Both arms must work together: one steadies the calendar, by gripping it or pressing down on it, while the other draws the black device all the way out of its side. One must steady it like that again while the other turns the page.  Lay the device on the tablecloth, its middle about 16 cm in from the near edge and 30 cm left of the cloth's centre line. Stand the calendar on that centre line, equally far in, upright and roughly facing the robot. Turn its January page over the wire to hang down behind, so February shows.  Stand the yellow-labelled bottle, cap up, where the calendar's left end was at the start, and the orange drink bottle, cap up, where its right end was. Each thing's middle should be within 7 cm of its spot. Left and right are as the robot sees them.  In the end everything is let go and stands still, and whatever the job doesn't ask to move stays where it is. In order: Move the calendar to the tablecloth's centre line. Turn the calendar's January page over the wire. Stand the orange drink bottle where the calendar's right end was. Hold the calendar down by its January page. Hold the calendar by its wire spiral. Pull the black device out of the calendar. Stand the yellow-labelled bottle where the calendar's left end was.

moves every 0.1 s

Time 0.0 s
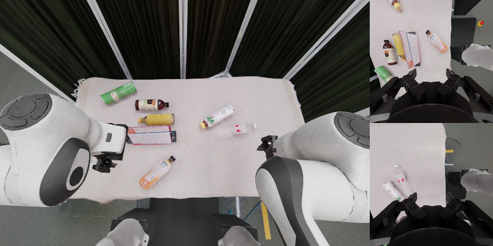C569 R574641267500600497492497400085e565553152 L447636277500600500494500400085e441554158

R490503505498504502500 L493508510501500495500
R481506510495509505500 L485517519501500490500
R480506510495509505500 L485518519501500490500
R474509514493511506500 L482527522500500487486
R471512515492512507500 L483532525500500485486
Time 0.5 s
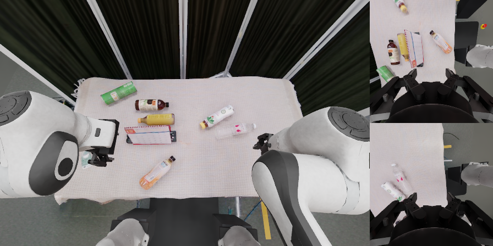C569 R569642269495600494484494402085e565552156 L442640282509600503496504400078e439552163

R467513517491514508500 L481536528500500483488
R473511515492511507500 L485531522500500486500
R473512516491511507500 L484532524500501486482
R472513517491513507500 L486532526500501486482
R468514518490514508500 L484533531501501484483
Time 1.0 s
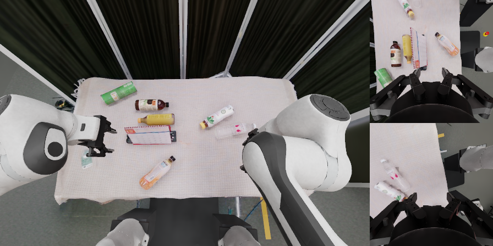C569 R560646274486598488471484406085e565548166 L435650290527596506498506400058e436548176

R474512515492511507500 L487528526500501488491
R473513515492512507500 L485530528500501487481
R472515516492513507500 L484532530501501486482
R469516518491514508500 L482535533502501484482
R474514516493511506500 L483531527501501489490
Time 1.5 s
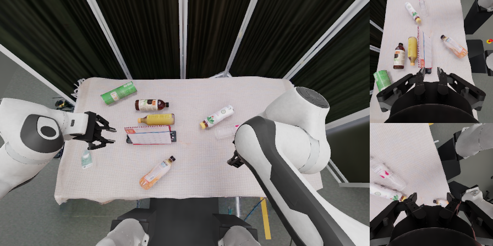C569 R551650277475595482459473413085e566546176 L430660298545589508500509400035e433546193

R474516517493512507500 L482534527500501489494
R472517519493513507500 L484536528500502488495
R468518520492515508500 L484539530501502484495
R474515517493512506500 L486533524500502488500
R473517518493512506500 L490538523500502487500
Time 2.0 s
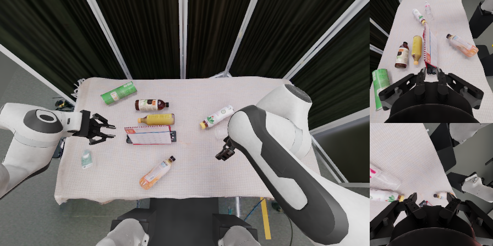C569 R542654282465591479450463422085e566546186 L424671306557581511503511401030e434549215

R471518520492513507500 L496541522501502485500
R467519521492515508500 L499544522502502482500
R463522523491517509500 L504548519502502482500
R459525525490519510500 L509550517501502483500
R466522522491516508500 L511541514501502486500
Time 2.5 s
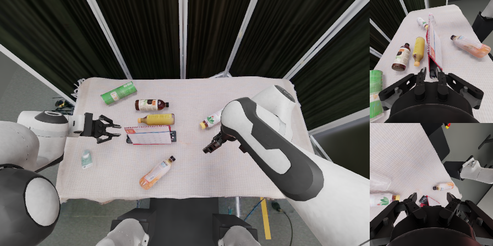C569 R531660287452585479441450436085e566546197 L426685311572569512505512401030e434557235

R465524523490517509500 L509527511501502491500
R464525524490518509500 L504514509501501494500
R468522522491516508500 L501503507501501496500
R467526522491516508500 L500498505502500496500
R465528523490517509500 L500498504502500497500
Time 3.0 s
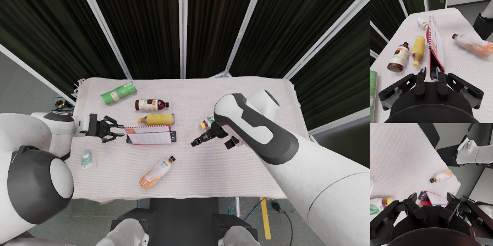C569 R519667293439577481437438454085e565549208 L427690313574566511505512401030e433562242

R470525520491515508500 L501500502501500497500
R469530520491516508500
R468533521490518509500 L501502501
R473529518492516507500 L501503501
R475532517491515507500 L500502501
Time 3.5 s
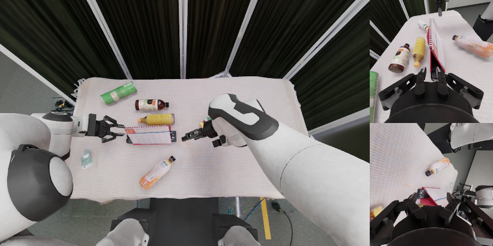C569 R509675298428568486437427473085e563553219 L427690314576564512505513401030e433562243

R477530515492514506500
R479529515493513506500
R481526514494512505500
R486520511496508504500
R488517510497507503500
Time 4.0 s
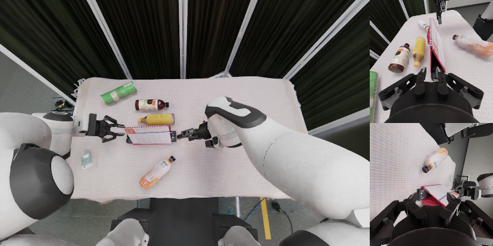C569 R504683301422562491440421488085e562557227 L427690314576564512505512401030e433563243

R490515509497506503500
R490514509498506503500
R490515508498506502500
R491515508498505502500
R491515507498505502500
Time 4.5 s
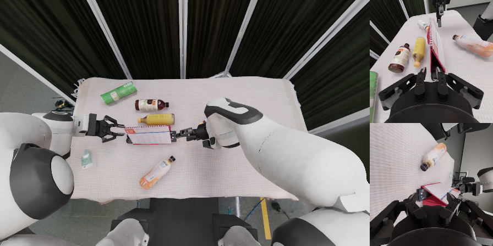C569 R501686302419559493441419494085e562559230 L427690314576564512505512401030e433563243

R491515508498505502500
R492513507499504502500
R494511506500503501500
R495508505
R496507505
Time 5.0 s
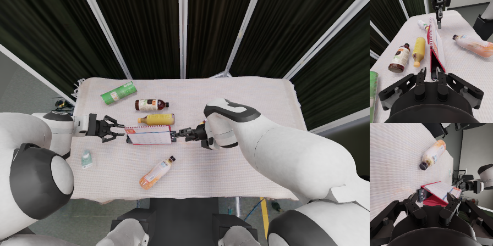C569 R500688303418557494443418498085e562560232 L427690314576564512505512401030e433563243

R497506505
R497506505
R497506503
R498505502
R499503501
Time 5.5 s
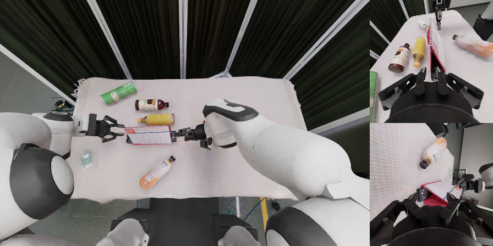C569 R499689304418557496443418498085e561561233 L427690314576564512505512401030e433563243

hold
hold
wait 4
L507506500
L514513501
L520519503
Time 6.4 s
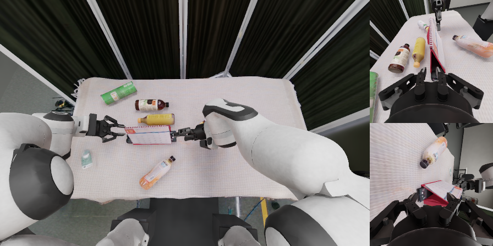C569 R499689304418557496443418497085e561561234 L429690314577563512505512401030e433563244

L523523504
L518523505
L515524505
L511522505
L510521504
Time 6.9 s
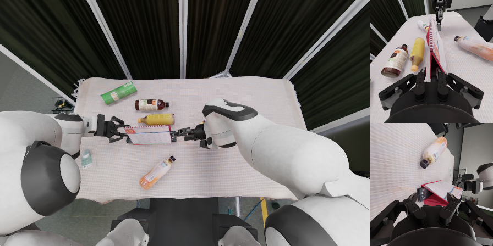C569 R499689304418557496443418497085e561561234 L435695315577562511505511401030e434564246

L509519504
L507517503
L507516503
L508517503
L509517503
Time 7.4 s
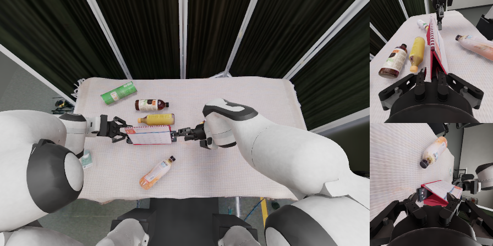C569 R499689304418557496443418497085e561561234 L437697315577562511505511401030e435565247

L509517503
L507516502
L506514501
L504513501
L503512501
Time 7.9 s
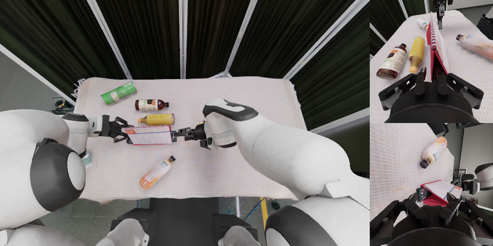C569 R499689304418557496443418497085e561561234 L438698316577563511505511401030e435566248

L503512501501500502470
L503512501501500502470
L503511501501500502473
L502508501501500501482
L500504501501500501490
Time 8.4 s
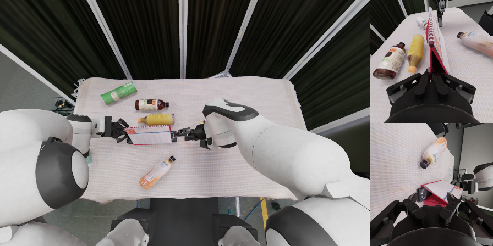C569 R499689304418558496443418497085e561561233 L439700316576563512505512401003e436567248

L499501501
L499501501
L499501501
L499501501
L499501501
L499501501
L499501501
L499501501
L499501501
L499501501
L499501501
L499501501
L499501501
L499501501
L499501501
R489504494 L499501501
R478508487 L499501501
R467513480 L499501501
R460518475 L499501501
R469517480 L499501501
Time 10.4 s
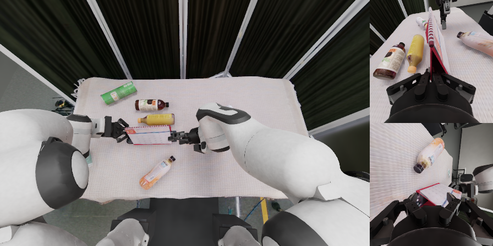C569 R491690299417556495444417499085e559561233 L439700316576563512505513401003e436567248

R472522483 L499501501
R474527488 L499501501
R477533492 L499501501
R479539495 L499501501
R482538501 L499501501
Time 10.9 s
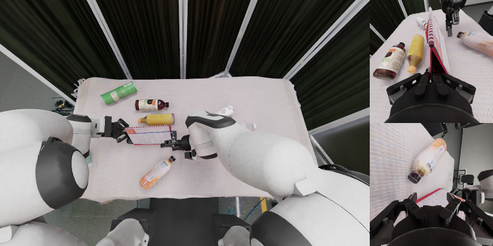C569 R482697292418557495443418499085e555563235 L439700316576563512505513401003e436567248

R485534509 L499501501
R488527516 L499501501
R490521519 L499501501
R492516521 L499501501
R493513521 L499501501
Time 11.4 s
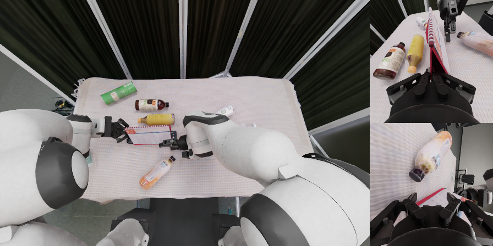C569 R480702295418557495443418499085e554568241 L439700316576563512505513401003e436567248

R494512520 L499501501
R496512520 L499501501
R497512515 L499501501
R498513511 L499501501
R499509507 L499501501
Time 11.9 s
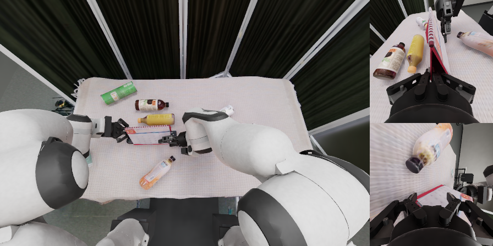C569 R479702300417556497444417498085e554569242 L439700316576563512505513401003e436567248

R499505505500498498500 L499501501
R499500503500498498500 L499501501
R499497502501497498500 L499501501
R498494497502496498500 L499501501
R497492493504496498500 L499501501
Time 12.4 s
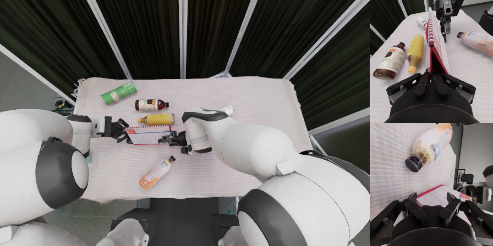C569 R479701300417556497444417497085e554569242 L439700316576563512505513401003e436567248

R497491487506494499500 L499501501
R497490482509492500500
R496489480511491500500
R496488480512491501500
R495484478514491503500
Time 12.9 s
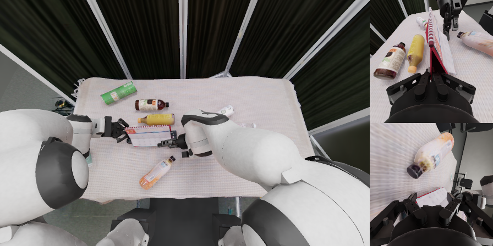C569 R479699295418557495444418485085e554565238 L439700316576563512505513401003e436567248

R494481477515491505500
R495469476514492508500
R496458475512492511500
R499442481507496514500
R502431488502499514500
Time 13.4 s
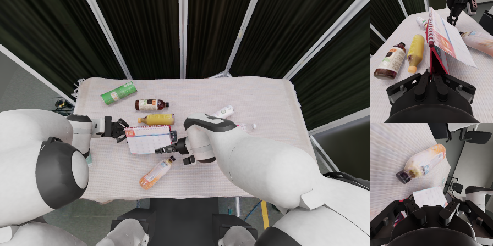C569 R477687288413549494455416471085e556559230 L439700316576563512505513401003e436567248

R505424497496503514500
R505421502491505513500
R504424511486506511500
R503427518484505510500
R501437531483504507500
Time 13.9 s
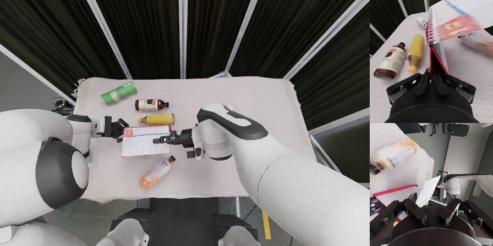C569 R478660292406534497467407485085e560552217 L439700316576563512505513401003e436567248

R500445542483503504500
R498462549488502502500
R497477552492500501500
R496489550495498501500
R495506550496497501500
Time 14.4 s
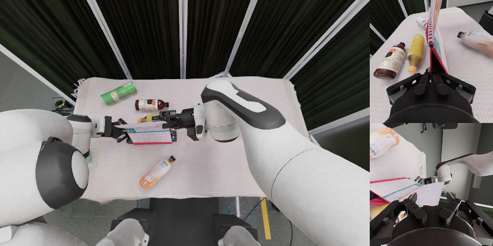C569 R478645308405532499468405497085e561552218 L439700316576563512505513401003e436567248

R495518552497497501500
R494525552497497502500
R506527543498497501500
R516525533498496500500
R522520523499496499500
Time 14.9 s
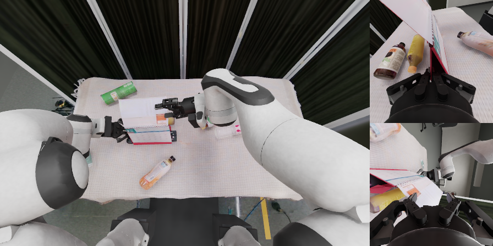C569 R480651322405532498468405499085e562558230 L439700316576563512505513401003e436567248

R523512513499497499500
R520506506499497499500
R515503501499497499500
R512502498500496499500
R510501497500496499500
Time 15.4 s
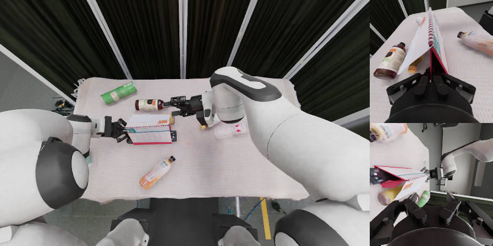C569 R487652325406533498467406499085e564560232 L439700316576563512505513401003e436567248

R510501496500496499500
R511500496500497499500
R511500496500497499500
R510500495499497499500
R507500494499497499500
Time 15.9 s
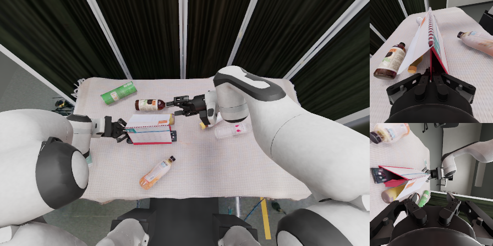C569 R490652325406533498467406499085e565559232 L439700316576563512505513401003e436567248

R505501494499497499500
R503501494499497499500
R503501494499497499500
R503501494499497499500
R503501494
R502501496
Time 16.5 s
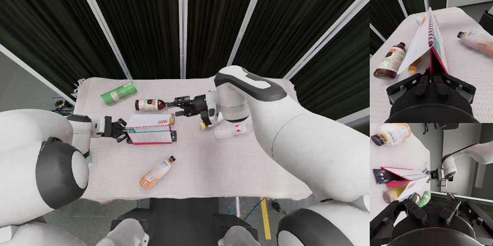C569 R491652324406534496466406499085e565559232 L439700316576563512505513401003e436567248

R501500497
hold
hold
hold
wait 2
R513501493497502497500
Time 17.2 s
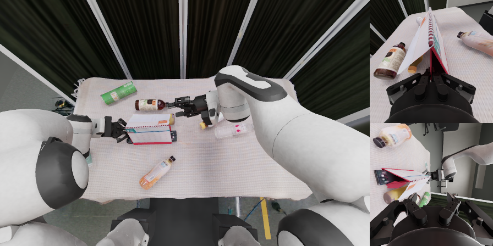C569 R491652323406534495466406499085e565559231 L439700316576563512505513401003e436567248

R526501486493504494500
R528501485493504494500
R522502473492506492500
R513503463490507490500
R506506458489507489500
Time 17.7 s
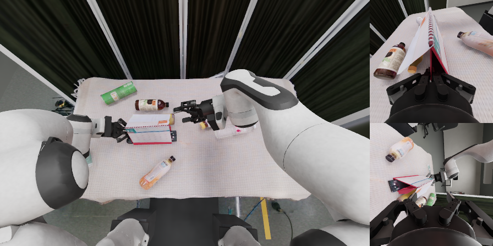C569 R498653316409541494459410511085e565555225 L439700316576563512505513401003e436567248

R498511455489508488500
R491515455490509487500
R487518454490509487500
R488516464493507489500
R488516466493508490500
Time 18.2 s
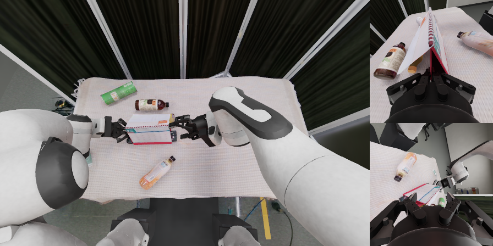C569 R495658300415551493449418526085e563550213 L439700316576563512505513401003e436567248

R488517467493509490500
R487520464492510489500
R489517471494508491500
R488517469494509491500
R487517469493509491500
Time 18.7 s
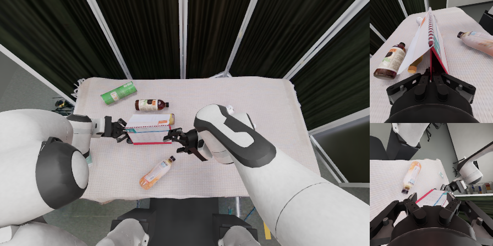C569 R490664287421560491442428538085e560548205 L439700316576563512505513401003e436567248

R486519465492510490500
R488516471494509492500
R488517470494509491500
R488518469493509491500
R486520466492510490500
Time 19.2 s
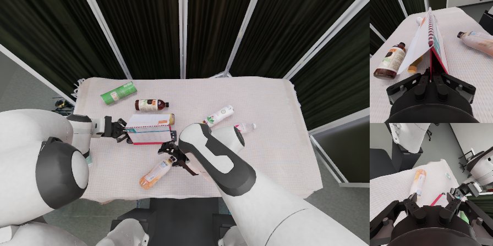C569 R485670274427567489437440550085e558547200 L439700316576563512505513401003e436567248

R488517472494509491500
R488520472494509491500
R489521474494509491500
R490522475494509491500
R490521477494508492500
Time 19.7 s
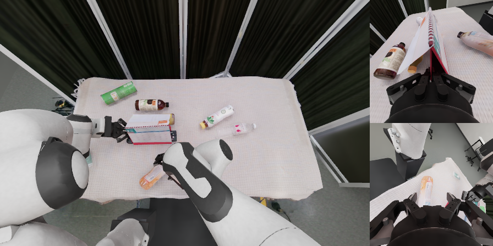C569 R480677261434574486435453560085e556547197 L439700316576563512505513401003e436567248

R492517485496506494500
R493518493497506495500
R494519499497506495500
R494521502497506496500
R493521503497505496500
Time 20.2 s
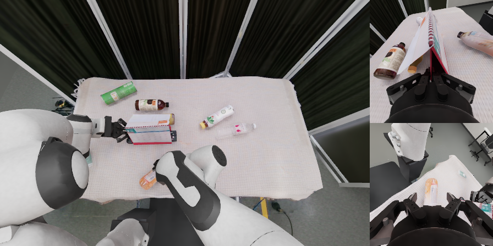C569 R479681257438577484435461565085e555547198 L439700316576563512505513401003e436567248

R492520504498504496500
R490518506498504497500
R490517506498504497500
R490516506498504497500
R491514506499503497500
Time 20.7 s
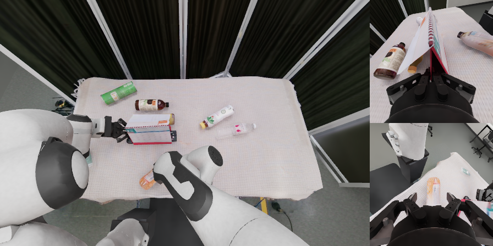C569 R478685256439578483436465569085e553548202 L439700316576563512505513401003e436567248

R492512507500502498500
R493509507
R494508507
R494507507
R495507507
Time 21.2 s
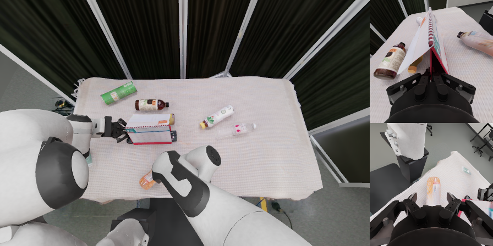C569 R478687257440578483436466569085e553549204 L439700316576563512505513401003e436567248

R495506505
R496505503
R498503502
hold
hold
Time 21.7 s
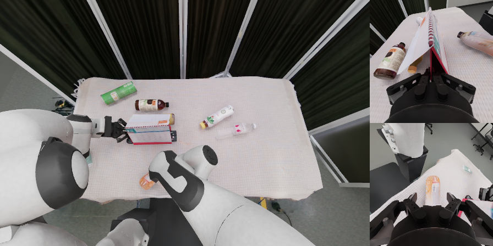C569 R476689257441579484436466569085e552550207 L439700316576563512505513401003e436567248

R501498501
R501498501
R501498500
R500498499
R500498499
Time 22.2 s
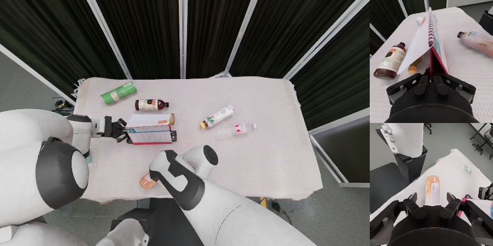C569 R476688258440579484437466570085e552550207 L439700316576563512505513401003e436567248

R500498499
R501498499
R501498500
R501498500
R501498500
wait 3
R501500498
R501501498
R501501498
R495511501
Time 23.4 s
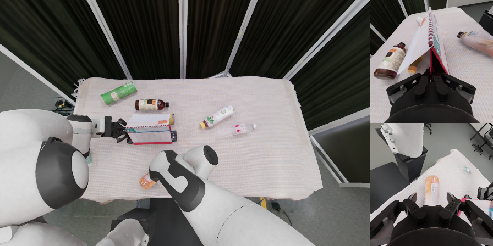C569 R476688258440579485437466570085e552550207 L439700316576563512505513401003e436567248

R488522504
R484535507
R480547512
R482544512
R483543513
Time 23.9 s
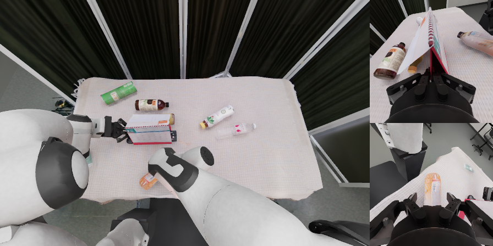C569 R474696259440578484437465569085e549553216 L439700316576563512505513401003e436567248

R484540514
R486533513
R488528512
R491521510
R493515508
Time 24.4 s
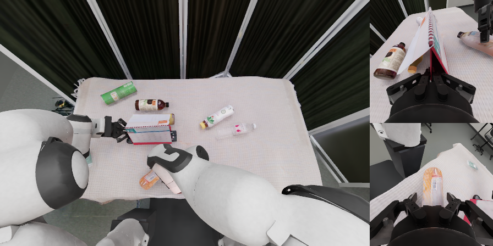C569 R471704261439578483437466569085e546559226 L439700316576563512505513401003e436567248

R495511507501501498460
R496509506501501498460
R496509506501501498460
R496509505501501498460
R497509503500500499460
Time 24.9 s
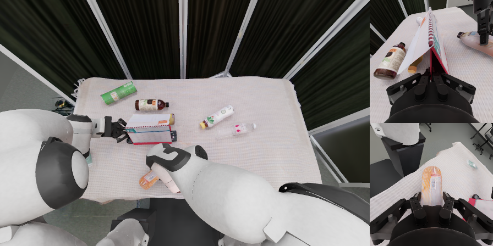C569 R470704262440578485437465569063e545559226 L439700316576563512505513401003e436567248

R498509502500500499460
R499509502499500499460
R499509502499500499460
R500509501
R500509501
R500509501
R500509501
R502499502500499499490
R504488504502498500490
R512476509507493501490
R520465514513488503490
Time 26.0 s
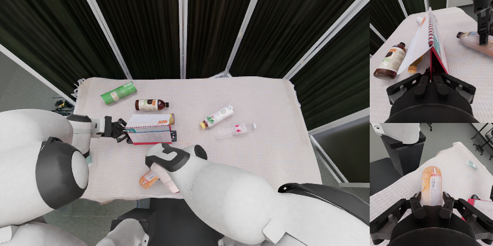C569 R471704263440579486435463567062e546559225 L439700316576563512505513401003e436567248

R521463513512488503490
R527459514514486505490
R532457513514484506490
R529462509512485506490
R534464511512485506490
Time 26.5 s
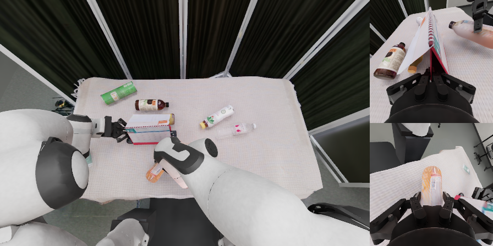C569 R479695272439579491428450549062e550555219 L439700316576563512505513401003e436567248

R536465512513483506490
R531469509511485506490
R533469512512484506490
R535469513513483506490
R531472510512485506490
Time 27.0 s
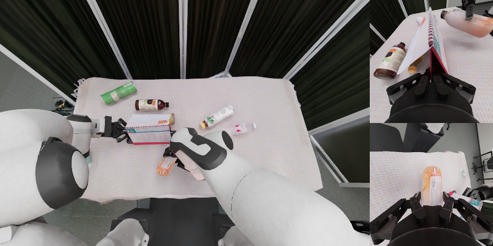C569 R490690279437577494425440527062e555552216 L439700316576563512505513401003e436567248

R533472513512485506490
R535472514513483506490 L499499500
R531474511511485506490
R532473515513484506490 L499493498
R532473519514482507490 L499487496
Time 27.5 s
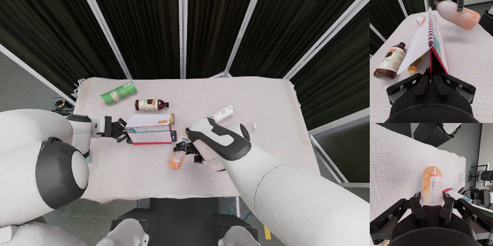C569 R502686287434575496425434503062e559551215 L439700316576564512505513401003e436566248

R524475515512485506490 L499486495
R524475519513484507490 L499479485
R525475521515482507490 L499473476
R525476525516479508490 L500470463
R526477529517478508490 L502468454
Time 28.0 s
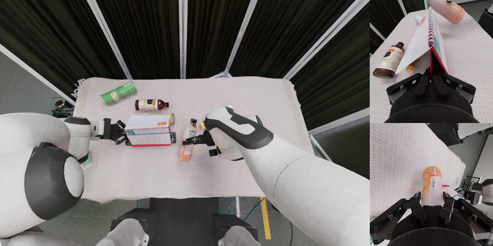C569 R512681296430572499431432475062e563551216 L438699311574566513505513401003e436563244

R522479531518477508490 L506468448500501497497
R517481531518477508490 L510469446500501496497
R510482529517477508490 L515471445501501496497
R504483528517477508490 L518473445501501496497
R501485519512482507490 L516475458501501496497
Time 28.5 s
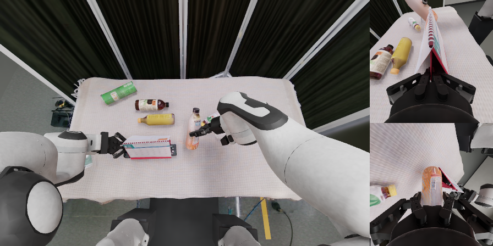C569 R518678309426568499445439443062e566554223 L440696294574566512505512401003e435556233

R496485518511483507490 L522476461501501496497
R493485519512482507490 L527477463501501496497
R493484515510484506490 L525478468501501496497
R486484515510484506490 L533479470501501496497
R480485514511483506490 L539479474502501496497
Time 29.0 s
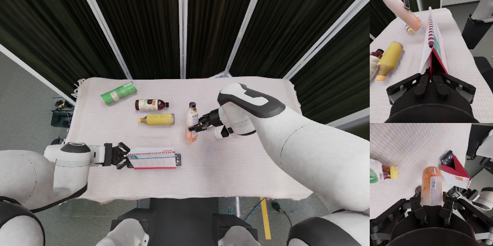C569 R515677317423564498458447426062e567558229 L447695282574567510504511401003e436552224

R479485511510484506490 L539480479502501496497
R472487505511483506490 L546480484502500496497
R468489501511483506490 L550481489502500495497
R468489497511483506490 L549482492502499495497
R465492492511483506490 L551483496502499495497
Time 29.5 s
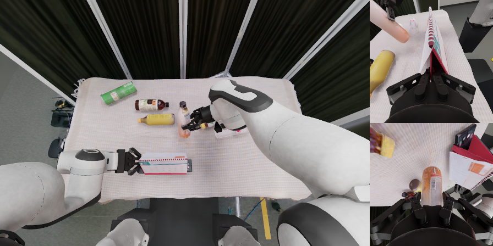C569 R505677319421562494475459412062e565561234 L461695276574567510503511401003e438549218

R463494488513483507490 L552483498502499496497
R467495488512486506490 L547483501502499496497
R469499487513486507490 L548485503502500496497
R474502489513487506490 L546486505501500495497
R479502490512488506490 L543486507501499495497
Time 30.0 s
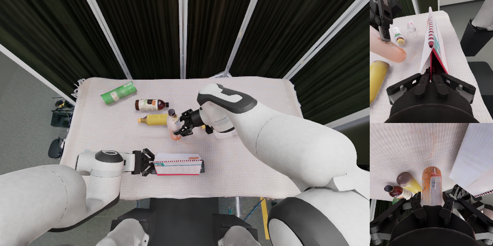C569 R494681314420559488494473404062e563563237 L477695275574567510502512401003e443549216

R485503492512488506490 L538490507501499495497
R489502495511489505490 L532493508501499495497
R491500498510490505490 L527495509501499495497
R492498500509492505490 L522496510501500495497
R493495501507493504490 L518496511501500496497
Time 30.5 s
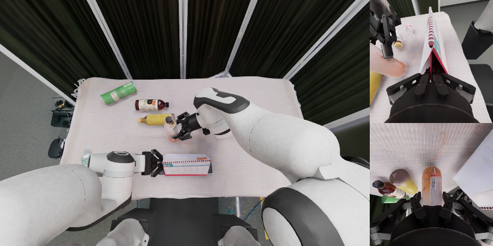C569 R491686312419557485508486401062e563566240 L486696274574567510503512401003e446549217

R494493501507493504490 L517496512501500496497
R495492501507493504490 L516496512501500496497
R495493501508492505490 L517496512501500495497
R496493500508491505490 L517496512501500495497
R496493500507491505490 L516496512501500495497
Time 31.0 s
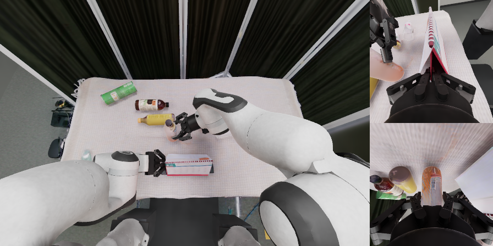C569 R490689312419556485516496401062e563568242 L488698275574567510503512401003e448550220

R497491500505494504490 L514494512501500495497
R498488500502495503490 L512492511501500495497
R498486499501497503490 L511492510501500495497
R498485499500497502490 L511491510501500495497
R498485499500498502490 L510491509501500495497
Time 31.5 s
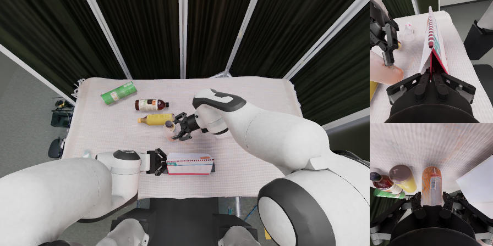C569 R489689313418556484519500402062e563569243 L490698276574566510503513401003e449550221

R499486498 L508492506501500496497
R501489497 L505494503500500497497
R503491495 L502497501
R503494495
R502496496
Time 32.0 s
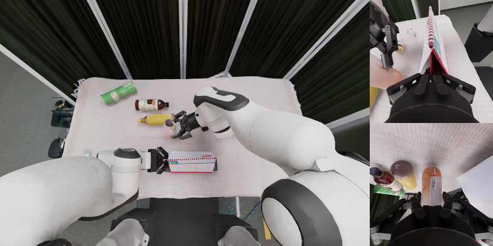C569 R489686313418554483521501402062e564568243 L492697278576564510502513401003e449551222

R501498496 L498499499
R500500496 L498499499
R500501496 L498499499
R500502497 L498499499
L498499499
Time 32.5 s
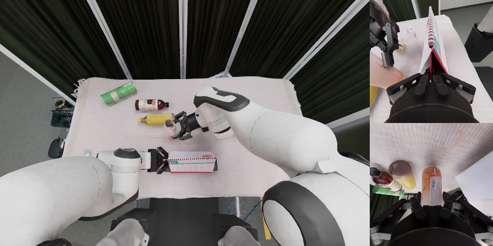C569 R490686312418554482521500402062e564567242 L492697278576564511503513401003e449551222

L498499499
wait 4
R500505501 L500504498
R500509501 L500508498
R500513501 L500512499
R500517502 L500516499
R499521503 L500514501
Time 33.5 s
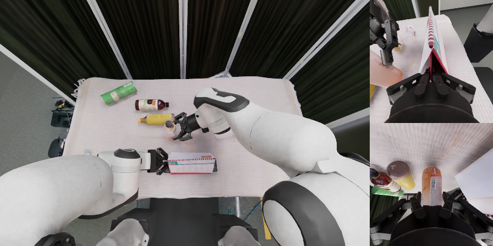C569 R490687311418554482521499402062e564568242 L492698276576564509503511401003e449551223

R499524504 L500511504
R499521505 L500507506
R499517506 L501505508503499500497
R499513507 L501504508503499500520
R499510508 L501504508503499500520
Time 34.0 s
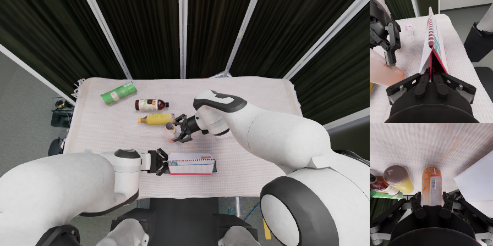C569 R490691310418555482521498402062e564569244 L492699276577563510503511401009e450552225

R498508508 L501504506502500500519
R498507507 L499506502501500501510
R499507505 L498507499
R500507503 L498507498
R500507501 L498505498
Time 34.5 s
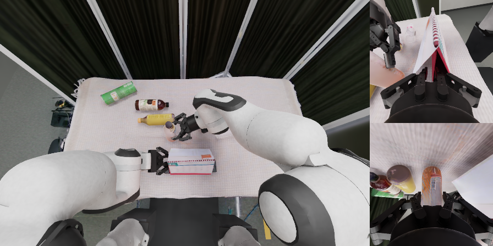C569 R489691312418554483521500402062e564570245 L492700278577563511504513401023e450553226

R501507500 L499502499
R501507499
R501507499
R501507499
R501507499
R501506499500500500523
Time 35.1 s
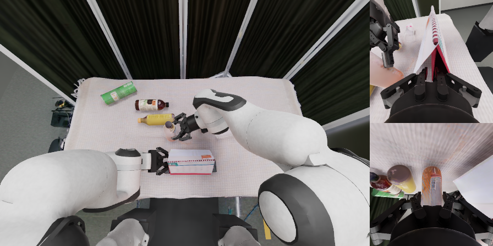C569 R489691312418554483521500402062e564570245 L492701277577563511503513401023e450553227

R501506499500500500523
R501507499500500500523
R501505499499500499516
R501501498499500499509
R500498499
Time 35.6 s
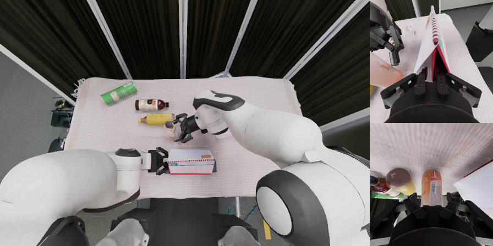C569 R489693312418554483521500402085e564572246 L492701278577563511503513401023e450553227

R500496499
R501496499
R501496498
R502497498
R502497497
R502497497
R502498497 L492492497
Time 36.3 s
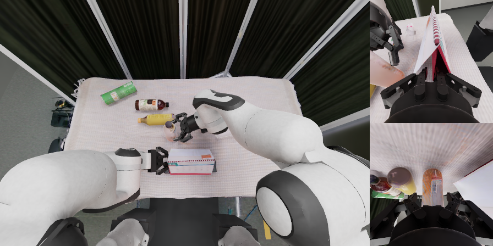C569 R489693313418554483520500402085e564571246 L491701278577563511503513401023e450552226

R502499497 L484485496
R511493498 L476478494
R520487500 L470473493499500501500
R528481502 L470477491498500503512
R533475503 L474482489497499505512
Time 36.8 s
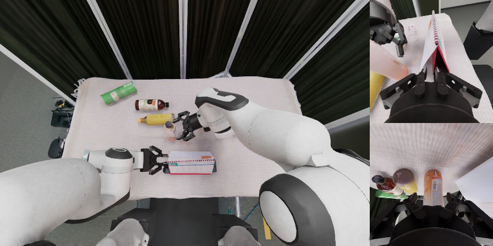C569 R494690314419556484519500402085e565569244 L483695278575565511503512401030e446550219

R536469496498502498500 L481490488496499506520
R537466489497505495500 L486497487495500507512
R526473486497504495500 L491500489496500505510
R523473476496507491500 L493503490496501506512
R521474470494510487500 L493504490495501506510
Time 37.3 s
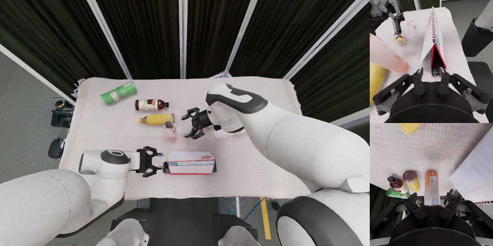C569 R504680313422561489512496401085e566561233 L478694275570571510504509401052e443548212

R525475466494514483486 L493505490494501507518
R528475463494516480486 L493505490494501508510
R530475461495517478471 L493506490494501508519
R531476459495518478479 L493506489494501509511
R532478459495518478464 L493506489494501509519
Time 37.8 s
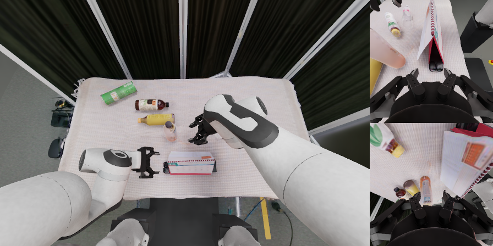C569 R513672303437578497489488401060e563550212 L475696274562578505504504400074e444547211

R532479459495518478470 L493506489494501509512
R532479460495518478461 L495504490496501506510
R532480461495519478470 L498502492497501504500
R531480462495519478462 L500501493
R531482462496519478471 L501500494
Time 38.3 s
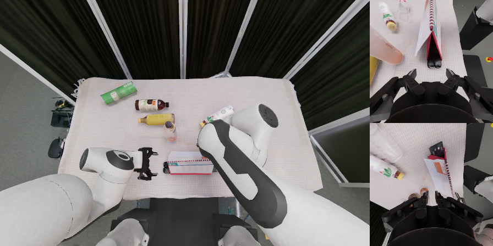C569 R524664290460592503463487408016e561546189 L473697272558582503504501400085e444547210

R531486463496518479479 L501500495
R530490466496516481488 L501501495
R526493470496513484500 L501501496
R517500474494514484500 L500501497
R508505478493514483500
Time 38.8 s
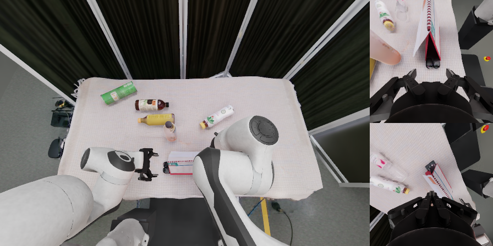C569 R531660281482598506443494418001e558548172 L474697271557582501503500400085e444547210

R503507483494511486500
R498508488495508489499
R498508492495506492499
R498507495495505493499
R497507497495504494499
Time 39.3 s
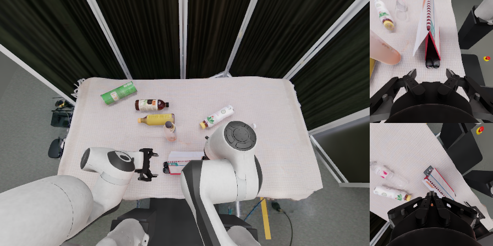C569 R530662277494600504434500425001e554548170 L473697271557582501503499400085e444547210

R495507498495504494499
R494507499495504495499
R494506500495502496499
R496505501495501498499
R497503502495500499499
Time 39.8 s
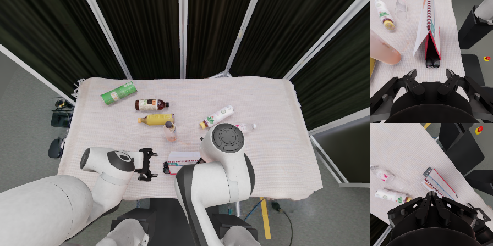C569 R529664276499600504431502427001e553549170 L473697271557582501503499400085e444547210

R499502503495500499499
R499502502495499499499
R498502502495499499499
R497502502496499500499
R498502502
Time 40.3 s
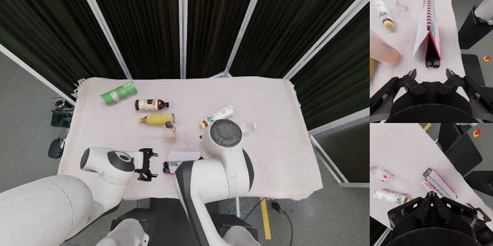C569 R528664277500600501431501427001e552548172 L473697271557582501503499400085e444547210

R499501501
hold
hold
hold
hold
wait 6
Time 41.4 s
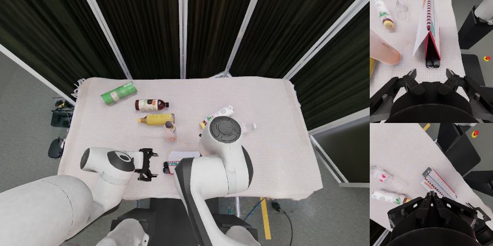C569 R528664278500600499431499427001e552548174 L473697271557582501503499400085e444547210

hold
R501501498
R501501498
R500502498
R500501498
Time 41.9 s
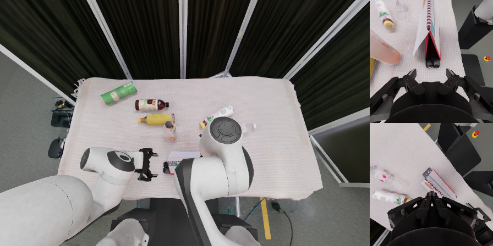C569 R528664277500600500432500427001e552548174 L473697271557582501503499400085e444547210

hold
hold
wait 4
R501506497 L508507499
R504511492 L515515498
R504514492 L522524497
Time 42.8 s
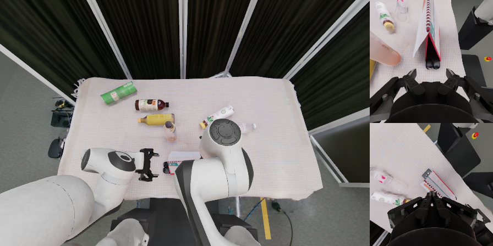C569 R529666275501600498432499427001e552548173 L475698271558581502503501400085e445547211

R503515494 L525531497
R501511498 L519529499
R499509502 L516529501499501502500
R497508503502501502499 L512528503
R496508504502501502499 L510526503
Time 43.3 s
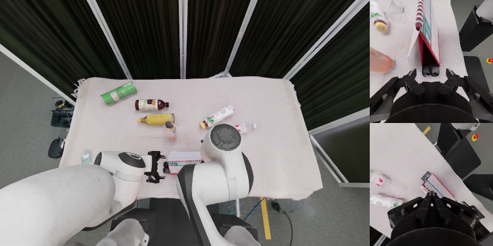C569 R531669273502600498432500427001e552548173 L482704269559580501502500400085e450550219

R496510505502501502499 L509525503
R495511505 L508523502499500503500
R495511505 L506520502499499503500
R494512505 L504516502499499503500
R494513505 L502512502
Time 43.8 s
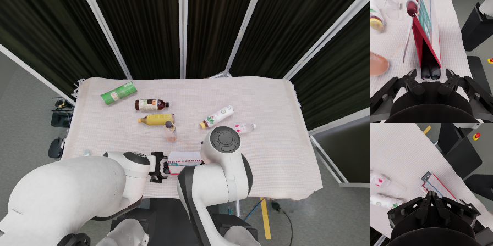C569 R531671273502600499432500426001e552548174 L485709269559581501501500400085e453552225

R494515505 L500510502
R495516506 L500508502
R495513506 L500508502500499503460
R495512506 L500508501500499502460
R495512505 L500506500500500502460
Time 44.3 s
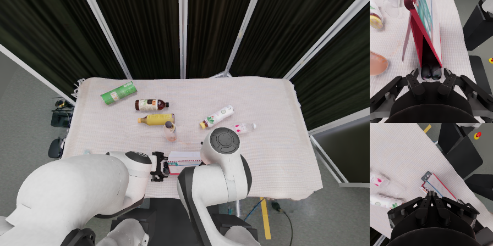C569 R531672273502600499432501426001e553548175 L485710270558582501502500400069e454553226

R495512505 L500504500500500501460
R495512505 L499502501500500501460
R495512505 L500500500500500500460
R495512505 L500500500500500500460
R495512505 L500500500500500500460
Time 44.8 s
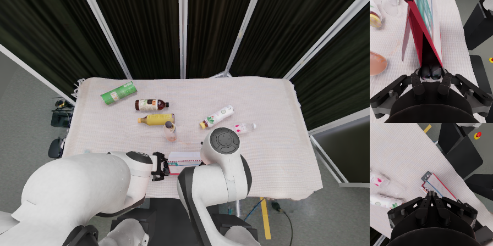C569 R531672273502600499432501426001e553548175 L485711270557582501502500400057e454553227

R495512505
R495512505
R495512505
R495512505
R495512505
R495512505
R495512505
R495512505
R495512505
R495512505
R495512505
R495512505
R495512505 L490499499
R495512505 L480497499
R495512505 L465497498
R495512505 L450497498
R496512504 L448497497
R498512503499502502499 L441497494
R500512503499502502499 L439496491
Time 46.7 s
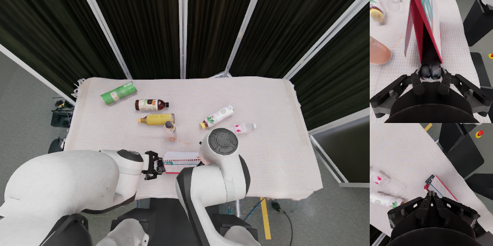C569 R530672274501600501433501426001e552548175 L476711271557582501501501400056e451553228

R500500500500500500499 L500500500500500500490
R500500500 L500500500
R500500499 L511500499
L508495497
L508495497
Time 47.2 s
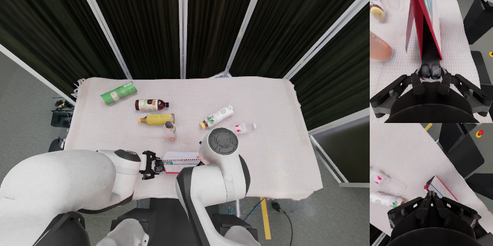C569 R530672274501600501433502426001e552548175 L473711272556583501500501400056e450553228

L507494497
L506493497
L506493497
L505493497
L505493497
R499503500 L505493496
R499506500 L505492496498499498490
R498508501 L503492497
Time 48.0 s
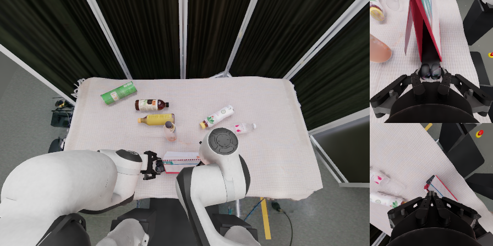C569 R530672274501600501433502426001e552548175 L475711271556583501501500400056e450553228

R498511502 L501492497499498498490
R497513502 L500492496499498498490
R496515503 L500492497499498497490
R496514503 L497493498
R496514502 L494494499
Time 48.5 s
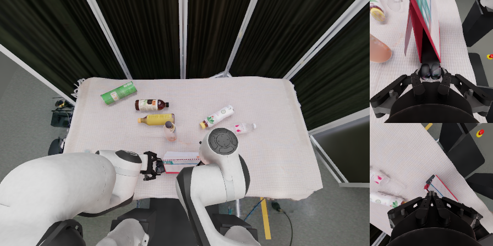C569 R530672275501600501433502426001e552548176 L475710270557582500502499400056e450552226

R496514502 L492496499
R496514501 L490498500
R496514501 L489499500
R496514501 L490499500
R496514501 L489500500
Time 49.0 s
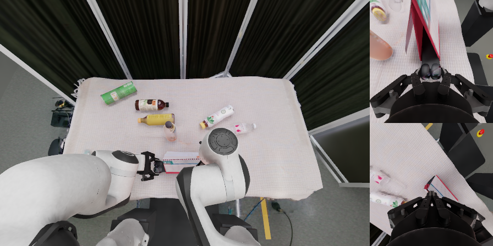C569 R530672275501600502433502426001e552548176 L472709270557582500502499400056e448552225

R496514501 L488500501
R496514501 L489500501
R496514501 L489500501
R496514501 L488500501
R496514501 L489499501
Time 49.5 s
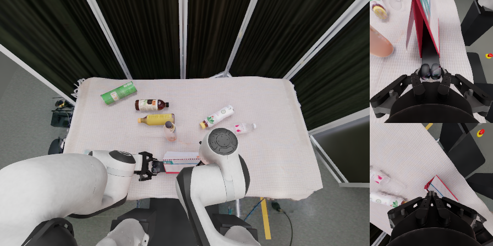C569 R530672275501600502433502426001e552548176 L470709270557582500502499400056e447552225

R496514501 L488499501
R496514501 L488499501
R497514501 L489500501
R497514501 L492500501
R497514501 L494500501
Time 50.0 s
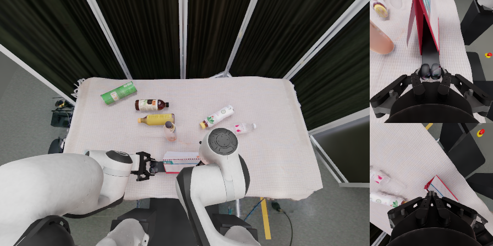C569 R530672275501600502433502426001e552548176 L467709270557582500503498400056e446552225

R497514501 L495500501
R496514501 L496500501
R497514500 L496500501
R497514500 L496500502
R497514500 L496500502
R497514500 L497500502
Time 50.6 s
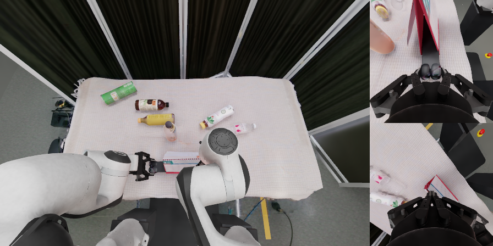C569 R530672275501600502433502426001e552548176 L466709270559581501503499400056e446552225

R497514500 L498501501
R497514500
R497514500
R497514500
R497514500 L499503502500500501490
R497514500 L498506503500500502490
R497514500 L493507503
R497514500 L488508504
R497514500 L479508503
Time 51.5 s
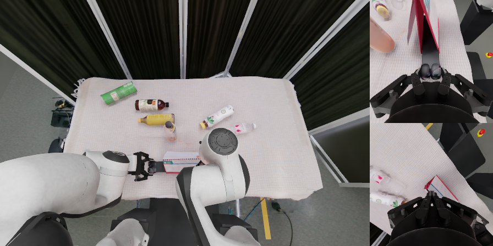C569 R530672275501600502433502426001e552548176 L465709270558581501503499400056e445552226

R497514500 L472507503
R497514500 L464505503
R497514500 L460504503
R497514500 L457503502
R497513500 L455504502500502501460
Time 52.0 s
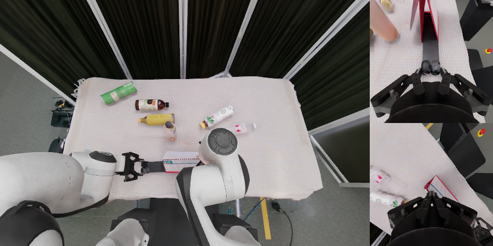C569 R529672275501600502433502425001e552548176 L451709270558582502504500400049e441552226

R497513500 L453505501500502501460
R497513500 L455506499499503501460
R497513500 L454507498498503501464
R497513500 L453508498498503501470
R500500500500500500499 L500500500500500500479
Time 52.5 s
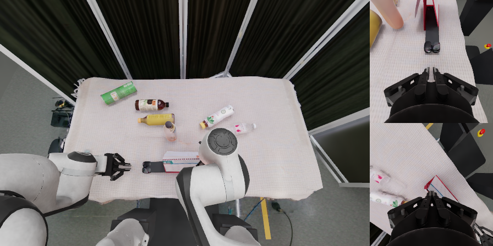C569 R529672275501600502433502425001e552548176 L433708270558582504505501400008e435553227

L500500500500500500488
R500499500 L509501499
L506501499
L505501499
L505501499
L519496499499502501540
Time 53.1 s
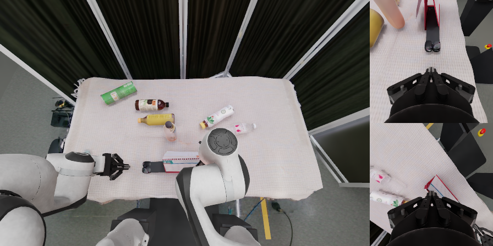C569 R529672275501600503433503425001e552548175 L433708270558581504506501400003e435553226

L533490499498503501540
L533490499498503502540
L540489499498503502540
L542490498499502503540
L538492497499502504540
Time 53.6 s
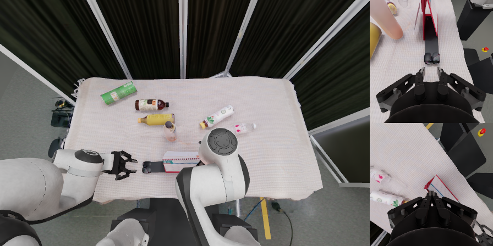C569 R529672275501600503433503425001e552548175 L445704271560580501502500400041e437551222

L542496497499501504540
L545499498499500504539
L539501498499499504531
R500503499 L537506497499499504523
R499504499 L533508497499499504514
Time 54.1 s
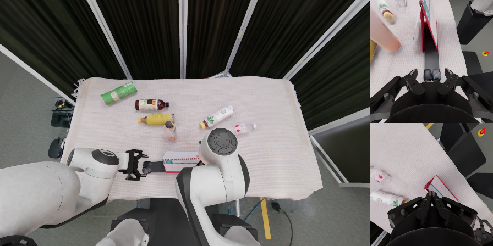C569 R529672275501600503433503425001e552548175 L461702271560580500501500400082e441549218

R499505499 L529510497500499504506
R499506499 L521510497499500504500
R499507499 L515514497499500504500
R499508499 L510518497499500504500
R498509499 L507520497499500504500
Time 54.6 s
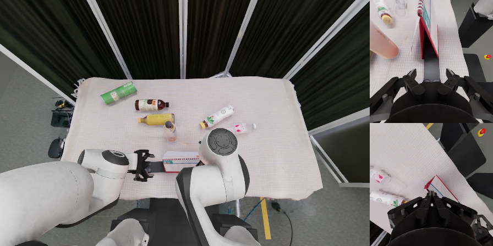C569 R529672275501600503433503425001e552548175 L468703271560580501502500400085e444550219

R498510500 L506521497499501505500
R498510500 L505519499500502505500
R498512500 L504519501500502504500
R498513500 L503519502500502504500
R497514500 L502520502500501504500
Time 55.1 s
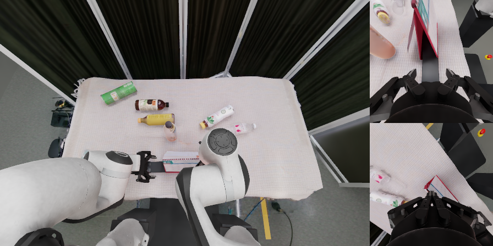C569 R529672275501600502433503425001e552548176 L470707270560580501502499400085e446551223

R497514501 L502519502500501504500
R497514501 L502517501500502504500
R497514501 L501514501499502504500
R497514501 L501512501499502504500
R497514500 L501511501500502504500
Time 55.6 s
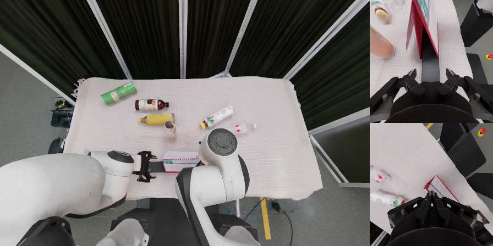C569 R529672275501600503433503425001e552548176 L470709270559580501502499400085e447552226

R497514500 L501510501500502504460
R497514500 L501510500500501503460
R497514500 L500507500500501502460
R497514500 L499505500500500501460
R497514500 L499502501500500501460
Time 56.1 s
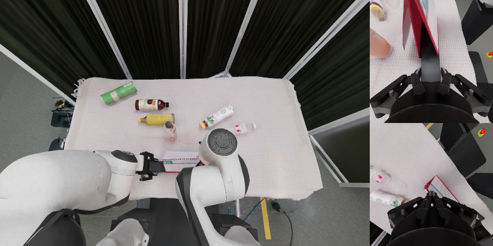C569 R529672275501600503433503425001e552548176 L470711270557582500501500400053e448553228

R497514500 L499500500500500500460
R497514500 L498498496499500500460e499498496
R497514500 L499498496499500500460
R497514500 L499498496499500500460
R497514500 L499498495
R497514500 L499498496
R497514500 L499498495
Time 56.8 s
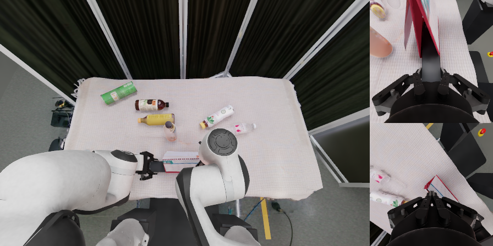C569 R529672275501600503433503425001e552548176 L470711271557582501501500400049e448553228

R497514500 L499498495
R497514500 L499498495
R497514500 L499498495
R497514500 L499498495
R497514500 L499498495
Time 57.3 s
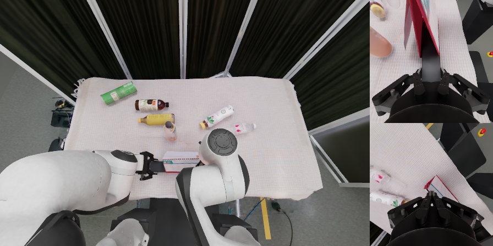C569 R529672275501600503433503425001e552548176 L470711270556583500501500400049e449553227

R497514500 L499498496
R497514500 L499498497
R497514500 L499498497
R497514500 L500498497
R497514500 L499499500
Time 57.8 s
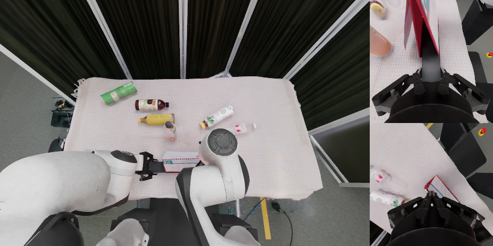C569 R529672275501600503434503425001e552548176 L470711270556583500502499400049e448553227

R497514500 L498499503502501499490
R497514500 L495499503
R497514500 L493499503
R497514499 L491499503
R497514499 L492499503
R497514499 L492499503
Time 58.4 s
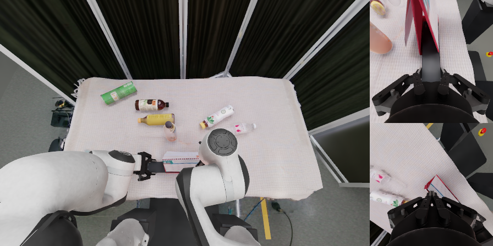C569 R529672275501600503434503425001e552548176 L468711270556583500502499400049e448553227

R497514499 L491499503
R497514499 L490499503
R497514499 L491499503
R497514499 L491498503
R497514499 L491498503
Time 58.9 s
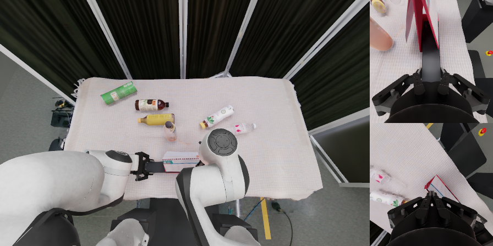C569 R529672275501600503434503425001e552548176 L464711270556583500502499400049e447553227

R497514499 L490498503
R497514499 L492498503
R497514499 L492498503
R497514499 L492498503502501498490
R497514499 L490499504502501498490
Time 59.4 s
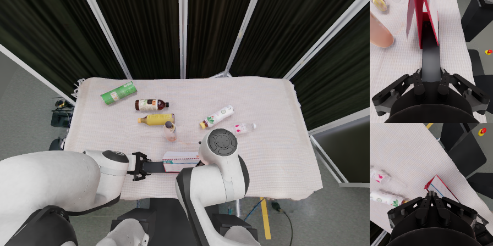C569 R529672275501600503434503425001e552548176 L461711270555583500502498400049e446553227

R497514499 L492499504502501498490
R497514499 L491499504502501498490
R497514499 L491499504502501498490
R497514499 L490499504502501498490
R497514499 L492499504502501498490
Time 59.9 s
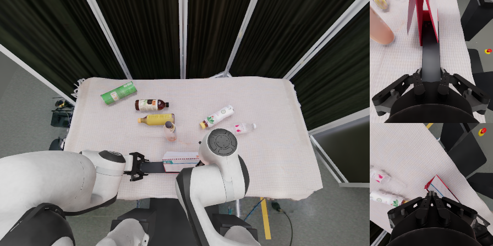C569 R529672275501600503434503425001e552548176 L458711269555583500503498400049e444553227

R498514499 L492499505502501498490
R498514499 L491499505502502498490
R498514499 L490499505502502497490
R498514499 L491499505502502498490
R498514499 L490499506502501498490
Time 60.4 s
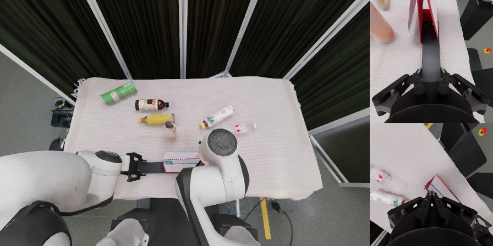C569 R529672275501600503434503425001e552548176 L455711269555583500503498400049e443553227

R498514499 L491499506502501498490
R498514499 L490499506502502498490
R498514499 L491499507503502498490
R498514499 L491499507503502498490
R498514499 L490499507503502498490
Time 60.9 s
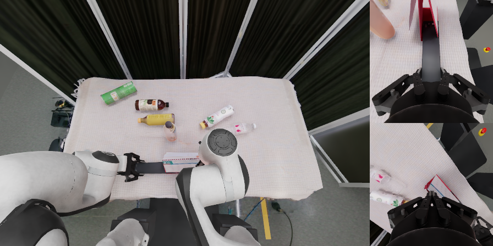C569 R529672275501600503434503425001e552548176 L452711269555583500503498400049e442552227

R498514499 L489499508503502498490
R498514499 L490499508503502498490
R498514499 L490500508503502497490
R498514499 L490500508503501497490
R498514499 L489500509503502497490
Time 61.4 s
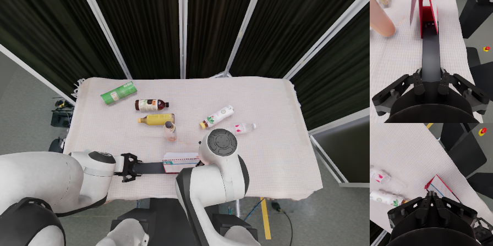C569 R529672276501600503434503425001e552548176 L449710268555583500503498400049e441552227

R498514499 L491500509503502498490
R498514499 L490500510502502498490
R498514499 L490500510502502498490
R498514499 L488500510502502498490
R498514499 L490501510502501497490
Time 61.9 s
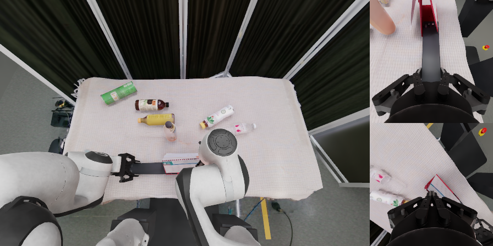C569 R529672276501600503434503425001e552548176 L446710268555583499502498400049e440552227

R498514499 L490501510502501497490
R498514499 L489501511502501497490
R498514499 L488501511503501497490
R498514499 L490501512503501498490
R498514499 L489501512503501498490
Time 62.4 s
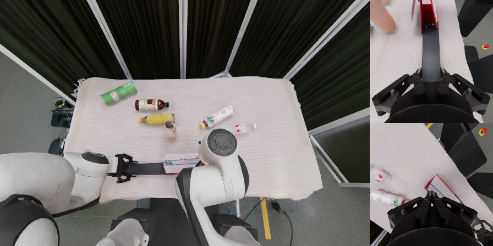C569 R529672276501600503434503425001e552548176 L444710267555583500502498400049e439553227

R498514499 L489501512502501498490
R498514499 L487501512502501498490
R498514499 L488501512502501497490
R498514499 L488502512502501497490
R498514499 L488502513502501497490
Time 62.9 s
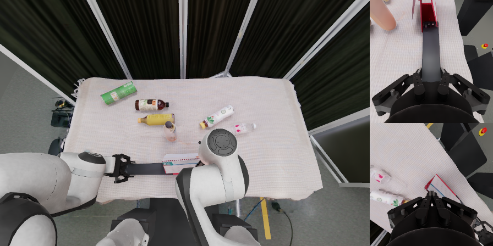C569 R529672276501600503434503425001e552548176 L441710267555583499502498400049e438553227

R498514499 L487502513502501498490
R498514499 L489501513503501498490
R498514499 L488501513503501498490
R498514499 L488501513502501498490
R498514499 L487502513502501498490
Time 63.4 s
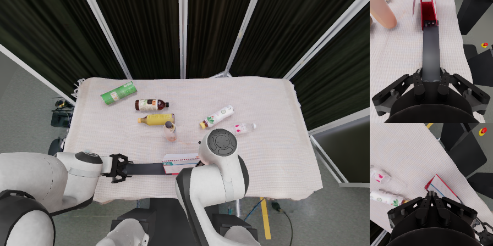C569 R529672276501600503434503425001e552548176 L438710267555583500502498400049e437553227

R498514499 L488502513502501498490
R498514499 L488503512502500498490
R498514499 L487503512502500498490
R498514499 L486503512502501498490
R498514499 L486503513502501498490
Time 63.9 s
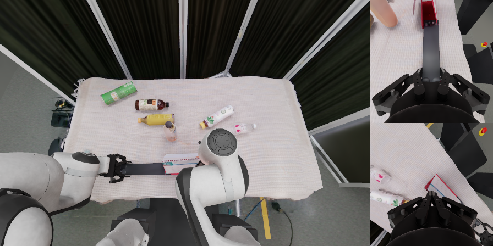C569 R529672276501600503434503425001e552548176 L435710267556583500502498400049e436553228

R498514499 L485503513502501498490
R498514499 L484503513502501498490
R498514499 L483503513
R498514499 L485503513
R498514499 L485503513
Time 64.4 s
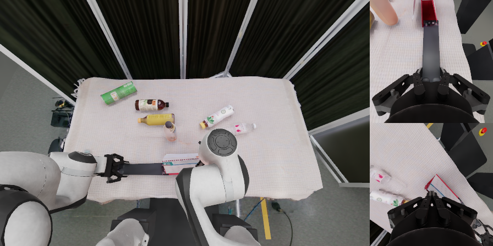C569 R529672276501600503434503425001e552548176 L432710267556583499501498400049e435553228

R498514499 L484503513
R498514499 L483503513
R498514499 L484503513
R498514499 L484503513
R498514499 L483503513
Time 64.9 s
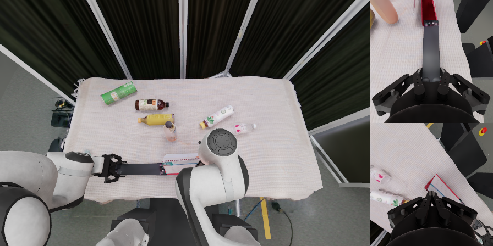C569 R529672276501600503434503425001e552548176 L430710267556583499501498400049e434554229

R498514499 L482503513
R498514499 L484503513
R498514499 L484503513
R498514499 L484503513
R498514499 L483503513
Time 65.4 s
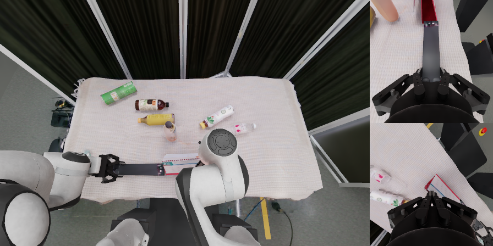C569 R529672276501600503434503425001e552548176 L427710267556583499501498400049e434554230

R498514499 L484503514
R498514499 L483503514
R498514499 L483503514
R498514499 L482503514
R498514499 L483503513
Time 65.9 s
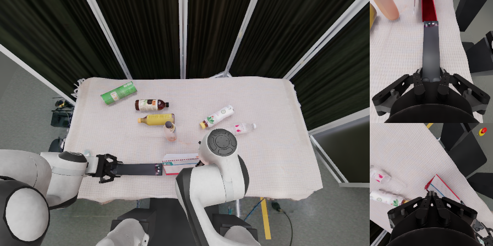C569 R529672276501600503434503425001e552548176 L424710267556583499501498400049e433555231

R498514499 L486503513
R498514499 L488503513
R498514499 L490503513
R498514499 L490503513
R498514499 L492503512
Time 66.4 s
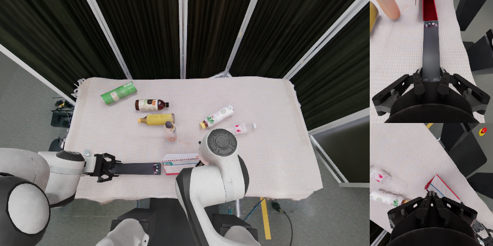C569 R529672276501600503434503425001e552548176 L421710269557582500501499400049e432555232

R498514499 L494503509
R498514499 L498503506
R498514499 L500503503
R498514499 L500500500500500500490
R498514499
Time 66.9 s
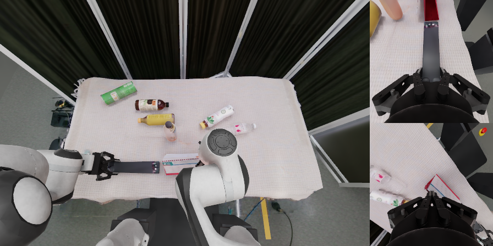C569 R529672276501600503434503425001e552548176 L420710270558582500500500400049e431556233

R498514499
R498514499
R498514499
R498514499
R498514499 L496501499
R498514499 L493502499
R498514499 L489502499
R498514499 L485503499
R498514499 L487503499
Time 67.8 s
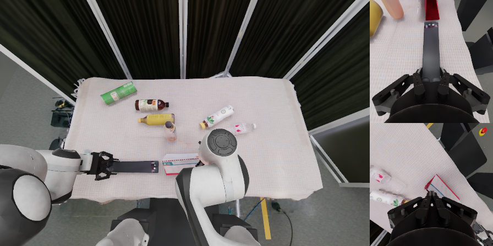C569 R529672276501600503434503425001e552548176 L418710271558581501501500400049e431557234

R498514499 L490503498
R498499499 L493503497499501501531
R498484499 L494503497499501501531
R498481499 L494503497499501501531
R515468498498500500516 L494488497499501501525
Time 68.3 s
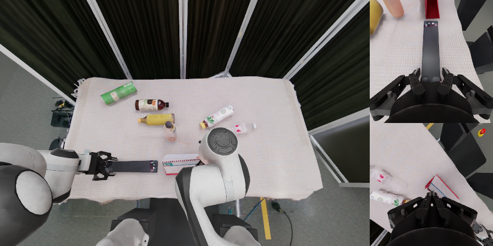C569 R529670275502600503433503425002e552548174 L416711270558581500501499400068e430557234

R531456500499500500516 L496473498500501501516
R543456501500500500539 L503463505501500500508
R548461501501500500531 L513457513
R549470500501499499523 L522456518502497499500
R540480498500499499515 L524463514502497499500
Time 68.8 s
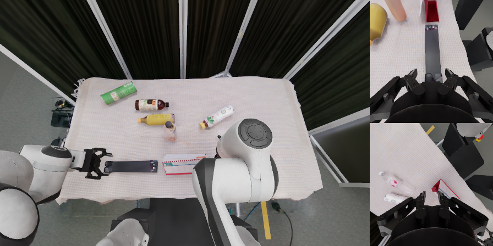C569 R544659276500600503433502426040e553550165 L414702274557582500499500400080e430554228

R541484497499499499531 L531471517502497499500
R543484497499499498525 L537476520502497499500
R548483497499499498523 L542480526502498499500
R541484497500499498514 L538484523502497499500
R538485497500499499524 L538485527502497500500
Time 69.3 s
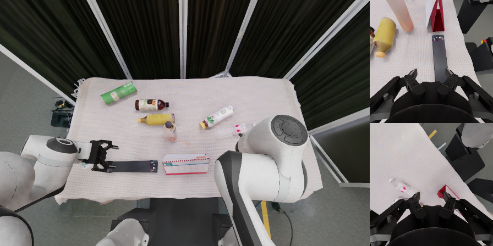C569 R558655277500600502432502426069e553550163 L424696281557582501498502400080e433551223

R535485497500499499517 L536485531503496501500
R535485497499499498515 L538483536503495501500
R529487497499499498506 L532484531503495501500
R519489497 L533484531503495501500
R510491498 L534484532503495500500
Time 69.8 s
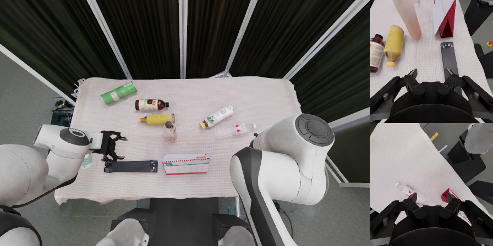C569 R567653276500600503432502426085e553551162 L434693292556583503499505400080e436551223

R505491498 L537483535504495500500
R504492499 L532485529503496500500
R504492499 L532485530503496501500
R504492499 L533485532503496501500
R504492499 L536484536503495501500
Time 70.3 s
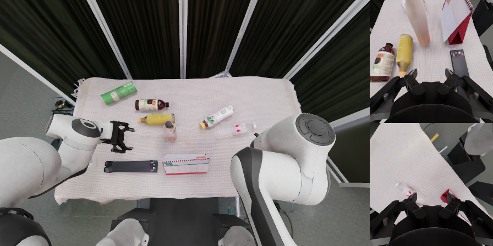C569 R568652276501600502433502426085e553551162 L444689303556583507499509400080e439551223

R503494500 L531487530503495500500
R502496500 L531487530502495500500
L531489532502495501500
L534488536502495501500
L530490530502496501500
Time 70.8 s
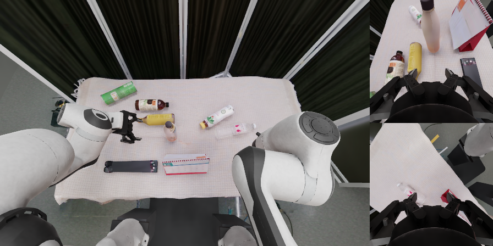C569 R569650276502600502433503426085e552551161 L454685314555583510501512401080e442552225

L532493532502496501505
L531496532502496501505
L530498533502495500500
L529499532502495500500
L522499523502495500500
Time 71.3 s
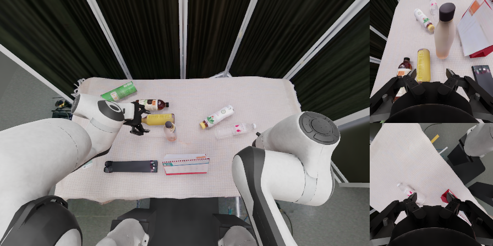C569 R569650276502600502433503426085e552551161 L463684324555583513501515401085e446554230

L518501520501496500500
L515502517501496500500
L514502516501495500500
L514502515501495500500
L514502513501496500500
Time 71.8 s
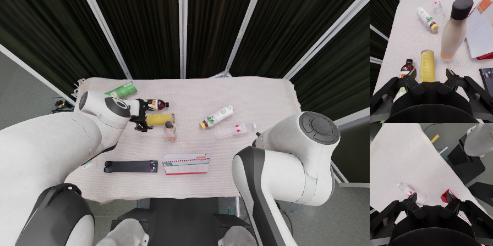C569 R569650276502600502433503426085e552551161 L466687328554583514502516401085e448556234

L513501512501496500500
L513500512502496500500
L512500512502496500500
L512499511502496500500
L510498508501497500500
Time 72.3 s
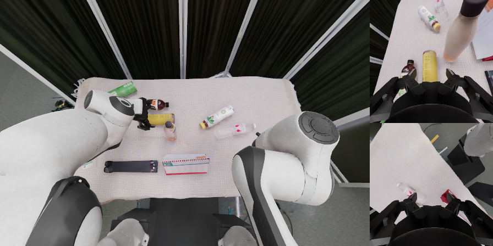C569 R569651276502600502433502426085e552551161 L468688331554583515502516401085e449558236

L509496506501497500500
L507495505501497500500
L507494504501497499500
L507494503501497499500
L507494503501497499500
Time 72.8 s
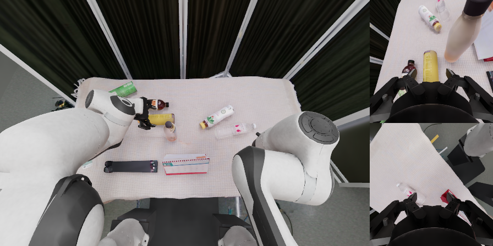C569 R569651276502600502433502426085e553551161 L469689332554583515503516401085e450558237

L507494502501497500500
L505495501
L503496500
L501496499
L499496498
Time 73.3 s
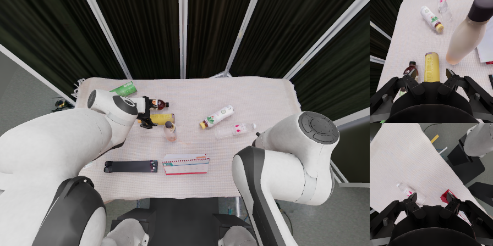C569 R569651276502600502433502426085e553551161 L471688333553583517505517402085e450558237

L499497498
L499498497
L498500496
L498501496
L498501496
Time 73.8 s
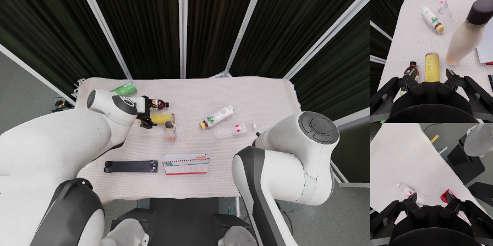C569 R569651276502600502433502426085e553551161 L471687333553583517505517402085e450558236

L499501498
hold
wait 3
L500510501
L501521502
L502533504
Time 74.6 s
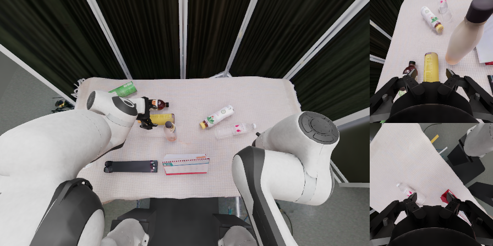C569 R569651276502600502433502426085e553551161 L470689332553583517506517402085e450558237

L502543507
L502547509
L502546513
L502539516
L502534518
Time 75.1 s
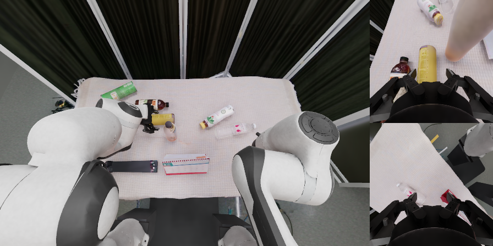C569 R569651276502600502433502426085e553551161 L471701331553583516506516401085e452563244

L502526517
L502521516
L502515513
L502511512
L502509511502502499460
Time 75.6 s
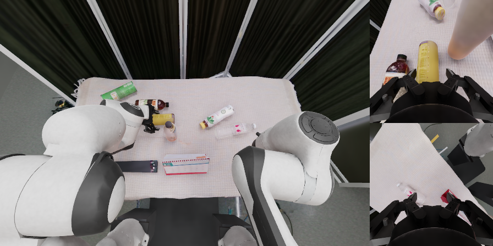C569 R569651276502600502433502426085e553551161 L470706333553583516506516401084e453566248

L502507510502502499460
L502507510502501499460
L503509507501501499460
L504511503500502500460
L504511501499502500460e501507508
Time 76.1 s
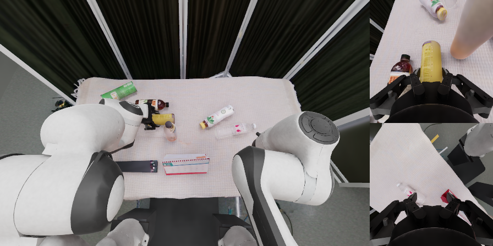C569 R569651276502600502433502426085e553551161 L470705335553583518506518402061e453567248

L504510501499502500460
L504511501499502500460
L504511501
L504511501
L504510501
L504511501
L503502501
L502493501
L500481501499501503490
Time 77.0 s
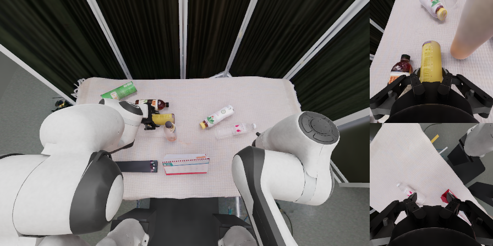C569 R569651276502600502433502426085e553551161 L470705335553583518506518402060e452566248

L497470501499499505490
L493460501499497509490
L490450501499494512490
L486446498499492516490
L484445495498490518490
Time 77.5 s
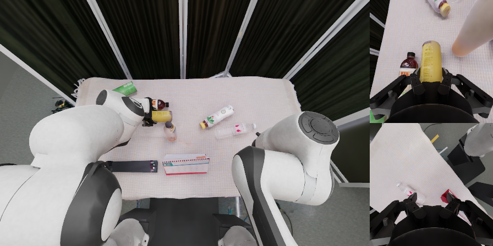C569 R569651276502600502433502426085e553551161 L466697337540590517507516402060e454562242

L481449491497489519490
L479453489497488520490
L476458488497487520490
L475461487496487520490
L474465486496486520490
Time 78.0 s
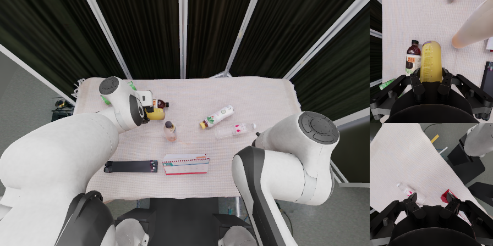C569 R569651276502600502433502426085e553551161 L457685335511598515515513402060e455556232

L474467484495486520490
L475471480493486520490
L475473478492486520490
L476475477491485520490
L476475478491485520490
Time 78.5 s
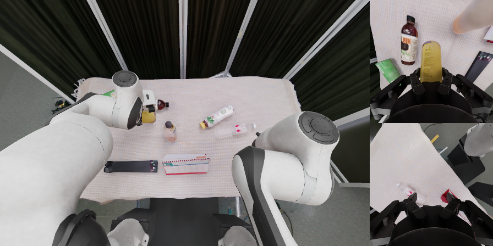C569 R569651276502600502433502426085e553551161 L447680328483598504526508404060e456554227

L476477479491485521490
L476478480491485521490
L477481480490485522490
L477484481489485522490
L478488482489485523490
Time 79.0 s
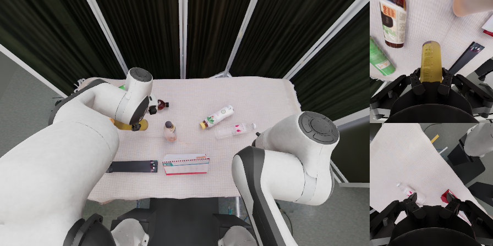C569 R569651276502600502433502426085e553551161 L441677318462591485541502409060e459554227

L479491483488485524490
L481495485488485525490
L482498486487485525490
L485501490487485525490e536534534
L489504493486484524490e536541538
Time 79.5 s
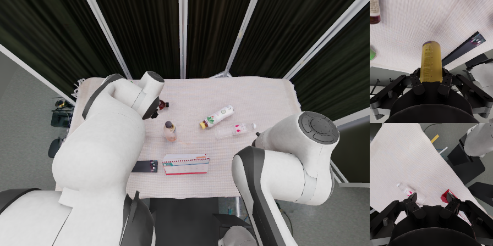C569 R569651276502600502433502426085e553551161 L436680309446575462556498417060e469562235

L493507497487485521490
L494507500488486519490
L495503504492489515490
L496500505494491512490
L497496506495492510490
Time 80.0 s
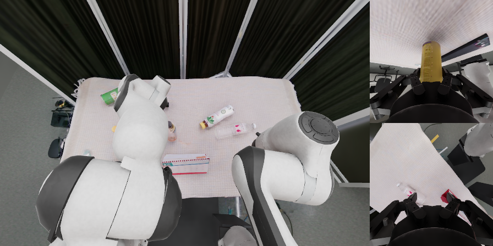C569 R569651276502600502433502426085e553551161 L434687306441560447565497424060e477574246

L498493505496493509490
L498490505497494508490
L498491504498495506490
L498492504499496505490
L499493503500497505490
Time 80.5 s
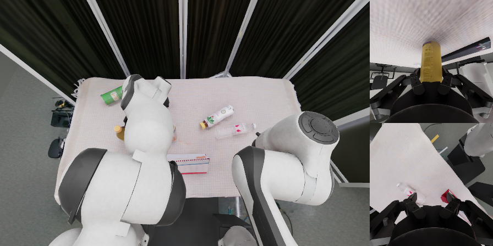C569 R569651276502600502433502426085e553551161 L434690307440556443568497427060e479579249

L498491502500497505490
L499489503500497504490
L499487503501497504490
L499487503501497504490
L499487503501497504490
L499487503501497504490
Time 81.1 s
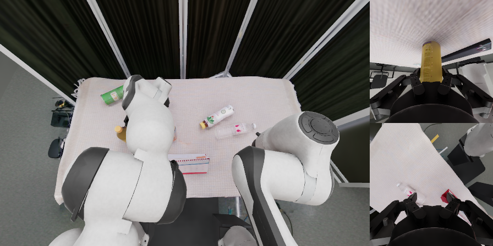C569 R569651276502600502433502426085e553551161 L434690307440556442569498427060e480580250

L498487503500498503490
L498490502
L497493501
L497496500
L497498500
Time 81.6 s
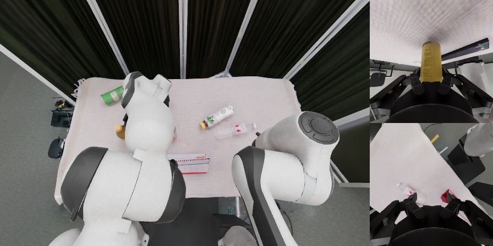C569 R569651276502600502433502426085e553551161 L434687307441555441570499429060e479580250

L498499500
L498499500
hold
hold
hold
hold
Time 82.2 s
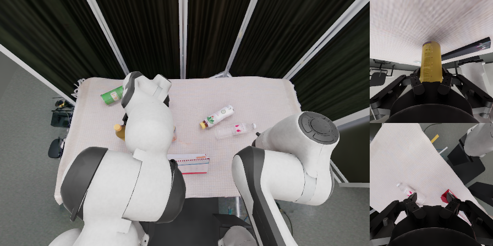C569 R569651276502600502433502426085e553551161 L434687308440554441570500428060e479580250

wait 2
L500504499
L501507499
L500510499
L501513500
L501515500
L502516501
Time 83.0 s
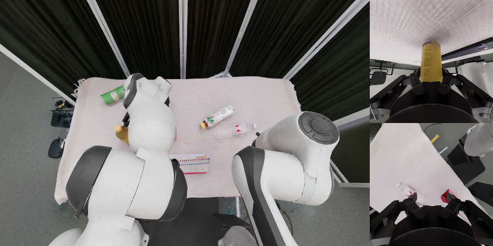C569 R569651276502600502433502426085e553551161 L433689307439552441570500428060e480582251

L503514502
L504511503
L504509503502499498490
L505507503502499498490
L505507503503499498525
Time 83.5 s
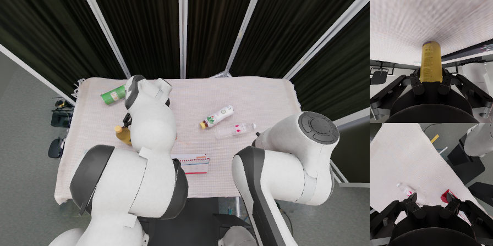C569 R569651276502600502433502426085e553551161 L433691307438552441569500428060e481583251

L505507503503499498525
L505507503503499498525
L505507503502499497519
L504507501501499497511
L502506499
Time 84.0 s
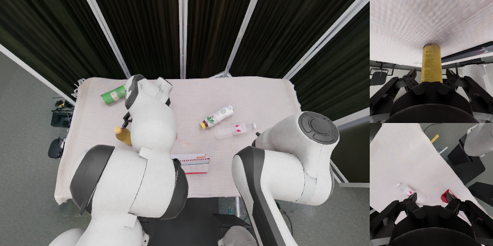C569 R569651276502600502433502426085e553551161 L434691308439554442569501428085e481583251

L501504499
L499503499
L498502499
L498501499
hold
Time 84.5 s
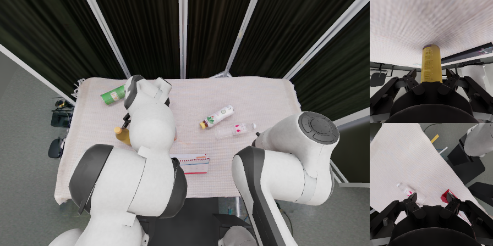C569 R569651276502600502433502426085e553551161 L434692308440554441570500429085e480583252

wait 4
L506494505
L511488510
L516483515
L520478518
L522473519
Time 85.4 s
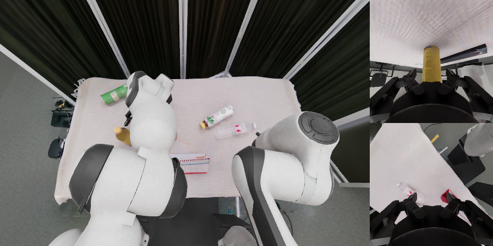C569 R569651276502600502433502426085e553551161 L438689311440556442570500428085e480583252

L523471520
L524463521
L524455523
L522454521
L519455519
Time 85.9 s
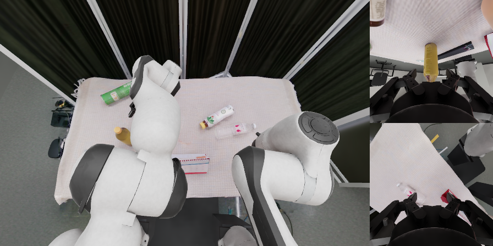C569 R569651276502600502433502426085e553551161 L446676319440556442570500428085e480583252

L511468513
L504480508
L499490503
L497494501498499502500
L497495500498500502500
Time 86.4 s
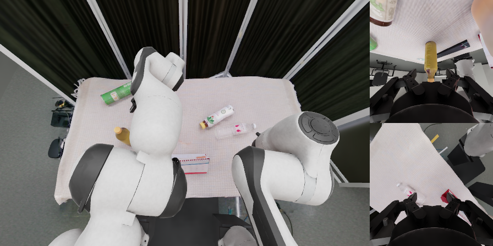C569 R569651276502600502433502426085e553551161 L449671321441556443570500428085e480583252

L498495500498500502500
L498496501498500502500
L499497502
L499498502
hold
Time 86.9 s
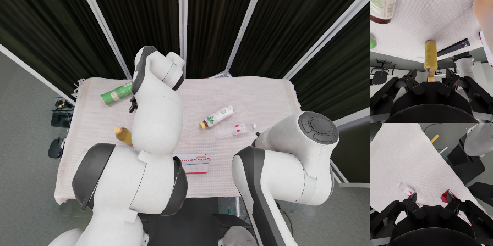C569 R569651276502600502433502426085e553551161 L448670321440555441570500429085e480584252

hold
hold
hold
hold
hold
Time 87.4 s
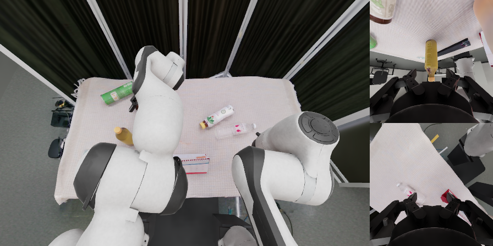C569 R569651276502600502433502426085e553551161 L448670321440554441570500428085e481585253

hold
hold
hold
hold
hold
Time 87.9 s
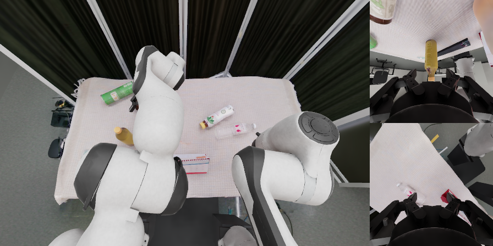C569 R568651276502600502433502426085e553551161 L448670322440554441570500428085e481585253

hold
hold
hold
hold
hold
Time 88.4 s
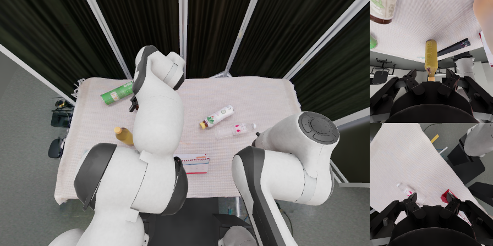C569 R568651276502600502433502426085e553551161 L448670322440554441570500428085e481585253

done
